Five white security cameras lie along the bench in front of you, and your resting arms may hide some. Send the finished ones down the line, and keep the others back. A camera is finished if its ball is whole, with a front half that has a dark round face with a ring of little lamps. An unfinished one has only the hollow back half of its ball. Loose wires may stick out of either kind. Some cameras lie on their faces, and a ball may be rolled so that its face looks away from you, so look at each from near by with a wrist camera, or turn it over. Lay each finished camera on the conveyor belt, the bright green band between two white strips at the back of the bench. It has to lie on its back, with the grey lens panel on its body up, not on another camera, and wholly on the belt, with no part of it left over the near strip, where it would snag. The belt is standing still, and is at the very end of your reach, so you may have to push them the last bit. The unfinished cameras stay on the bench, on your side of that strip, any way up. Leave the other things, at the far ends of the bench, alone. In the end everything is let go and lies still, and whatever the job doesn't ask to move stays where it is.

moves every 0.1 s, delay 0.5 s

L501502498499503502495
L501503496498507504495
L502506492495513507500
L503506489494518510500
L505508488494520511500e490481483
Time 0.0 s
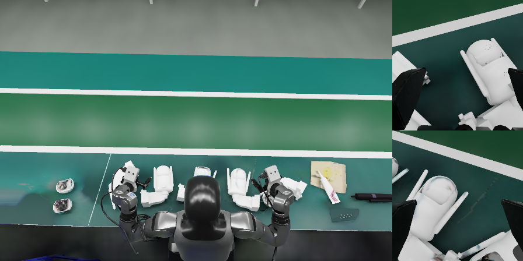C556 R573749359467559574593504538082e580743293 L440752362533558575592498461082e435750300

L505508488494521511500e490479484
L506506489495521510500
L504504490496521510500
L504506488495521510500
L503507487494521511500e493478492
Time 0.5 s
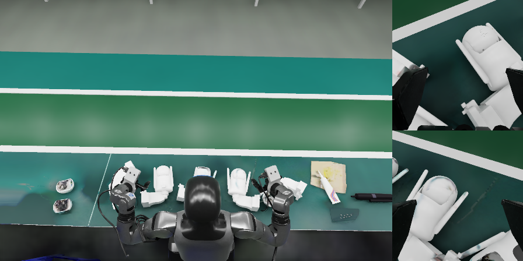C556 R573749359467559574593504538082e580743293 L440755358537566566586503449078e433747297

L503507487494520512500e492475493
L504506488494521511500
L504504491496520509500
L503506489495520510500
L501504492497513507500e497482498
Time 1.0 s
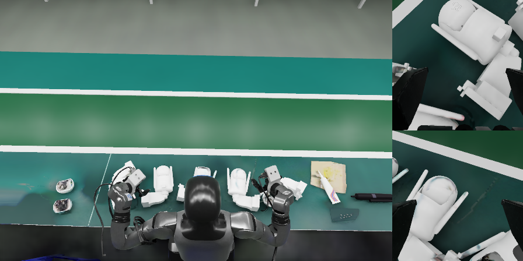C556 R573749359467559574593504538082e580743293 L442759352543578546565509425078e430740293

L499504493497512507500e497480499
L501502495498512506500
L502500497499512506500
L501500498500507504500
L500501497499507504500
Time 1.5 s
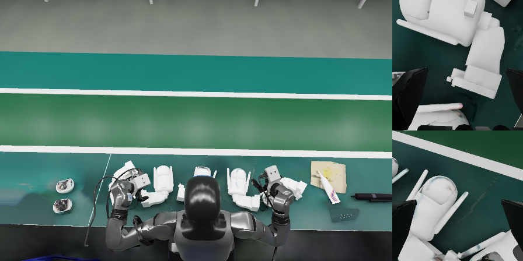C556 R573749359467559574593504538082e580743293 L443763346540588525539508408078e428732291

L499502497498507505500e499485501
L499503495497509506500e498482502
L500501497499509505500
L502498501502507502500
L500497502501504501500
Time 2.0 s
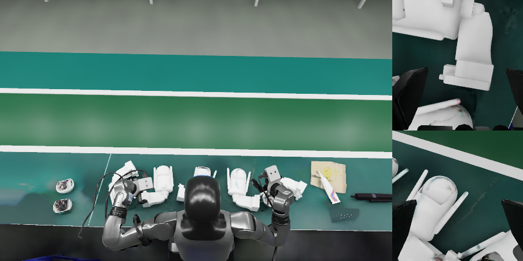C556 R573749359467559574593504538082e580743293 L444764344536592515524507403078e427726291

L499498502
L499498502
L499498502
L499498501
L499498501
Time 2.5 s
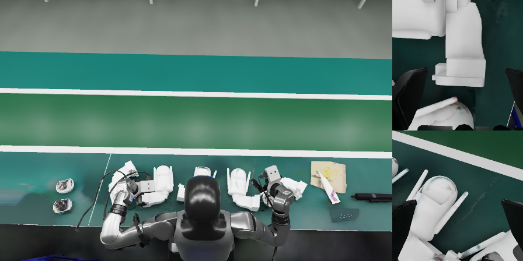C556 R573749359467559574593504538082e580743293 L444766341530595507512503401078e426722292

L499498501
hold
hold
hold
hold
L503508501499500501500
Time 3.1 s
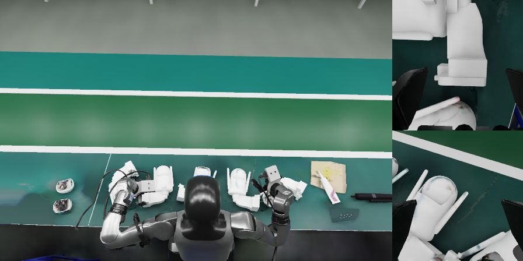C556 R573749359467559574593504538082e580743293 L444765342530595507510504401078e426721292

L507516502498500502500
L511529502496500502500
L514537501496500502500
L511528499496500501500
L508523497497499500500
L507521498
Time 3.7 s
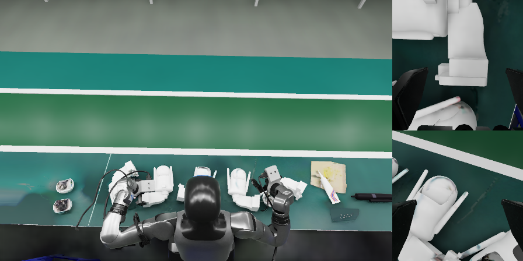C556 R573749359467559574593504538082e580743293 L444766342529595507511504401078e426721293

L506519499
L506516498
L504509498
L503504498
L502501498500500499460
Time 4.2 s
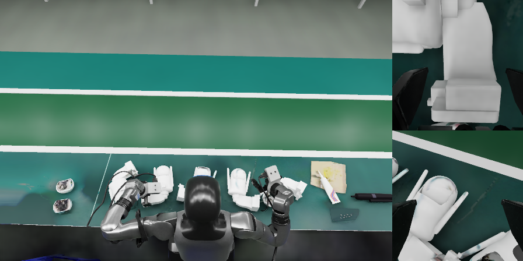C556 R573749359467559574593504538082e580743293 L448778343526597504510501401078e426718299

L502500499500500499460
L501500500500500499460
L501500501500500500460
L500500501500500500460
L501500501500500500460
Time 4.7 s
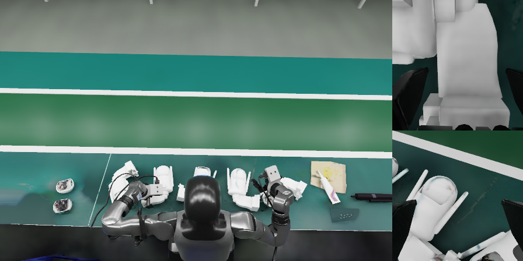C556 R573749359467559574593504538082e580743293 L449782343526597503510501401071e426716302

L501497501
L501493500
L501483501
L501474502
L500463503
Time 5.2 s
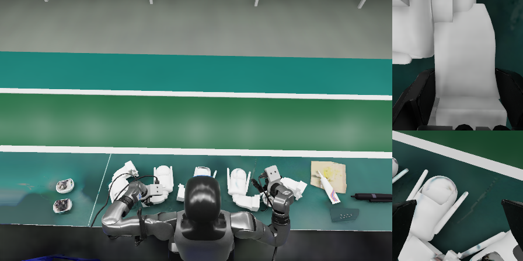C556 R573749359467559574593504538082e580743293 L449782342526596503510500401055e426716302

L498456504503501501490
L499467506504501501490
L499482506504500501490
L499494504
L499497503
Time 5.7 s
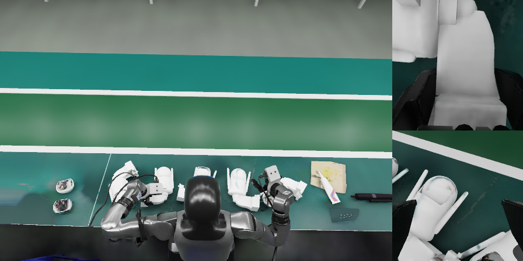C556 R573749359467559574593504538082e580743293 L449777341528596501511497401054e426718300

L499498503
L499498503
L499498503
L500499502
hold
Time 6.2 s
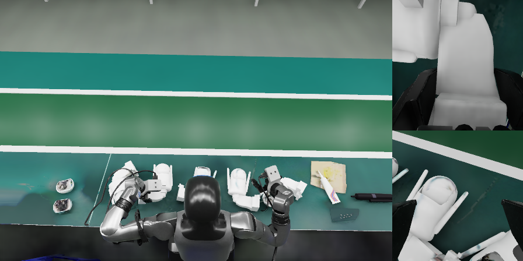C556 R573749359467559574593504538082e580743293 L449768342528596502511498401054e426719297

hold
hold
hold
R495498499501497502494 L504489501500500497490
R491496499503495505494 L508479502500500495490
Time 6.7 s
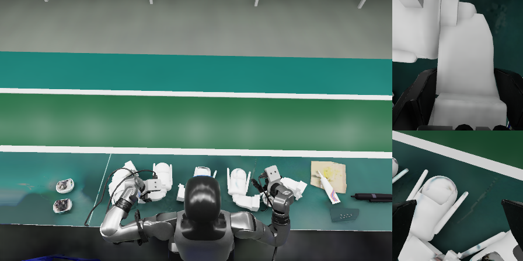C556 R573749359467559574593504538082e580743293 L449767342527596503511500401054e426719297

R483493498505491509500 L517469503500500489490
R478491497507488511500 L523466502499500485490
R480491498506489509500 L521472501499500486490
R478489497507488511500 L523475502499500483490
R474488497507486513500 L528476502498500480490
R470487496509484515500 L533474504499500476490
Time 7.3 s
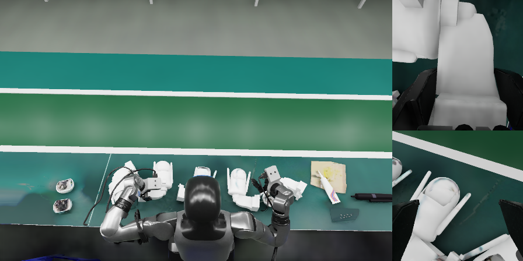C556 R571748358463556574591507540077e579744293 L450763343530595505511501401054e426719297

R469487496509483515500 L534475503499500474490
R469487495509482515500 L533477503498500474490e500495503
R469487494509482515500 L533477502498501474490e501494503
R469487494508482515500e494506502 L533477503499501473490
R468487494508482515500e494506503 L532474505502501472490
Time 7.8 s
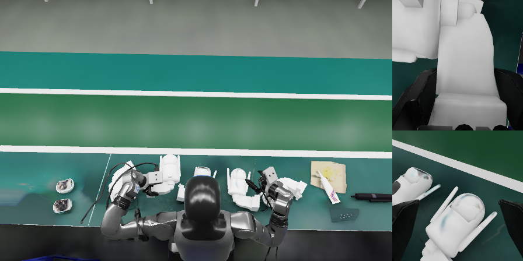C556 R562744357443541571581516556076e577747293 L461751345551586505510500401054e426718300

R468486494509482515500 L531477504500501473490
R468486494509483515500 L530478503500501473490
R468486493509482515500 L529479503500501473490
R469486493509482515500 L528479503500501472490
R469487492509482516500 L527479503501501472490
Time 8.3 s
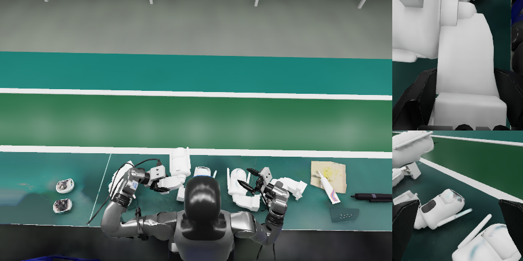C556 R550739356421518559561523575076e573751296 L474742347578563505511495401054e426717301

R469487492509482516500e491506508 L525479503501501471490
R469486492509481515500e492504509 L523480503501500471490
R469485492509481515500 L522481503501500471490
R469485492510482516500 L519481505501498470490
R470486491509482516500 L516481508502496470490
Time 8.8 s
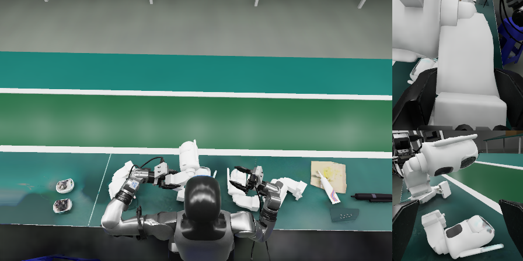C556 R538734354409492540537523590076e568755300 L485736349594533505508492401054e427715304

R479491493506488510500 L514474511505494469490
R489496496503493504500e503498503 L516472509509496470490
R495499497502497501500e509496498 L515473507509497473490
R497497497501497502500 L512470504510498481490
R497495496501497503500 L508466500515501489490
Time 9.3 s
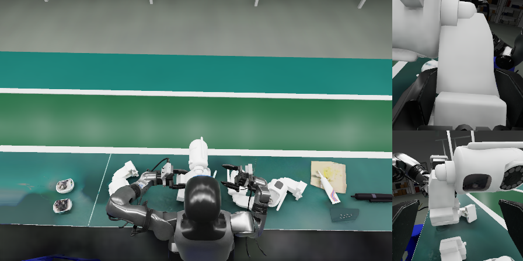C556 R526728352406468515510515598076e563758304 L496733348600500503503485401054e432707316

R497496497 L504473499512501494490e498507495
R498497497 L501489497505501498490e498506495
R498498498 L500493497504501499490
L500490496506502498490
L499494497503501498490
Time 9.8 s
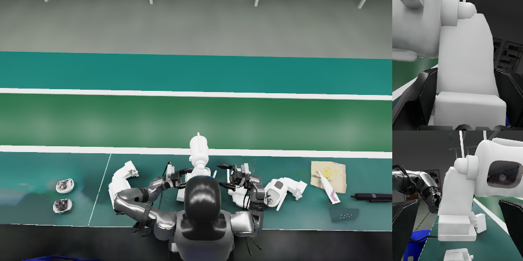C556 R523727351408462507503512599076e562758306 L502729351594467511505481402054e433720322

L499496498
hold
hold
hold
hold
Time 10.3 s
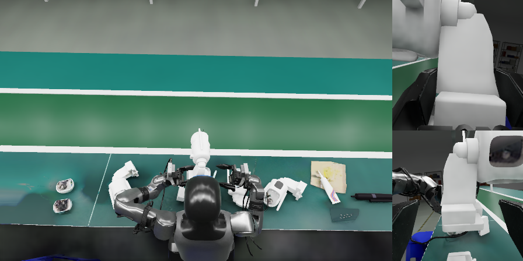C556 R522727350408461505500512599076e562758306 L503725351593464508503487401054e433721321

hold
hold
hold
R494500500500500503500
R488501500501500505500
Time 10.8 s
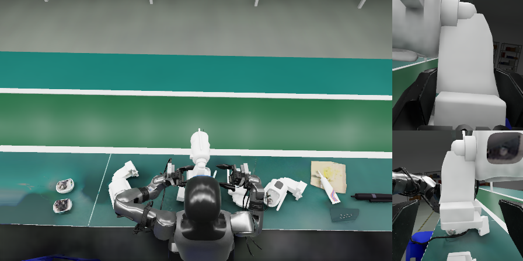C556 R522727350408461505500512599076e562758306 L503724351592463507503488401054e432721321

R476500499501499510500
R471501500500500511500
R476501499500500508500
R479500499500500505500e490503498
R481498499500499503500e493502500
R481496499500499504500
R486495499500499504500
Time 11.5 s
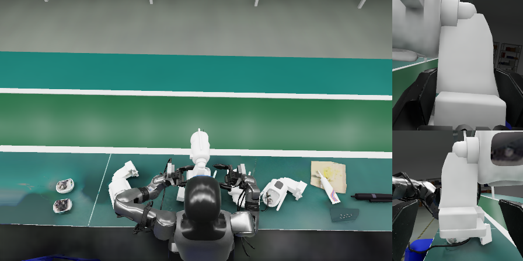C556 R518726350412453504499510599076e558760306 L503724351592462507503488401054e432721321

R486495499
R485494500
R486494500
R488496499
R492498499
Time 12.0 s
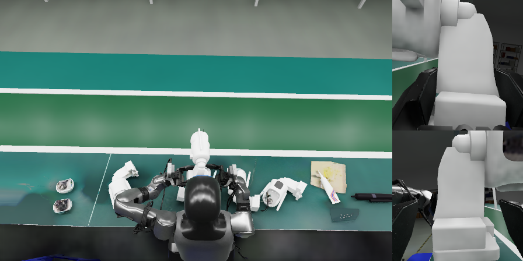C556 R510725350416446503497510599076e552762306 L503724351592462507503488401054e432721321

R495499499
R497500499500500500460
R497500499500500500460
R497501499500500500460
R498501499500499500460
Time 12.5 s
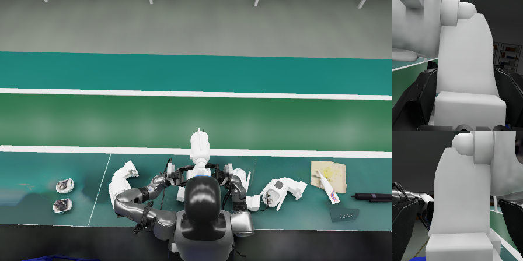C556 R505722351416445503498510600076e550762307 L503724351592462507503488401054e432721321

R498501500500499500460
R499500500499499500460
R499500500
hold
hold
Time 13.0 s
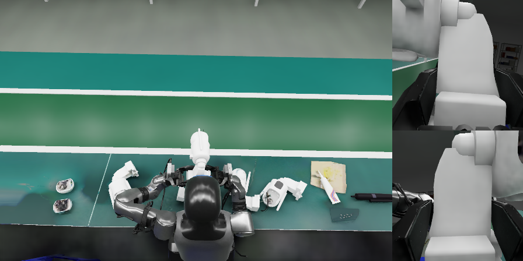C556 R505722351416445503498509600053e549762307 L503724351592462507503488401054e432721321

hold
Re514497501
Re528492502
Re538487505
Re537484508
Re535481511
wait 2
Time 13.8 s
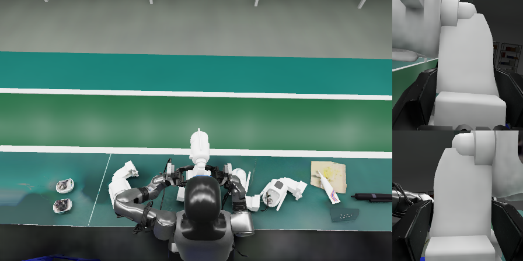C556 R504722351416445503498509600053e551761307 L503724351592462507503488401054e432721320

hold
hold
hold
hold
L501500500500501500529
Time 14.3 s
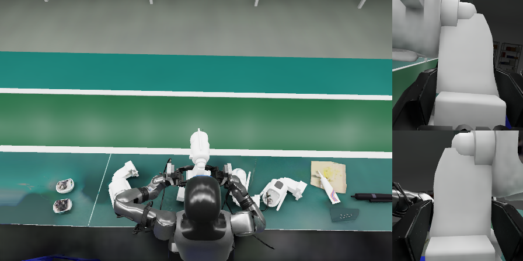C556 R504722351416445503498510600053e565755310 L503724351592463507503488401054e432721320

L501500500500501500529
L501501500499501501525
R503496498503500500490 L500503502498499501506
R502496498503500500490 L500503503
R501496498 L499504503
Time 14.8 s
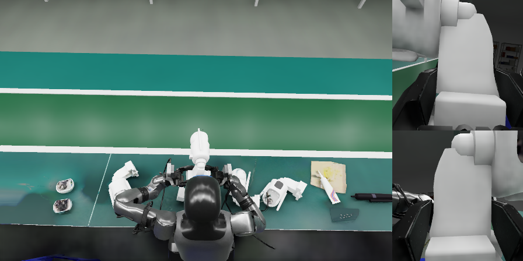C556 R504722351417445504498510599052e565755310 L503724351592462507503489401056e432721320

R501497498 L499503503
R501497498 L489508501
R501497498 L478512500
R502499502501501499490 L467516499
R503505511497504495490 L464514493
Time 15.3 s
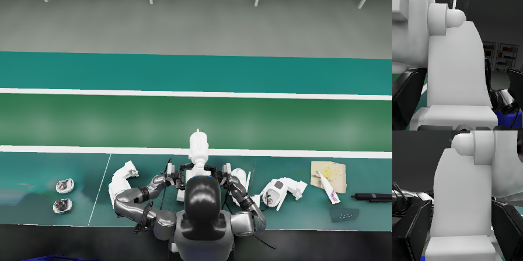C556 R504723351416446505498513599052e566755310 L503723350592461505501490401080e432721320

R504507512497504493490 L461515493
R503506510497503495490 L472510495
R506508514496504490490 L486505496
R509513520494506484490 L496502496
R511518525493508479490 L499501496
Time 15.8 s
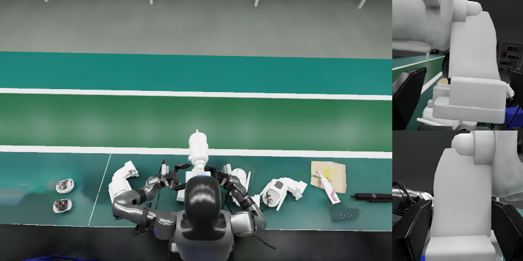C556 R504723350415447502496509600052e566755310 L496727351592463508504488401081e431720318

R512517525493508479490 L499501496
R513516525493508479490 L500501496
R514517527493509478490 L500501496
R514517527493509479490 L500501497e499504495
R514517527494509479490 L500501498e499504495
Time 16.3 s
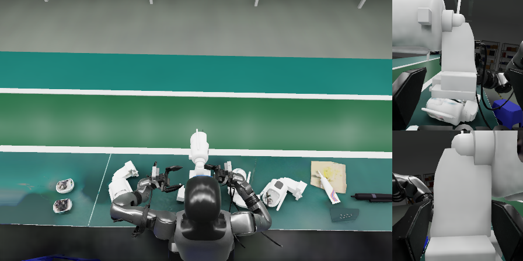C556 R506727354407463507502513599052e571750312 L487730350592462508504489401081e430720316

R515517528494510479490 L501498499
R516518528494510478490 L502496500503501501500
R518520529494510478490
R519522531494510478490 L500502499
R521526535495510477490
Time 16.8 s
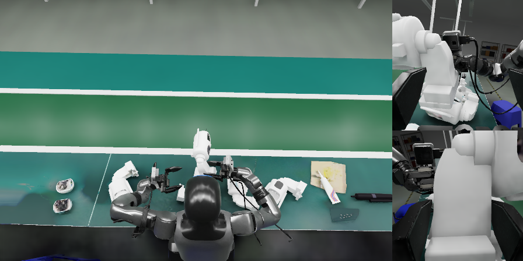C556 R510735362401497516515518597052e578741316 L487731350592462509504486401081e430720315

R524529537495511476490
R526531538495511477490
R526531538496510479490
R521523531497508485490
R522522531498508485490
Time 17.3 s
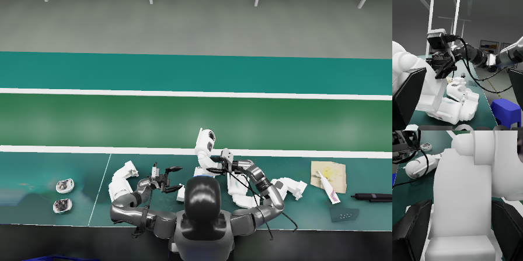C556 R514743371407530522528519594052e579733322 L487730350592462507503488401081e430721315

R523523533498509485490
R522522534499508485490
R524525535499509485490
R524524534500508486490
R523522533501507487490
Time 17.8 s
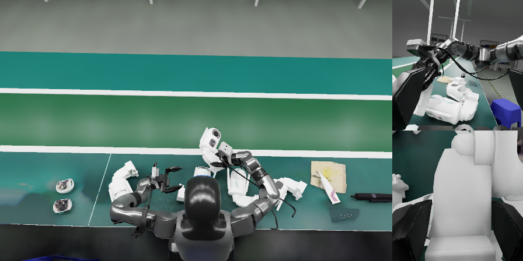C556 R521756382421557524539516590052e574729331 L487730350592462507503488401081e430721315

R522515527501507489490
R519513522502506492490
R516511518502505495490
R513510516503504496490
R512507515503504497490
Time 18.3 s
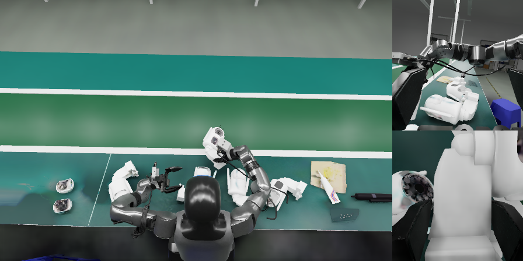C556 R526767392435572524546513588052e567728338 L487730350592462507503488401081e430721315

R512504514503504497490
R510500512503504497490
R510499510503504497490
R510501508503504498490
R511503507503504498490
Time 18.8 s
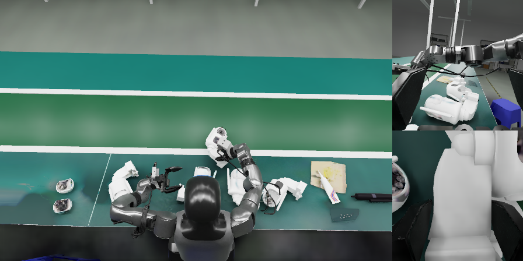C556 R530775397441577524549511587052e560728342 L487730350592462507503488401081e430721315

R513504507503505497490
R514505506502505497490
R515505506501506497490
R515504506501506497490
R515503505500506496490
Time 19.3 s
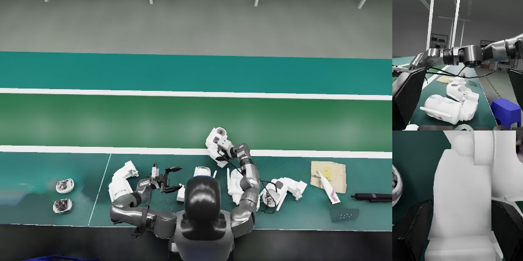C556 R530776398440576524548510587052e557729344 L487730350592462507503488401081e430721315

R514503505500506496490
R513502505500506496490
R512500506501505497490
R511500505501505497490
R508500504501503498490
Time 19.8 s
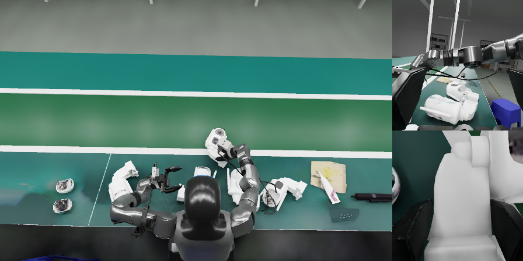C556 R530777398439575525547509588052e557729343 L487730350592462507503488401081e430721315

R504499502
hold
R498499500
hold
hold
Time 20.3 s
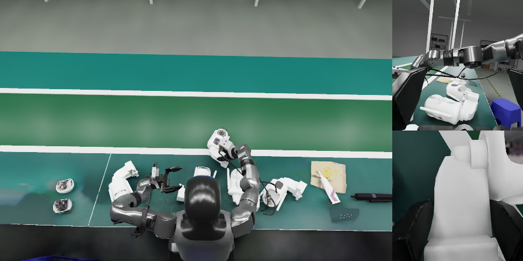C556 R533778399443577527551508585052e557729343 L487730350592462507503488401081e430721315

R498499500
R498499500
hold
hold
hold
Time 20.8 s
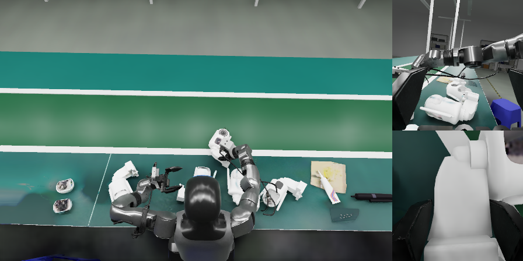C556 R534778400444578528552507585052e557729343 L487730350592462507503488401081e430721315

R499500500500500500531
R499500500500500500531
R499500500500500500526
R502504498499501500507
R502504498
R502504498
R502503498
R504497498
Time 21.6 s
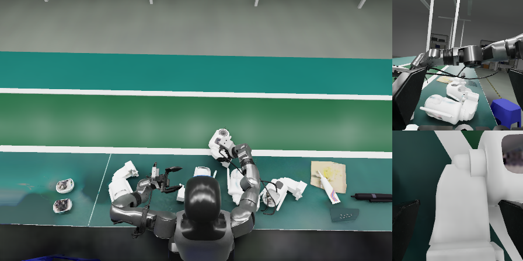C556 R533777400443577528551506586078e557729343 L487730350592462507503488401081e430721315

R507491497
R511485496500504501500
R511481494501506502500
R505483495504512502500
R498485496506516503500
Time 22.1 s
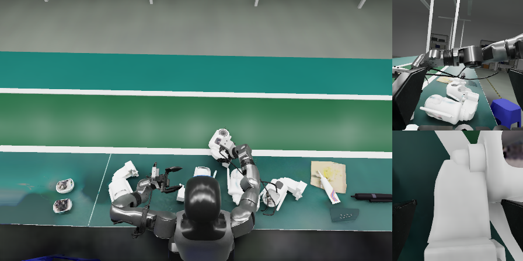C556 R534778400444577528552506585081e558729343 L487730350592462507503488401081e430721315

R492487495507519504500
R492486497508521505500
R494486498508522505500
R496485498508522504500
R497486498508522503500
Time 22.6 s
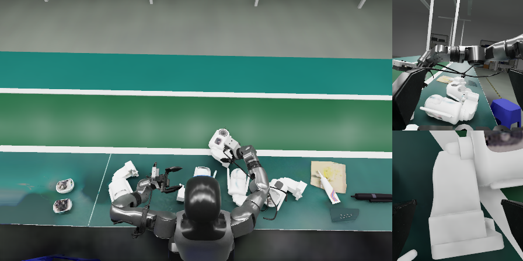C556 R539773398447577536560504580081e567729338 L487730350592462507503488401081e430721315

R496487497507522503500
R498489497506523503492
R501490497505523503492
R503493496504524502495
R504494495503524501500
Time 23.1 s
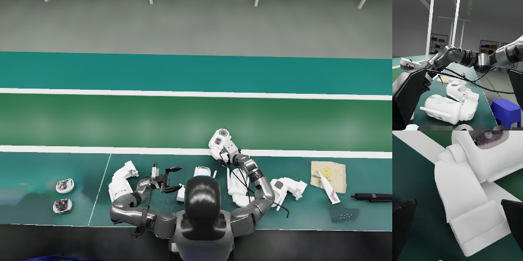C556 R537771396459571558582500557081e572735330 L487730350592462507503488401081e430721315

R505497494501524501500
R506498494500524500500
R506500493499524500500
R505501492499523500500
R506502492500523500500
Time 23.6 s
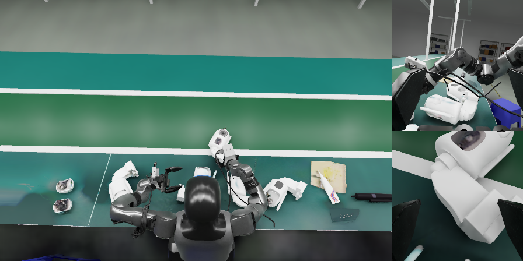C556 R536768394480565573596500526074e566745327 L487730350592462507503488401081e430721315

R505502492500524500500
R506504495500524499500
R507506498500524499500
R507507502500520498500
R505506504500515499500
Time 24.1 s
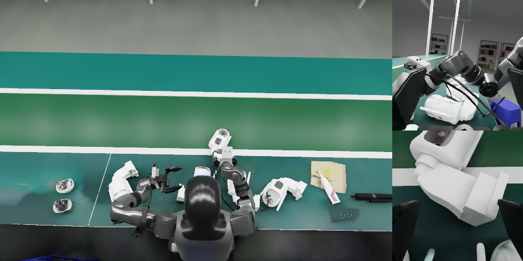C556 R537768392506566575600500492074e556753326 L487730350592462507503488401081e430721315

R505505504500512499500e483501501
R503506504500511499500e482501501
R503504503500509499500
R504501503501505498500
hold
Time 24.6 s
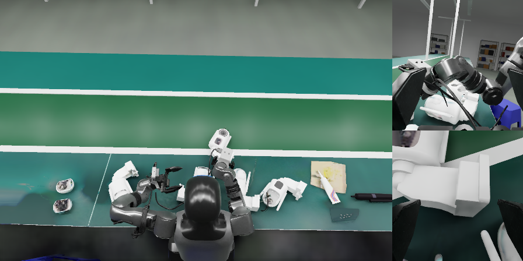C556 R540770391530566569592501460074e547755326 L487730350592462507503488401081e430721315

R498499501
R497499500
R496499500
R497499500
R498500500
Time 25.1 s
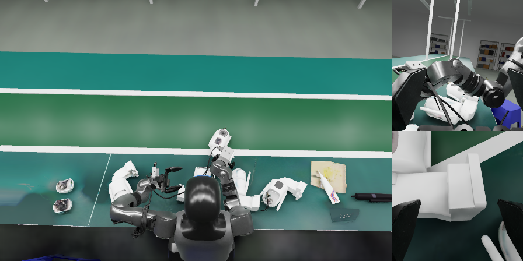C556 R542772392539567563585499447074e542755327 L487730350592462507503488401081e430721315

hold
hold
hold
R501500500
R502500499499499500500
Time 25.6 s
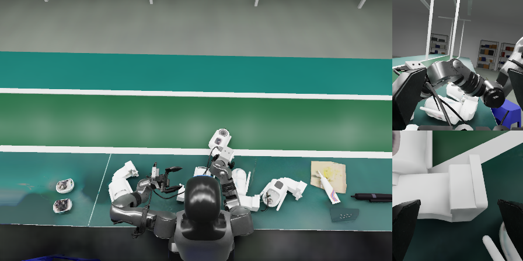C556 R542772392540566564585499448074e542755327 L487730350592462507503488401081e430721315

R503501499499497500500
R506502498499496501500
R505502499499497501500
R502501499e498501498
R500500500500499501460e496501499
R502499500500500500460
R504500500500500499460
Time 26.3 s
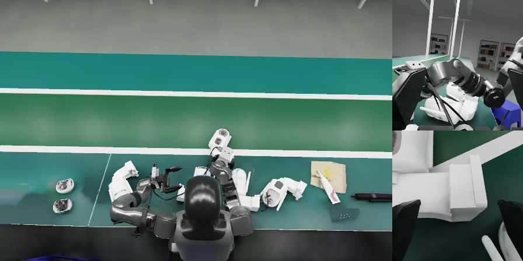C556 R542772392539566564586499449074e542755326 L487730350592462507503488401081e430721315

R502500500500500500460
R500500500500500500468
R500500500500500500468
R500500500500500500468
R501496501
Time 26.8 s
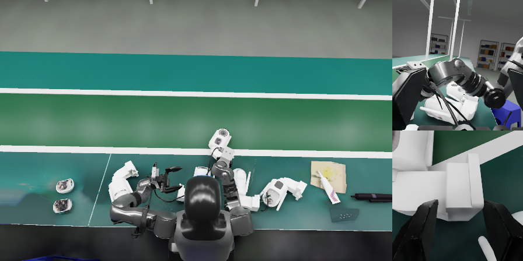C556 R543772392536567565587500451037e542756326 L487730350592462507503488401081e430721315

R502491502
R508487509501498500490
R514483516503496499490
R522486526506494498490
R526492530507494498490e521489511
R521496525506495499490e516491508
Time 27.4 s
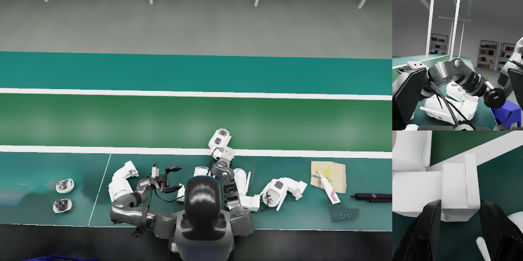C556 R543772392536567565588499452033e543756326 L487730350592462507503488401081e430721315

R521495527507496499490
R525494531508495498490
R523494528508496498490
R523496529509496497490
R523496531510495497490
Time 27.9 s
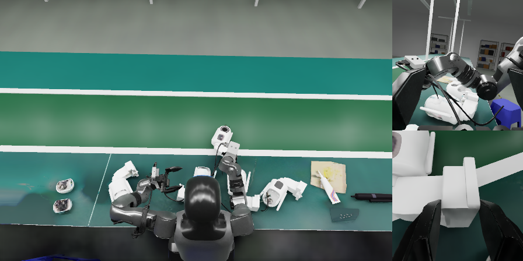C556 R550769399532563570592499460033e549752330 L487730350592462507503488401081e430721315

R522495528509496497490
R520495525508497498490
R517495522508498498490
R517494521507498498490
R515494518507499498490
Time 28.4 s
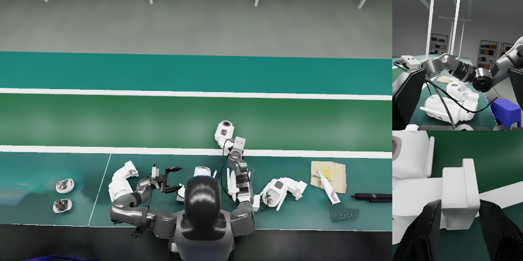C556 R558770410526557578595499469033e555748332 L487730350592462507503488401081e430721315

R512494512505500498490
R511495510504501498490
R509497509503500499490
R509499509503500499490
R508500508503500499490
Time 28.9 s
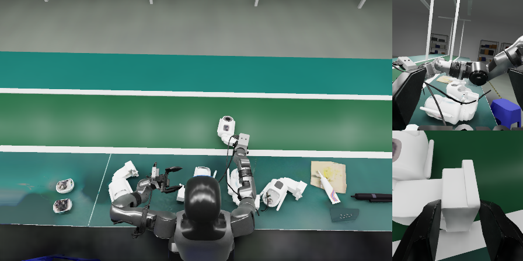C556 R564772419521551583597500476033e557743336 L487730350592462507503488401081e430721315

R507501507503500498490
R506502506
R505502504
R504502501
R503502499
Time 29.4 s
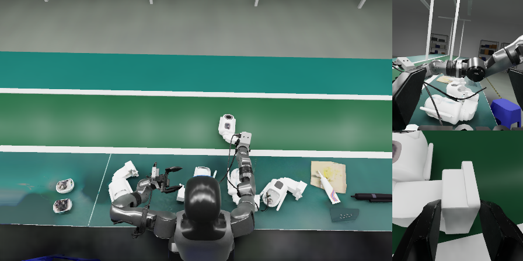C556 R567772422519548586597501478034e556739339 L487730350592462507503488401081e430721315

R503501499
R503501499
R503501499
R503501499
R502501499
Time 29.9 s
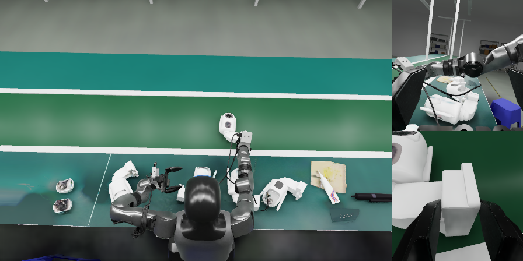C556 R568772424519545587598501479034e553736342 L487730350592462507503488401081e430721315

R503501499
R502501499 Le500501501
R502501499 L501500500500501500500e500500501
R502501499 L501500500500502501500e500499501
R502501499 L502501499499502502500e500498501
R502501499 L503501499498503503500e500497501
R502501499 L504501498498503503500e500496501
R502501499 L505501497498504504500e500495501
R502501499 L505502497498504505500e500494501
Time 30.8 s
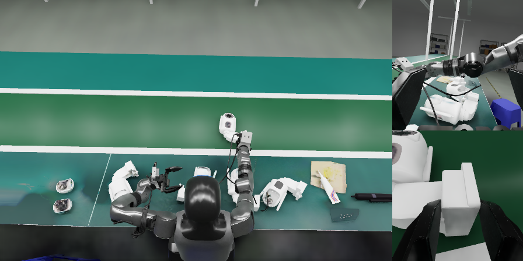C556 R568772424519545587598501479034e553736342 L487730350592462507503489401081e430721315

R502501499 L504503497498504506500e500493501
R502501499 L504504496497504507500e500493500
R502501499 L504505496496504508500e500492499
R503501499 L505505495496504508500e500492499
R502501499 L504505496496504508500e500492499
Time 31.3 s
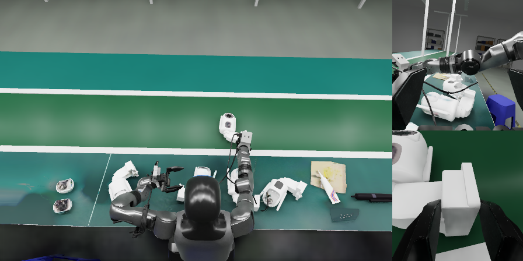C556 R568772424519545587598501479034e553736342 L488730349594466504499487401081e430719315

R502501499 L503507496495503509500e499492498
R502501499 L502508496495502509500e499492497
R502501499 L502508496495502510500e499492496
R502501499 L501509496495502510500e499493496
R502501499 L500509496495501510500e499493495
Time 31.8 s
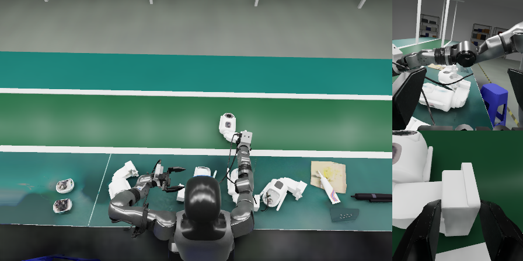C556 R568772424519545587598501479034e553736342 L490730348597476499495485401081e430716315

R502501499 L499510496495500510500e499494494
R502501499 L499510496495500510500e499495493
R503501499 L499511497495499510500e499496494
R502501499 L498511497495499509500e499497494
R502501499 L498510498495499509500e498499493
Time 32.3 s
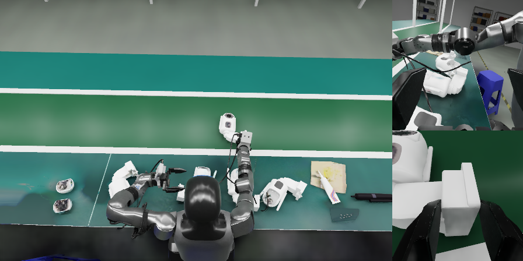C556 R568772424519545587598501479034e553736342 L490732347599490497495480402081e429712313

R502501499 L499510498496499508500e498500494
R502501499 L499509498496499508500e498502493
R502501499 L500508498497499507500e497505493
R502501499 L500510498496499507500e497508493
R502501499 L501513497495499506500e497511494
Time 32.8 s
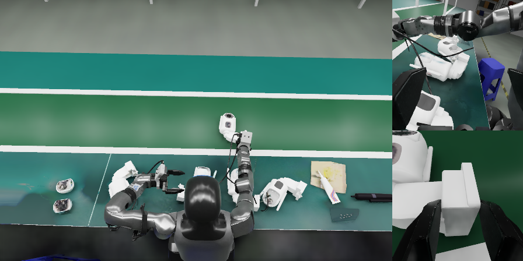C556 R568772424519545587598501479034e553736342 L489736346600503500500474403081e428711310

R502501499 L502517495493499506500e496514495
R502501499 L502522493490499506500e496516496
R502501499 L504527491487500507500e497514499
R502501499 L505525491488502508500e499510503
R502501499 L507519493492503508500e499510505
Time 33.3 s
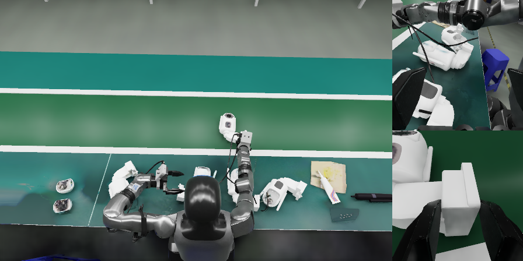C556 R568772424519545587598501479034e553736342 L489737346599513502505474404081e428711307

R502501499 L508518493494504508500e500510506
R502501499 L510518492495505508500e500510508
R502501499 L510517492496506509500e501509510
R502501499 L510518491496506510500e501507512
R502501499 L510518491497507511500e502506513
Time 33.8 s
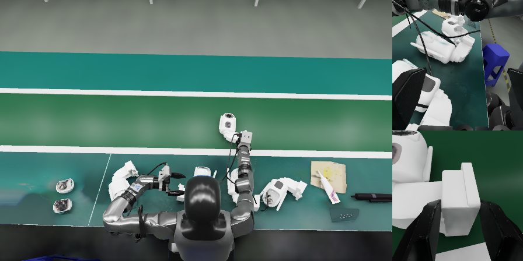C556 R568772424519545587598501479034e553736342 L491742345598519501507469405081e426718306

R502501499 L510518491497508512500e503504515
R502501499 L508518491498508512500e503503516
R502501499 L506519490499508513500e504501516
R503501499 L505519491500508514500e504500516
R502501499 L504518492502508515500e505498517
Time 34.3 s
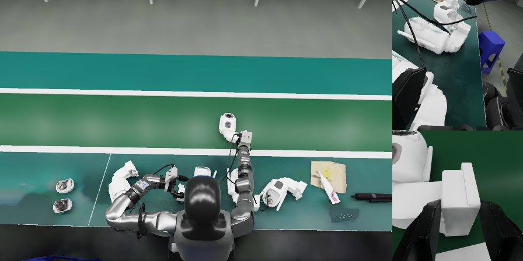C556 R568772424519545587598501479034e553736342 L496747342596528492502467406081e427723310

R502501499 L501519493502508516500e506496517
R502501499 L498519494503507517500e506494516
R502501499 L496518496505507518500e506492516
R502501499 L494517498506507518500e507490515
R502501499 L492517500506506518500e507489514
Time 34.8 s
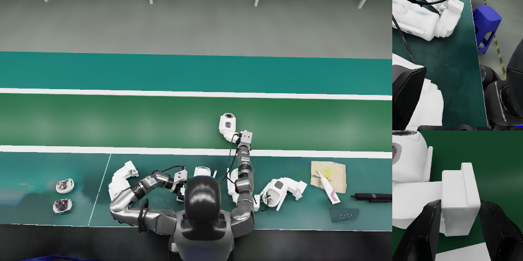C556 R568772424519545587598501479034e553736342 L501752339588543480493469405081e429724318

R502501499 L489516502506505518500e507489513
R502501499 L487515503507504517500e506488511
R502501499 L486513506508504517500e506487510
R502501499 L485511508509503517500e507486509
R502501499 L485510509509502516500e507486508
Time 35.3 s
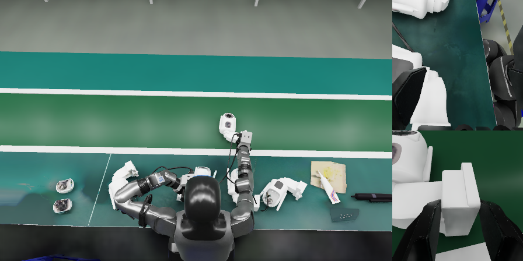C556 R568772424519545587598501479034e553736342 L502758337573564474487476404081e432721326

R502501499 L483508510509501516500e506486506
R502501499 L483506511509501515500e506487505
R502501499 L483505512509501514500e505487504
R502501499 L484503513509500512500e505488503
R502501499 L485502513509500511500e504489502
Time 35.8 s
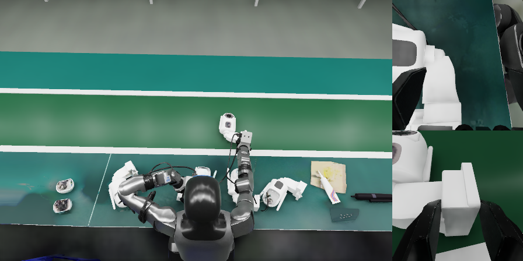C556 R568772424519545587598501479034e553736342 L498762339553582478483485403081e436716332

R502501499 L486501512508499510500e504490502
R502501499 L487500511507499509500e504490501
R502501499 L489499510506499508500e503492500
R502501499 L491499509506499506500e502494500
R502501499 L493498509505499504500e501495499
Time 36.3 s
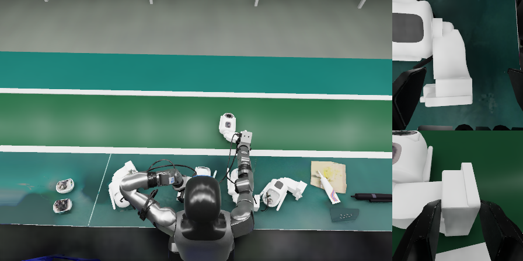C556 R568772424519545587598501478034e553736342 L492764342535593487480494402081e439711334

R502501499 L494498508504498503500e500496498
R502501499 L496498507503498501500e500498498
R502501499 L497498505
R502501499 L498498505
R502501499 L499498505
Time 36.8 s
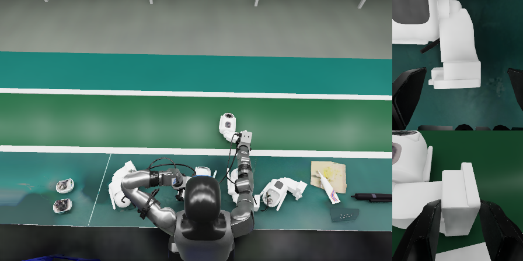C556 R568772424519545587598500478034e553736342 L488765345524597494479499402081e440707335

R502501500 L499498505
R502501500 L499498505
R502501499 L500499503
L500499502
hold
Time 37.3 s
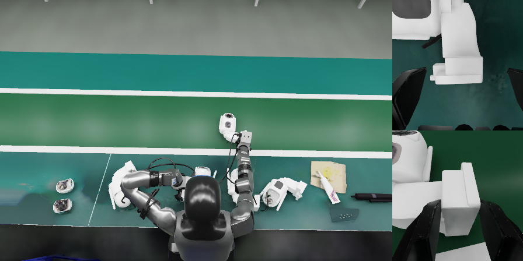C556 R568772424519545587598500478034e553736342 L487765345523597496480500402081e440707335

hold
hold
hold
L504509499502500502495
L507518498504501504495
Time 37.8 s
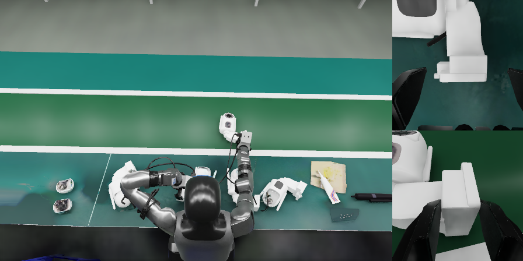C556 R568772424519545587598500478034e553736342 L487764347523597498481502402081e440707335

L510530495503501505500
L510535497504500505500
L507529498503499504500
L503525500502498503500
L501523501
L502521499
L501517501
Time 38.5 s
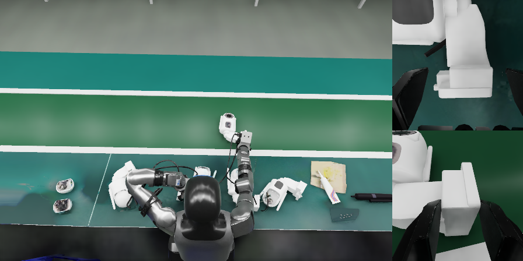C556 R568772424519545587598500478034e553736342 L490771346520598502479506403077e444710340

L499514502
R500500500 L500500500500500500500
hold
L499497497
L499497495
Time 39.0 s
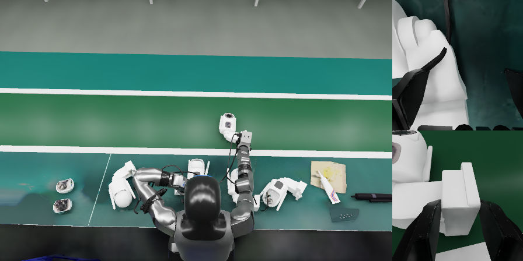C556 R568772424519545587598500478034e553736342 L492779346518598504479508403074e449717344

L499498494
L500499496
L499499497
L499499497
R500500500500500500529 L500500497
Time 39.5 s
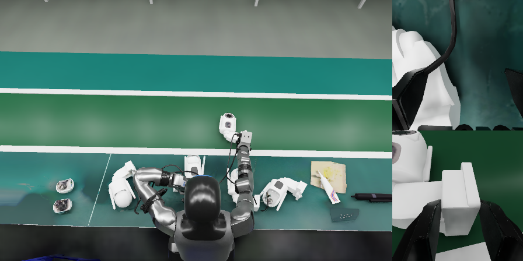C556 R568772424519545587598500478034e553736342 L492779347518598506480509402075e449717344

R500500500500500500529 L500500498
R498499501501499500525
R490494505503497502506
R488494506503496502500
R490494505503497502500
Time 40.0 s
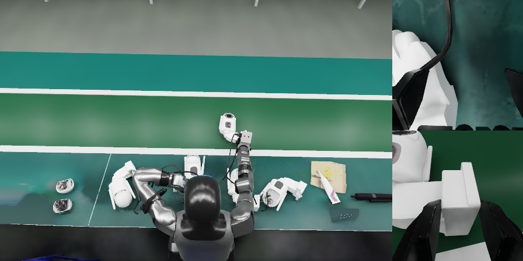C556 R568773424520546587598500478035e553736342 L492779346518598505480508402075e449716344

R494495504
R495491500 L499495500
R497490494 L498490500
R495481485 L494483504500497499500
R494473479 L491479507500494498500
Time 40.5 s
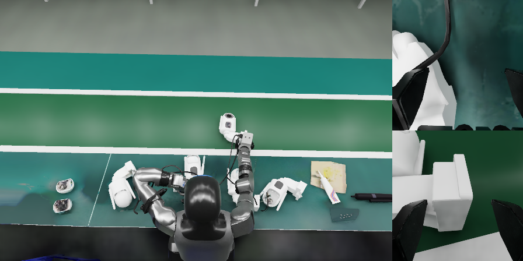C556 R570774423521547586597499476061e554737341 L492779346518598504479508403075e449716344

R494477485 L488482513500490497500
R495484494 L489487514500489496500
R501494499 L491491515500490496500
R504499499 L493492517502491496500
R504500499 L495494515502493497500
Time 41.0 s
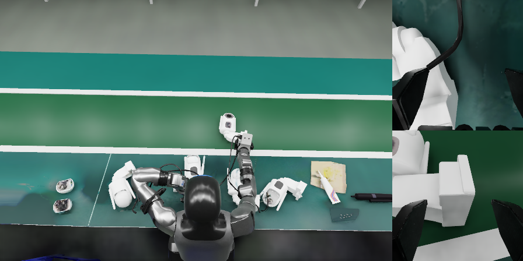C556 R568771420521546586597499477062e557741337 L491775347518598505482509402075e447714342

R504500499 L495496513502494498500
R503500499 L496496511501495498500
R502500499 L496497510501495498500
L497497510502496498500
L497497510502496499500
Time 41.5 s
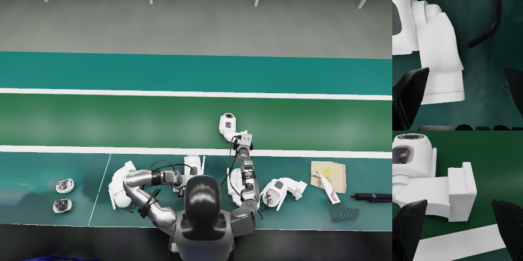C556 R566766418519545587598499479062e560744333 L486770352521597507497508400075e441710337

L497497509501496499500
L497498507501497499500
L498499506
L500499505
L500500504
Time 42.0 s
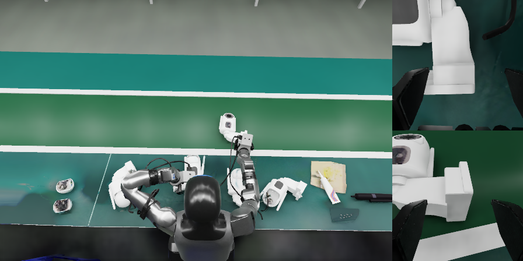C556 R567767417520545587597500478062e561744333 L484769355523597509504508400075e440710335

L500500503
L500500503
hold
hold
hold
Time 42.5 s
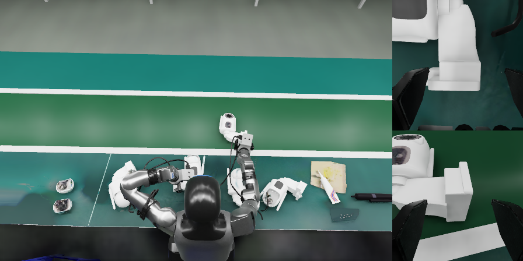C556 R567766417520545587597500478062e561744333 L483768356524597509507508401075e439710335

hold
hold
L503506502500500504500
L506512505501500507500
L507524507500499509500
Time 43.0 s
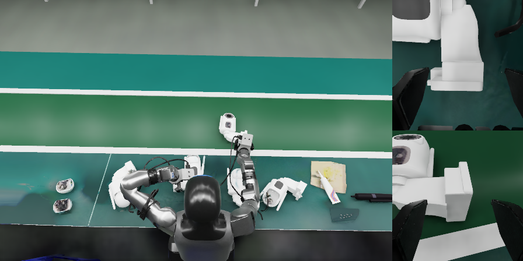C556 R567766417520545587597500478062e561744333 L483768357524597510507509401075e440710335

L505532508499498508500
L503532507499498505500
L501526506501498503500
L500517507
L502512504
L501506503
L501502501
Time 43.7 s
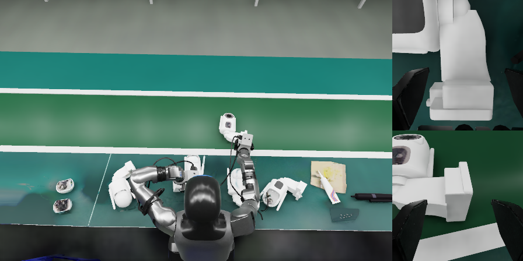C556 R567766417520545587597500478062e561744333 L487777359515598510505509401075e446714342

L500500501500501500460
L500500500500501500460
L500499500500501500460
L500499502501500500460
L500499502501500500460
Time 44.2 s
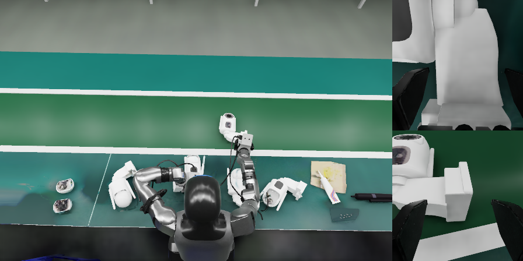C556 R567766417520545587597500478062e561744333 L488784361513598512506511401075e448719344

L500499502501500500460
L500496502
L500493502
L500485502
L501478501
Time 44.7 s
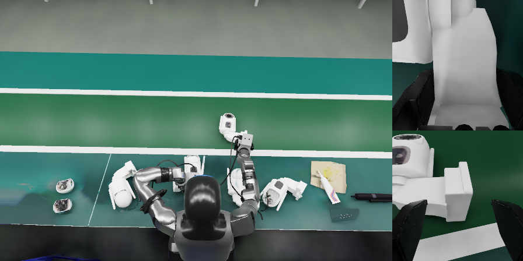C556 R567766417520545587597500478062e561744333 L487784360513599510506510401055e448719344

L502468500
L503463498
L502473498
L502487497
L501497497
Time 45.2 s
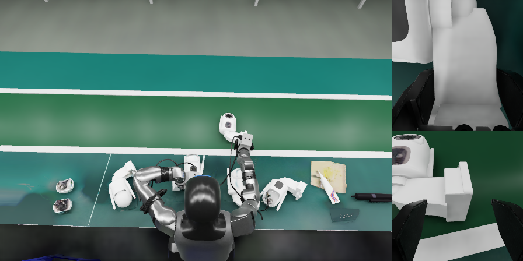C556 R567766417520545587597500478062e561744333 L487782361512599512506511401054e448717343

L502497499
L502497500
L502497500
L501498501
L501498501
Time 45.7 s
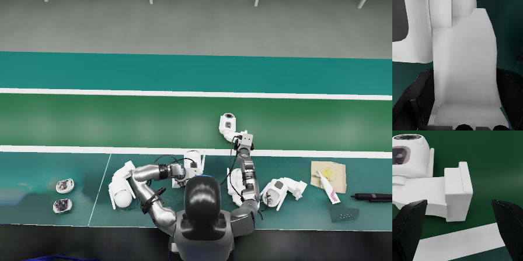C556 R567766417520545587597500478062e561744333 L487772361512599511505511401054e448712343

hold
hold
hold
hold
L504501507501497498490
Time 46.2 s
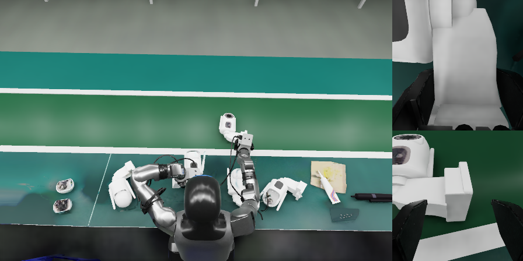C556 R567766417520545587597500478062e561744333 L487772360513599511506510401054e448711343

L509502515501493497490
L516503526502488494490
L521504532502485492490
L517503529502487492490
L518502530502486492490
L519502533503485492490
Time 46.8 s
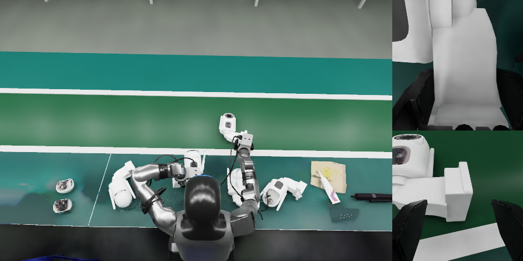C556 R567766417520545587597500478062e561744333 L488771362513598512508511401054e449712343

L518502529502486493490
L517501530503486492490
L518502533503484491490
L517501527503487492490
L517500530503486492490
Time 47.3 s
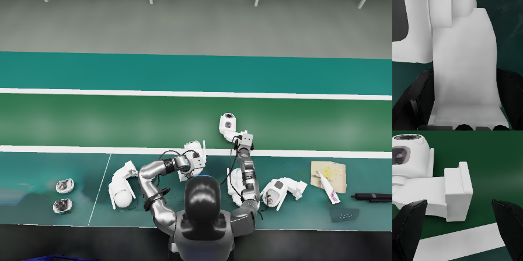C556 R567766417520545587597500478062e561744333 L496773374519596518527512405054e455715347

L517501533503484492490
L515501529503487493490
L513503531504486493490
L511505535504484493490
L510512531504488494490
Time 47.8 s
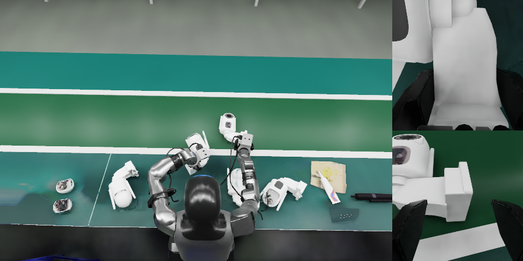C556 R567766417520545587597500478062e561744333 L504775385525594525547511413054e464720350

L502516523504493496490
L489516514504496501490
L488515505503499502490
L493509502503501503490
L491508501502500504490
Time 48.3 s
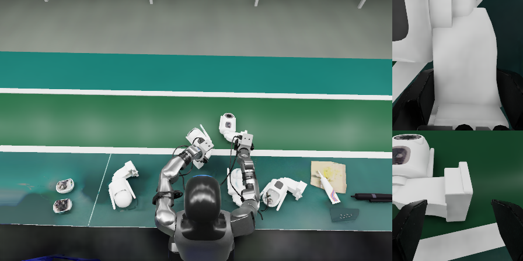C556 R567766417520545587597500478062e561744333 L514777396530590531565505424054e476723350

L489508501500499505490
L490507499499499505490
L490507499499500505529
L490507498500500505529
L493506498499500503525
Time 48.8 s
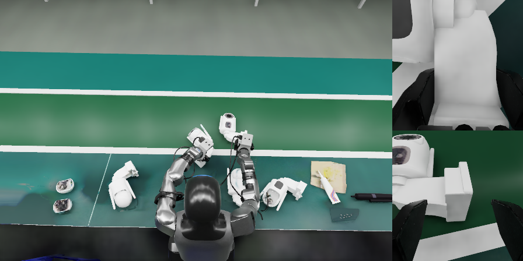C556 R567766417520545587597500478062e561744333 L515781400534587536568503427054e480726350

L499503498499501500506
L504500498
L503499500
L502499501
L499496500
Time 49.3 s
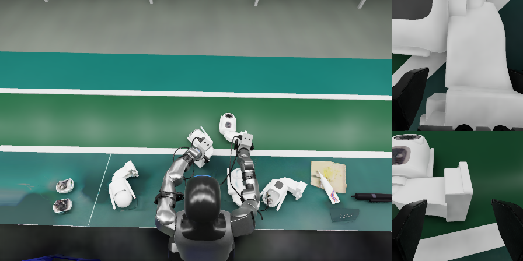C556 R567766417520545587597500478062e561744333 L512783401529588537570507428078e480726349

L497493499
L492488495503500496500
L492484490506500491500
L492483486509501486500
L501482483510503485500
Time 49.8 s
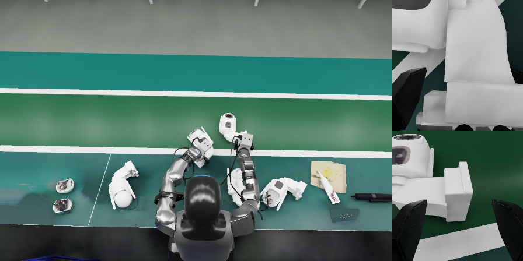C556 R567766417520545587597500478062e561744333 L512783400529589536569507428081e478727349

L505483485509503485500
L508485491506502489500
L507487493505502490500
L504490494505501491500
L502492493504501491500
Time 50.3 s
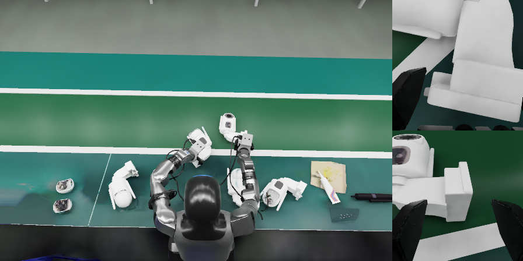C556 R567766417520545587597500478062e561744333 L504780398534584543571507430081e463728349

L503492494504500492500
L502492495504500493500
L501492495504500493500
L500491496504500493500
L501492498503500494500
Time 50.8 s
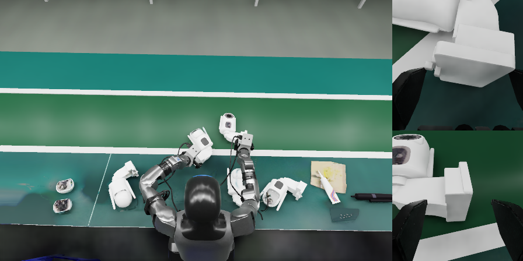C556 R567766417520545587597500478062e561744333 L503777394545575549570505429081e452730344

L503493501503501496500
L503494502502500497500
L502495502
L502496501
L502495501
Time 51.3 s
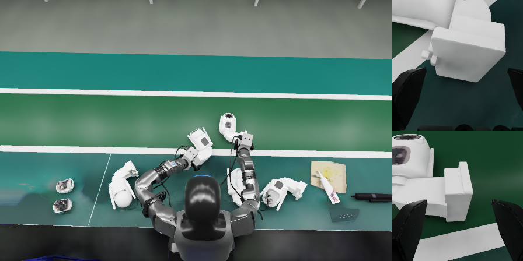C556 R567766417520545587597500478062e561744333 L502777391550570551570502429081e447732341

L502496500
L501498500
hold
hold
hold
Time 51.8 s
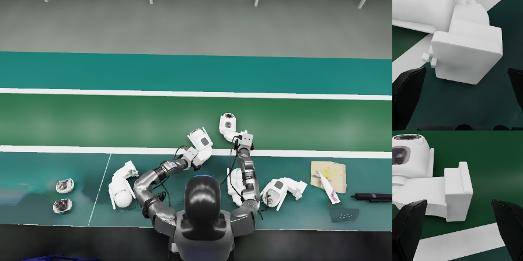C556 R567766417520545587597500478062e561744333 L502776391552568552570502428081e447732340

hold
L501499502500502500500
L502499504500504500500
L505498509500508501500
L507498512501512502500
L504499509501509502500
L500502504500504501500
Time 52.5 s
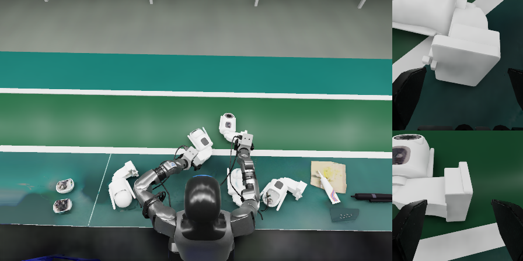C556 R567766417520545587597500478062e561744333 L502775391552567552570501428081e447732340

L498501501500501501460
L499500502501500501460
L500500500500501501460
L500501500500501501460
L500501500500501501460
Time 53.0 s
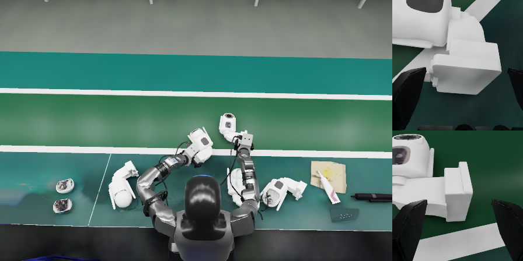C556 R567766417520545587597500478062e561744333 L505774394558567546562500421081e449731343

L500501501501500501460
L500497502501499501490
L500494503501498501490
L499492510501492499490
L498489518502487497490
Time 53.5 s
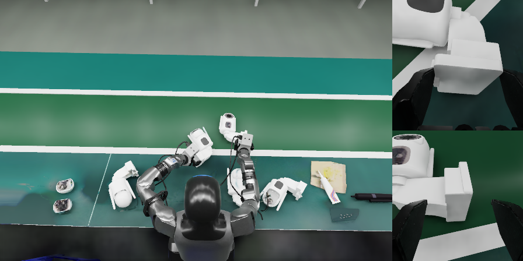C556 R567766417520545587597500478062e561744333 L504774395558567546561500421062e449731343

L496489527504481496490
L495490531506479495490
L494492533507477495490
L493493533508477495490
L492493533508477495490
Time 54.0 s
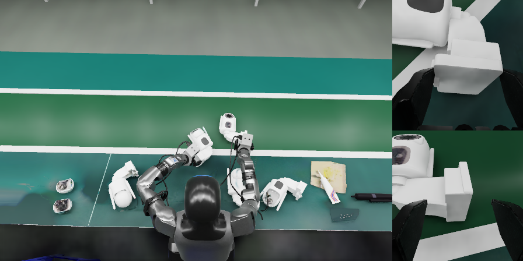C556 R567766417520545587597500478062e561744333 L505774395556568547563501423062e451731343

L491494533508477495490
L490495533509477495490
L489496532509477496490
L488496523508483498490
L487497520507485499490
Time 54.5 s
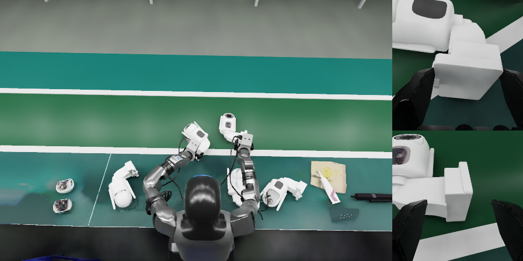C556 R567766417520545587597500478062e561744333 L506772406544562565582503443062e457734345

L488497519507486499490
L491499519506487499490
L490497515505490500490
L490497513504492501490
L490497512504492501490
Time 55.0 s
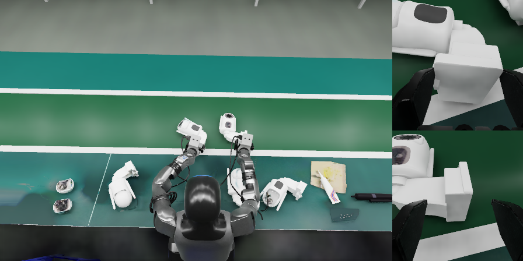C556 R567766417520545587597500478062e561744333 L506773416528553580594501467061e466737346

L493497512504493501490
L492497511504493501490
L492498511503494502490
L492498510503494502490
L491499508502495502490
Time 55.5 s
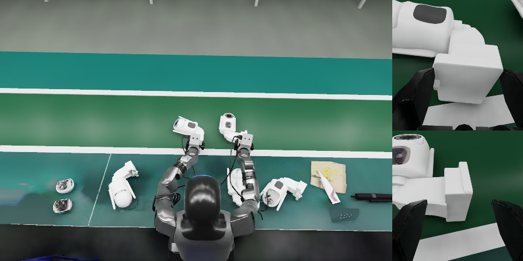C556 R567766417520545587597500478062e561744333 L505774422517549585598501480061e473738346

L490498506502496502490
L490498504502498502490
L491497503502498502490
L492497503502499502490
L492497503502499503490
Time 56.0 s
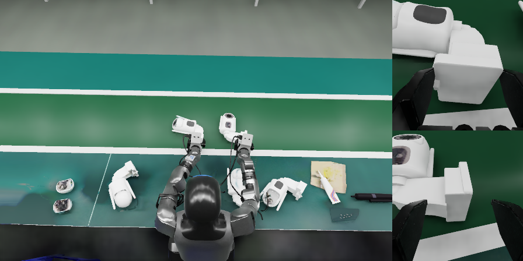C556 R567766417520545587597500478062e561744333 L505774425511547588599500487061e482736346

L495497502
L499498501
L499498501
hold
hold
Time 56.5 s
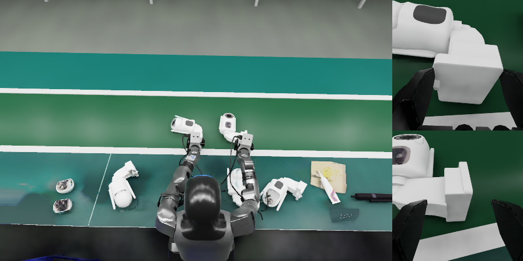C556 R567766417520545587597500478062e561744333 L503774426509546588599501490061e485735346

L501499500500500499522
L501499500500500499522
L501500500500500499519
L505503498
L505503498
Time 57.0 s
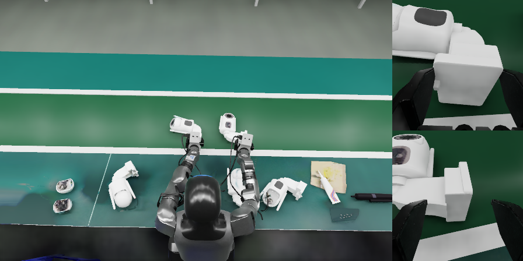C556 R567766417520545587597500478062e561744333 L502774426508546589599503490061e484736346

L503501499
hold
R500498493498497499515 L500495493
R501496486497493497515 L499490487
R500492476495488496508 L498481476500505499500
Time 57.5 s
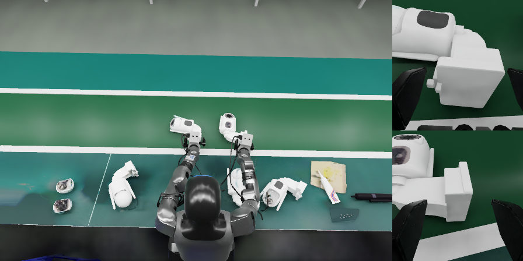C556 R567766417520545587597500478062e561744333 L502773426507545589600503491081e483736346

R498489471494485496500 L498476470501508499500
R495489475494486497500 L498478473501509498500
R494490476495487498500 L495479475502512497500
R496492475494487498500 L485481477503513496500
R499492473494487497500 L478481476504514496500
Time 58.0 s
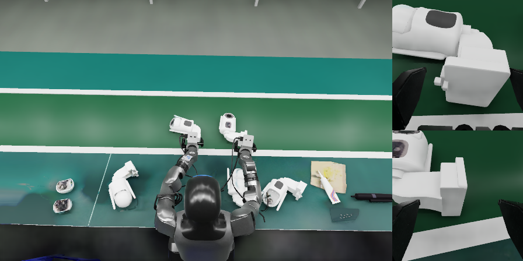C556 R568766414518547586598496481076e564744331 L499772424505545589600504492081e474738346

R498492474494487497500 L482479476504515495500
R498493474494487497500 L480477476504516496500
R499494474494487497500 L477476478505515496500
R500494474495487497500 L477475478506515495500
R500494474495487497500 L476475478506515495500
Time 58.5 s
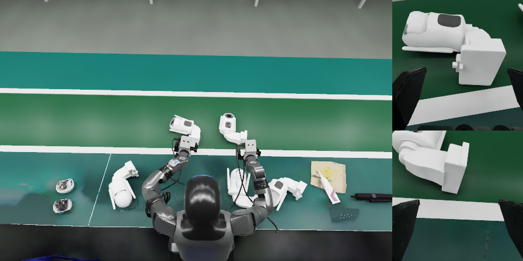C556 R568763402504554584599489502076e573742323 L491765413518544588597505478081e452737341

R501494475495488497500 L475474479506515495500
R501494471494486496500 L486479488505510496500
R502494467492484496500 L495485496504505497500
R502493465493481495500 L501491501503501497500
R501493466493481495500 L497493502
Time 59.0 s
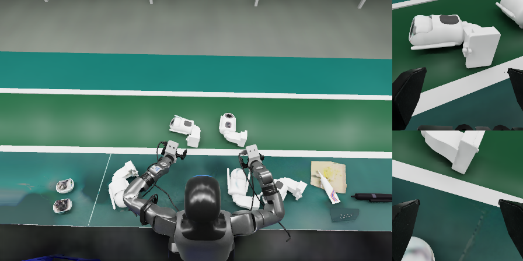C556 R567761390492563578596484523076e581736315 L479759403538540583590503457081e436731330

R501493468494481495500 L496493503
R503492471495481494500 L496493503
R504493472496481494500 L497495502
R505494472496481493500 L497498501
R505495473496481492500 L498499501
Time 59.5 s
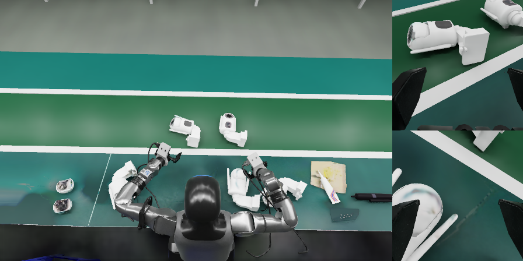C556 R567761374479574564586483548076e586726305 L475755398549537579584501446081e431727324

R506497473495480491500
R506499473495480491500
R507501472495481492500
R507502473495483493500
R507503477495486493500
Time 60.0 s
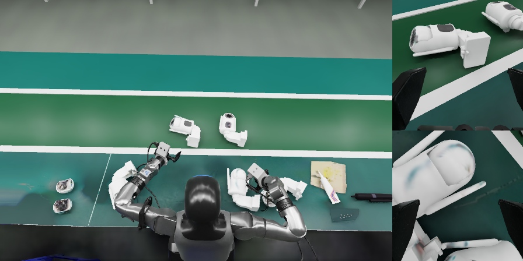C556 R567762358468583545567486573076e588718295 L475754399549535580585501447081e431727323

R507502481496488494500
R506501488498493496500
R506501490498495497500
R506502490498496497500
R506502490497496497500
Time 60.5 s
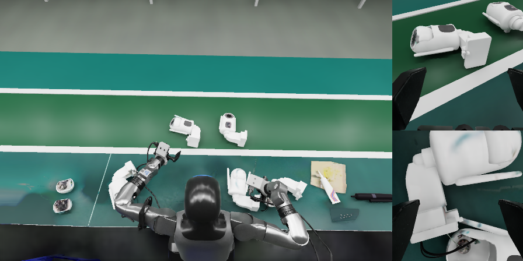C556 R567763345465590526541489591076e587716288 L474754399549534580585501448081e431727323

R506502491498497497500
R506502492498498497500
R506502492498498498500
R506502492498498498500
R506502493498498498500
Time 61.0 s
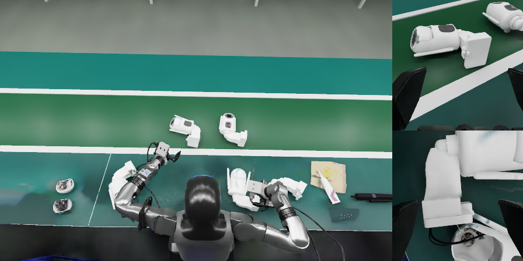C556 R567764339467593518527492596076e586716286 L474754399549534580585501448081e431727323

R506501495
R506500497
R506500498
R506501499
R506501499499503499500
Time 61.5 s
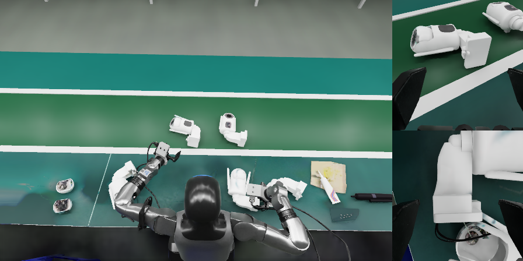C556 R567765335468594513520494598076e586715285 L474754399549534580585501448081e431727323

R506501499499503499500
R505501499
R503500500
hold
hold
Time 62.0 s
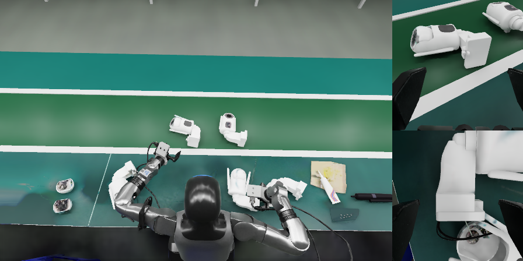C556 R568765335468594511518494598076e586715284 L474754399549534580585501448081e431727323

hold
R498504501499501498500
R495508501497501496500
R491519502495500493500
R487526502494500492500
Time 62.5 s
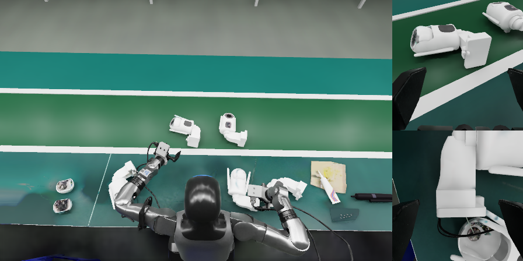C556 R569765334469594512520495598076e586715285 L474754399549534580585501448081e431727323

R487532500494501494500
R489534496494502497500
R493530493495503499500
R496525491495503500500
R497520489495503501500
R499517490495501501500
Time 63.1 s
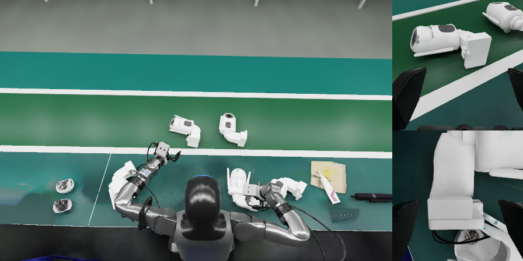C556 R567771337478597509520496598076e587712291 L474754399549534580585501448081e431727323

R501512490496501500500
R502506495
R501502497499500499460
R500500498499499499460
R499500499500499500460
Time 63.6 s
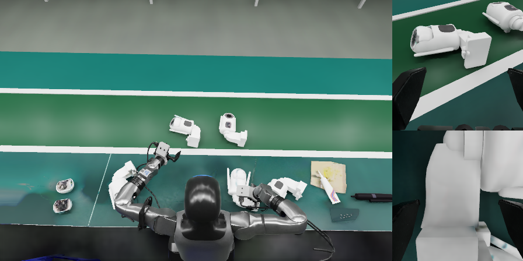C556 R563780338479598507521498598076e587710301 L474754399549534580585501448081e431727323

R499500500500499500460
R499500500500499500460
R499500500500499500460
R498496500
R496493500
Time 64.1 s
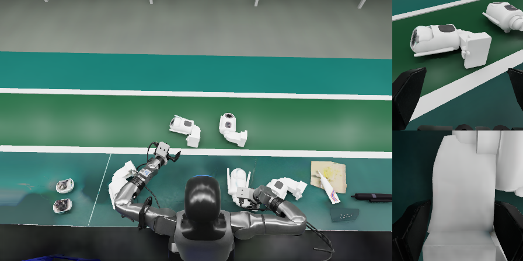C556 R563782336480598504522501597055e587712300 L474754399549534580585501448081e431727323

R492482500
R488473503
R483461506
R476452513505499503490
R485463514506499500490
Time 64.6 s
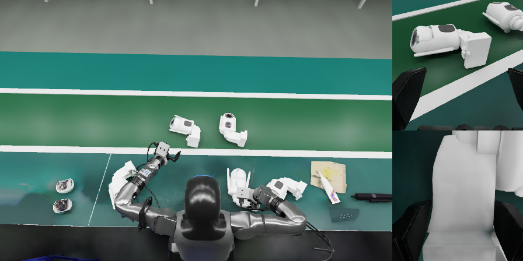C556 R564782335480598503522501598055e587711300 L474754399549534580585501448081e431727323

R494481507503500499490
R498495502
R499497502
R499498503
R499498504
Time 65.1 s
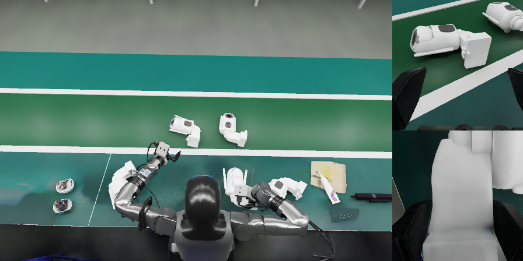C556 R559770335480598502521502598054e587707299 L474754399549534580585501448081e431727323

R499499502
hold
hold
hold
R499498501500501505490
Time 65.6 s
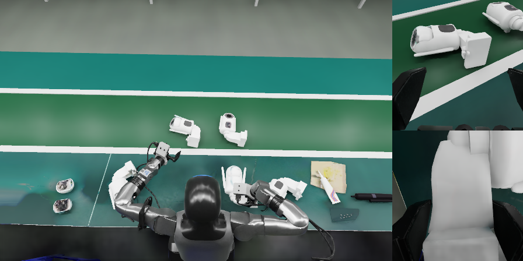C556 R558767335481598503522501598054e586707299 L474754399549534580585501448081e431727323

R497497501499501509490
R495494503498502515490
R495492505498502518490
R493490505497503522490
R491489505497503522490
R488488505496503523490 L502499496500502497495
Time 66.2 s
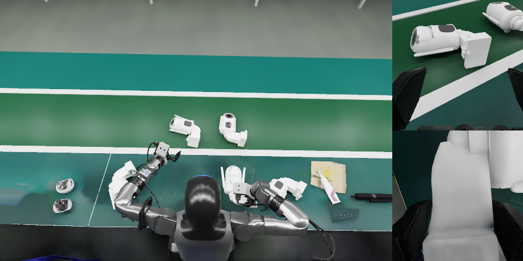C556 R557767335477597503522503597054e587708298 L474754399549534580585501448081e431727323

R485489504495503524490 L504498491500504494495
R483488505495503525490 L508495484501508487500
R481488505495503525490 L511491479502510482500
R479487506494503526490 L513489476503511479500
R477486507494503526490 L513486476503511479500
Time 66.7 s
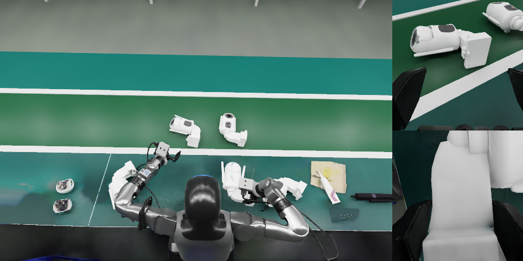C556 R554763338451587503525511596054e587714295 L474754399549534580585501447081e431727323

R475485508494502526490 L513486476503512479500
R473485507494502525490 L512487476503512479500
R471484509494502525490e498516512 L512488476502512479500
R470484509493503525490 L512488476502511478500
R468482512494503525490 L512489475502512478500
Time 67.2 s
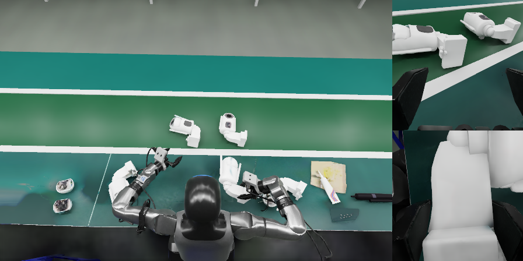C556 R548758342425566503525524594054e588719297 L478753390565523573576484438077e429727319

R466481513494503526490 L511490475502511479500
R465479514495502525490 L510491475501511479500
R464479515495502525490 L510492475501511480500
R475484509497500517490 L507495482500508486500
R475484509497500517490 L507496483500508487500
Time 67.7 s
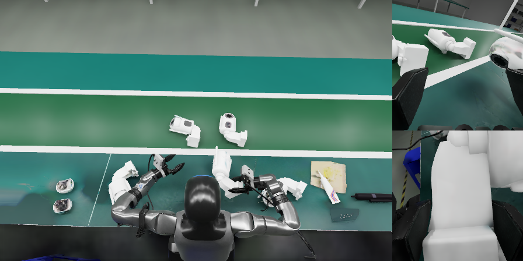C556 R536752348407536505519537591054e586727302 L483749379580499560556464425077e429730315

R472482511498501518490 L508497480500509485500e504517492
R473481509499500517490 L506498483499507487500e504517491
R475481509499500516490 L505497484500507488500
R476482509499500516490 L507495483501508490500
R474480509499500518490 L508497482500508488500
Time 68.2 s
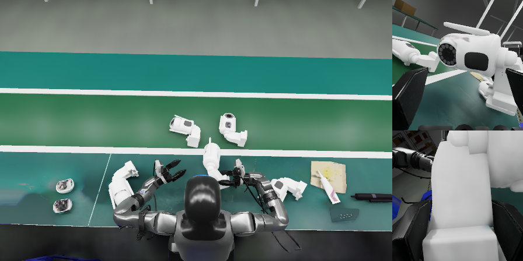C556 R524746355401507509511547587054e582738309 L488745370585475547532454417077e429735313

R483484505501499512490 L505500487499506493500
R486485503501499510490 L503501492499503496500
R487485502502499510490 L501503496e502506494
R485483502502498511490 L501503497e502507493
R488484501502498510490 L502502497
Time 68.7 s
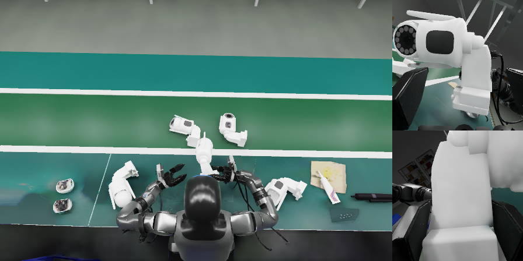C556 R513742361402486513504553585054e575746314 L490743363583458538514450415077e431741311

R489485500502498509490 L502501497
R491486499502498508490 L502501497
R491485499503498507490 L501501498
R491485498503498507490 L501502499
R491485498503498508490 Le503506495
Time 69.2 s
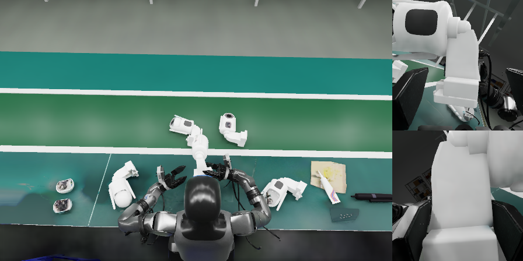C556 R508740365404475516500554584054e570750316 L491743361581454536509449415077e432744309

R492486497503497507490 Le503507494
R494487496503497506490
R496488495503497504490
R497488494503497504490
R497488494503497504490
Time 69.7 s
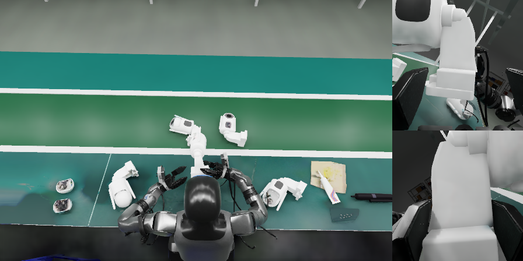C556 R505739367406470518498555583054e567751318 L491743361582454535508448415077e432744309

R497487494503497504490
R497489495503497504490
R498493496502498502490
R499497498
hold
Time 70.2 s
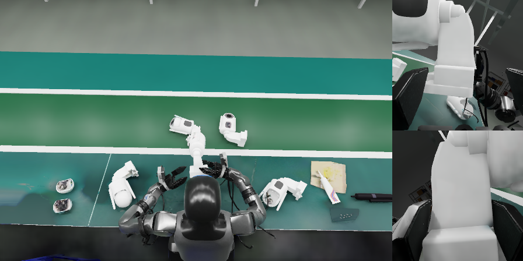C556 R504738367407468518497556583054e566752318 L491743361582454535508449415077e433745308

hold
hold
hold
L502497502502502501500
L505495504504503502500
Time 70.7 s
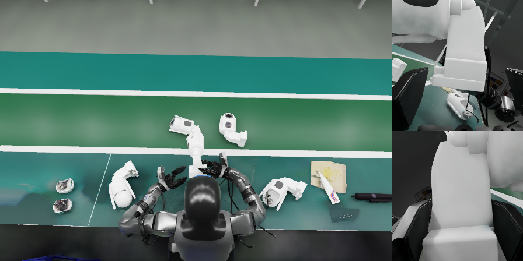C556 R503735366408464515493553585054e566752319 L491743361582454535508449415077e433746308

L512489508506505504500
L517487510508506506500
L520487510506505505500
L521489509504503504500
L517492506502502502500
L512494502
L508496501
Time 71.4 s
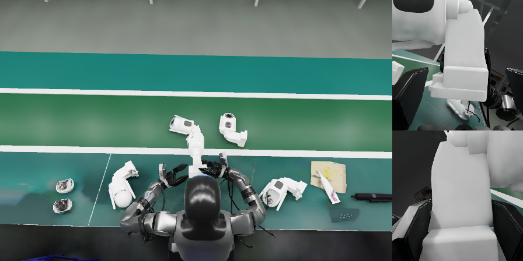C556 R503735366408465515493553584054e566752319 L494740363584455529506454411077e434746311

L507496501
L507495501
L507495501
L506496500
L504497500
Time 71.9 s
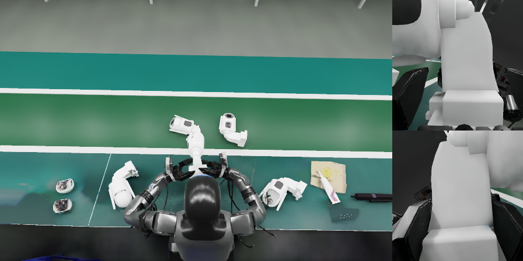C556 R503735366408465515493553584054e566752319 L500736366587457524505459409077e436746317

L502497499
L502497499501501500460
L501497499501501500460
L501497500501500500460
L501498501500500500460
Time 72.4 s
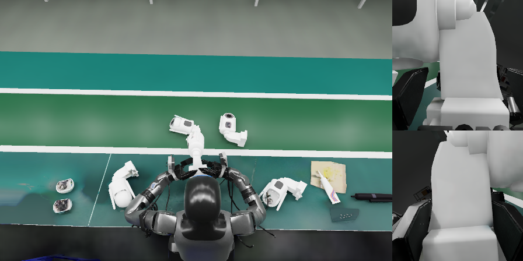C556 R503735366408465515493553584054e566752319 L503736367587457524505459409077e437747318

L500499501500500500460
L500499500500500500460
hold
hold
hold
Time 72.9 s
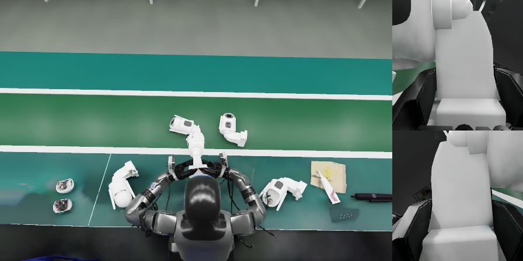C556 R503735366408465515494553584054e566752319 L503735366587457523504459409055e437747318

hold
R499501499500499500529
R499501500500499500529
R499501500500500500525
R500503503499501499506 L500496497502502498490
R500504503 L501496497
R500504502 L500497498
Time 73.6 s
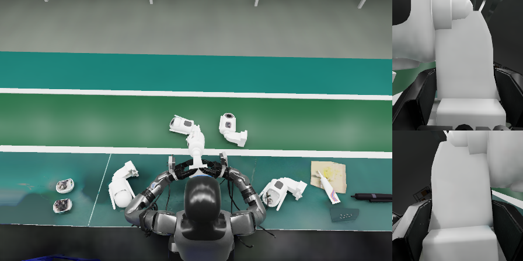C556 R504735366408465515494553585055e566752319 L503735366588458523504459409055e437746319

R500504502 L499497501
R506506501 L499497502
R512507499 L499497501
R525511497 L497500503500498503490
R535513496 L495502505500498506490
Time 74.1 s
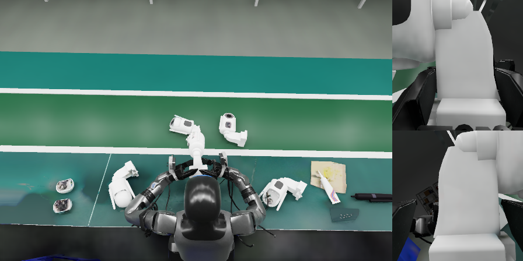C556 R503734365408463513491552585081e566752319 L503736366588458523504458409055e437747318

R529510498 L495503505499498506490
R530509498 L493506507498498510490
R534511497 L490509511497497514490
R532511497 L490508510497497514490
R519506499 L489509511496496515490
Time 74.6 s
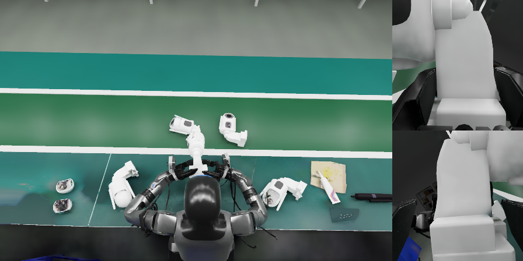C556 R508737365408464514492553584081e568751317 L503736366588460524505459409055e436746319

R508501500 L486511513496495517490
R504500501 L484512516496495520490
R503500501 L483513516495495521490
R503500500 L482515517495494522490
R503500500 L482517516495494523490
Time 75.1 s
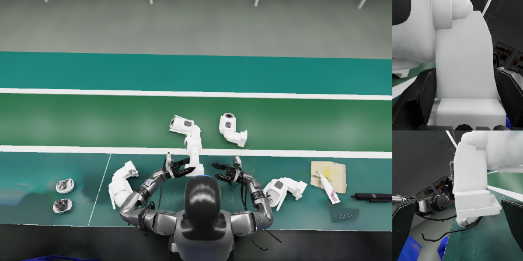C556 R520742363408464514492553584081e572749313 L500739369593476527515459410055e433740319

R502500500 L481518517495494523490
L479518517495493524490
L478519518495493524490
L477519518495492524490
L474521520495492524490
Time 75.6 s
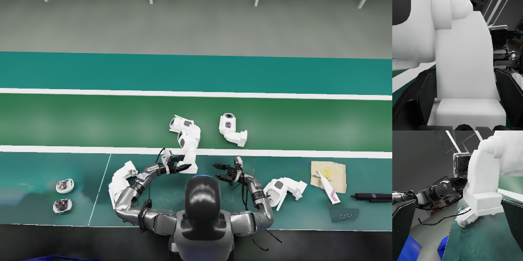C556 R521742363408464514492553584081e572749313 L494743375594505532532462413055e431731320

L472522521495492524490
L469525523495492524490
L466526525495492524490
L463528526496492524490
L461528527496492523490
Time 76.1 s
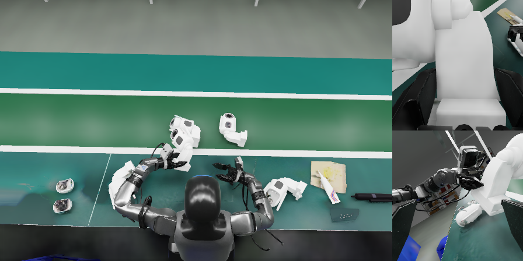C556 R522742363408464514492553585081e573749313 L488749381585537536548471417055e431726324

L468521521497493517490
L468520521498493517490
L465520523498493518490
L467519523499493517490
L464521524499493517490
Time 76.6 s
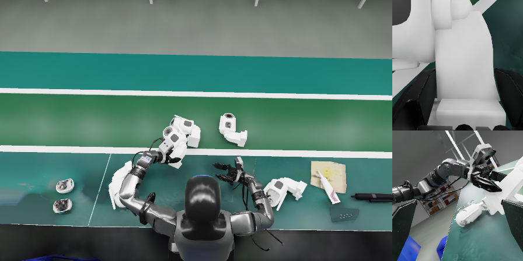C556 R522742363408464514492553585081e573749313 L478759390567564538559485421055e435724331

L464523525499493517490
L466521524499494516490
L468521519500494512490
L471522514501495509490
L476519507502496507490
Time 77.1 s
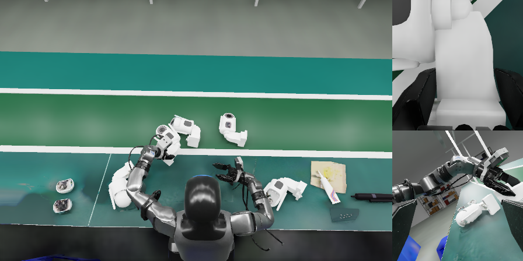C556 R522742363408464514492553585081e573749313 L469768398550578537565495424055e442725338

L479515501502497506490
L479507500501496506490
L480507500500494506490
L479506500499493506490
L479505499499494506490
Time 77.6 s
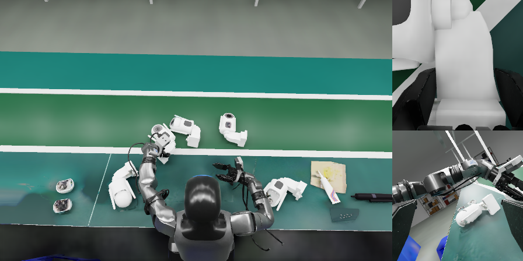C556 R522742363408464514492553585081e573749313 L463778405540584537567501426055e452728345

L479505499499494506528
L480505499499494506528
L481505498499495506524
L491505497498497504506
L495504498499499502500
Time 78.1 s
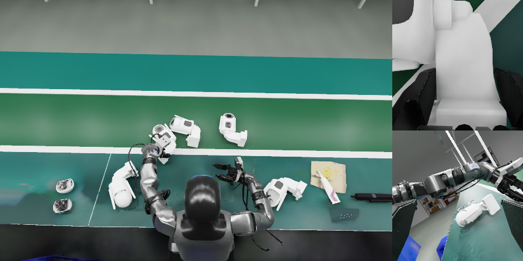C556 R522742363408464514492553585081e573749313 L463779406541583538565503424055e454729345

L496503499
L498501499
L498498499
L496495499
L492491496502499497500
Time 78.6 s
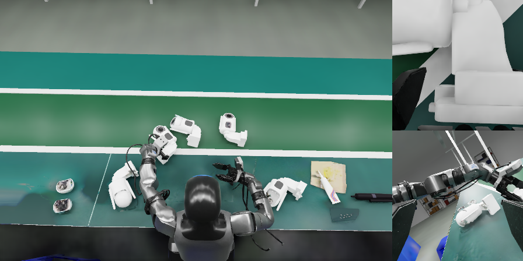C556 R522742363408464514492553585081e573749313 L459780406535585540568506427081e453729345

L489487493504500493500
L490486490507500489500
L497487491509501486500
L502488493510502486500
L506488498508503489500
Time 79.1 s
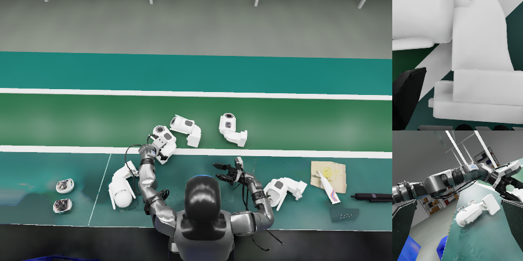C556 R522742363408464514492553585081e573749313 L456780405534585540569507428081e451729344

L505488499507502491500
L503490499506501492500
L501492497505501492500
L502492499505501492500
L501492498505501492500
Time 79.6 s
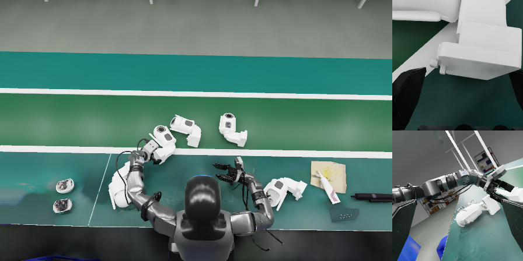C556 R522742363408464514492553585081e573749313 L449778400542579546571504429081e441729336

L499492498505500493500
L499492499505500493500
L502492501504500495500
L503493502503500496500
L503494502502500497500
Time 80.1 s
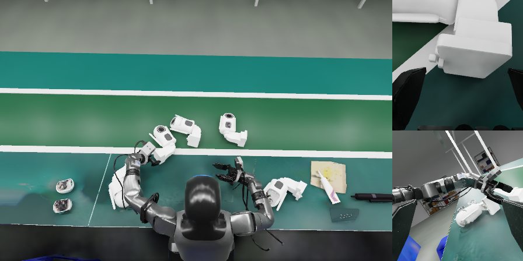C556 R522742363408464514492553585081e573749313 L448777398548573549570503429081e438730333

L503494502502500496500
L502494502502500497500
L503494502502500497500
L502496501
L501498501
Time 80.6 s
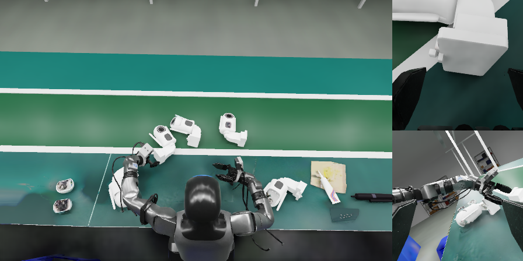C556 R522742363408464514492553585081e573749313 L448776396550570551570502428081e437730331

hold
hold
hold
hold
hold
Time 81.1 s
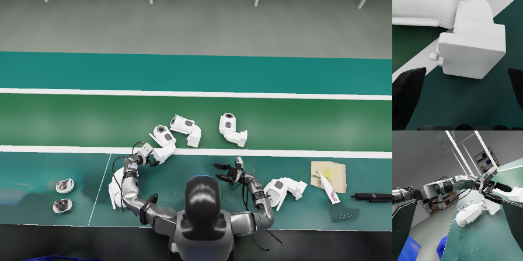C556 R522742363408464514492553585081e573749313 L448775397552568552570501429081e436730331

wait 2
L502499501
L503500502500502500500
L506500504500504500500
L507501506500505500500
L506503505499506502500
L507503505499506502500
L503503503499504503500
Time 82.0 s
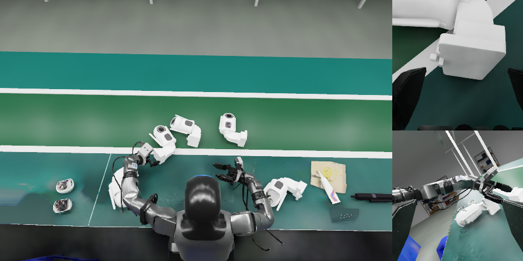C556 R522742363408464514492553585081e573749313 L449775397553567552570501428081e437731331

L499503500499502502500
L497503499499501502460
L499502499499501502460
L499502499499501502460
L499502499499500502460
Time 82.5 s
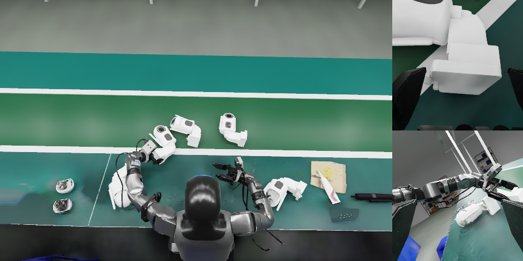C556 R522742363408464514492553585081e573749313 L453774400558566548564500423081e441732336

L499502499499500501460
L499502499499500501460
L498498501499498501490
L498494502500497500490
L494492509501491499490
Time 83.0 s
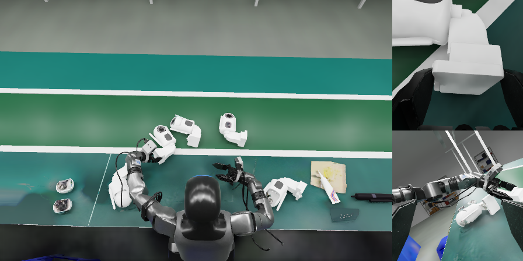C556 R522742363408464514492553585081e573749313 L453775400558566548563501423061e442732337

L490490516503485497490
L487491524505479496490
L487491528507476495490
L491492529508476495490
L492492530509475495490
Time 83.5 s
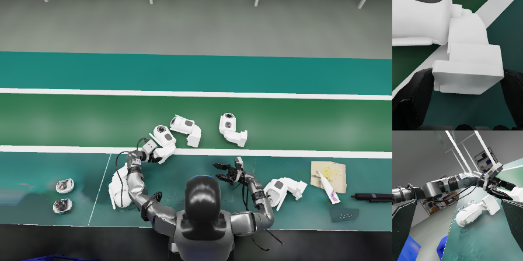C556 R522742363408464514492553585081e573749313 L453774400556568547564501423061e442731337

L494493528509476496490
L497493528509476495490
L500494527510477496490
L502495527510477496490
L503496524509479497490
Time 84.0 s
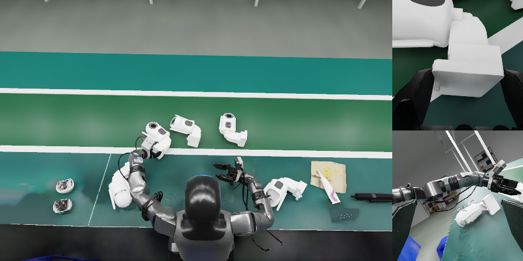C556 R522742363408464514492553585081e573749313 L450774409543563564582501443061e443732338

L503496521508481497490
L502496517507484498490
L499496511505490499490
L499497508504492499490
L500498507503493499490
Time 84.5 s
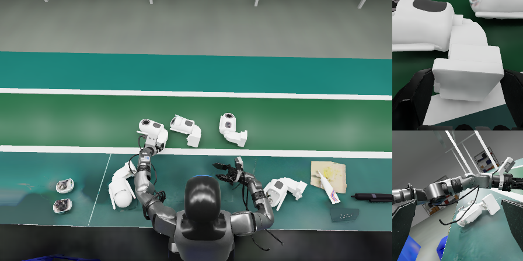C556 R522742363408464514492553585081e573749313 L451774420522554581596502472061e448735340

L501499507503493499490
L501500507502494500490
L501501506501494500490
L501502505501494500490
L501501504501495500490
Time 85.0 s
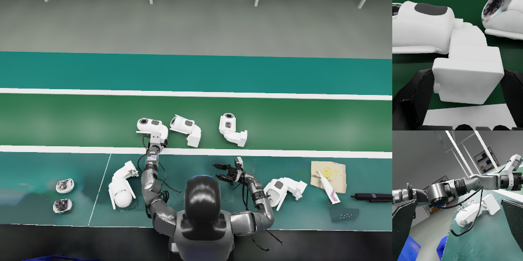C556 R522742363408464514492553585081e573749313 L454775425509548587599502488061e454737343

L500501502501497501490
hold
hold
hold
hold
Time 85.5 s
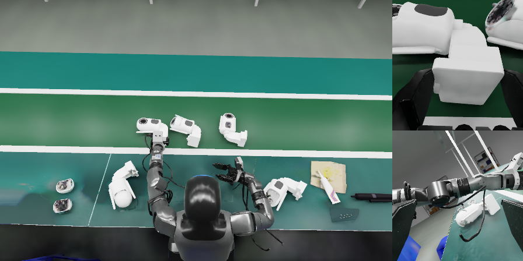C556 R522742363408464514492553585081e573749313 L455775428502546589600501497061e460737345

hold
hold
hold
hold
hold
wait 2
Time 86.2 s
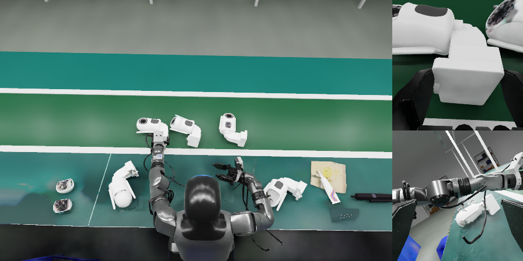C556 R522742363408464514492553585081e573749313 L455775428501545589600501499061e462736346

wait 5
L499500500499500500522
L499500500499500500522
L499500500500500499519
L507496503502502498500
L508495503502502498500
L505496503
L504497502
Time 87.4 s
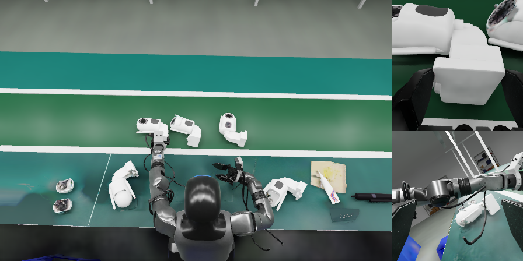C556 R522742363408464514492553585081e573749313 L454775428499546589600503499071e462736346

L501495494
L500488487
L508474475
L513464468500502498500
L514456460501502497500
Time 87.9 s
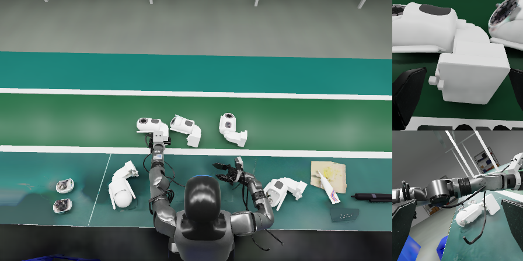C556 R522742363408464514492553585081e573749313 L455775428500546589600503499081e460736345

L514452458501502496500
L510465472501502497500
L508480488501502497500
L504494498
L497496500
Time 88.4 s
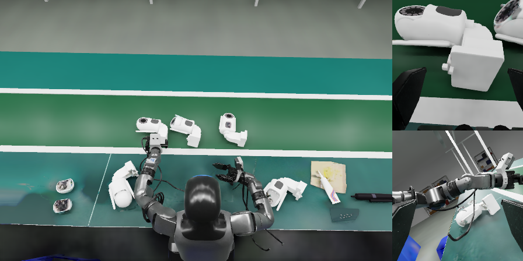C556 R522742363408464514492553585081e573749313 L451768419497546589600505501081e445738336

L496496500
L496497500
L497498500
L498499500
hold
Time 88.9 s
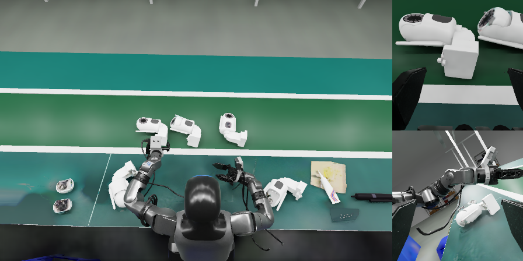C556 R522742363408464514492553585081e573749313 L455759410501547589600503497081e437735329

hold
hold
hold
hold
hold
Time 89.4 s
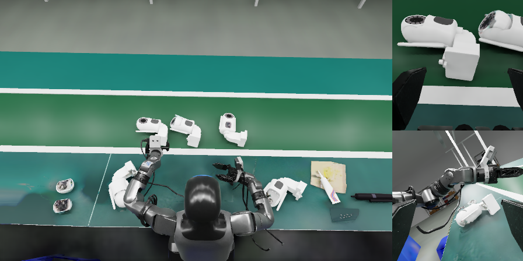C556 R522742363408464514492553585081e573749313 L455758410501546589600502498081e437735329

hold
hold
hold
hold
hold
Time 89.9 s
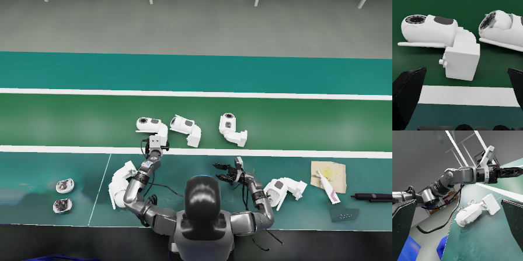C556 R522742363408464514492553585081e573749313 L455758410500546589600502499081e437735329

hold
hold
hold
hold
hold
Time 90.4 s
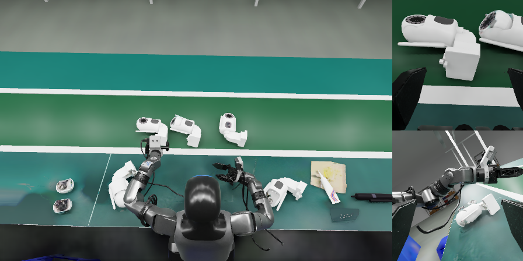C556 R522742363408464514492553585081e573749313 L455758410500546589600502499081e437735329

done
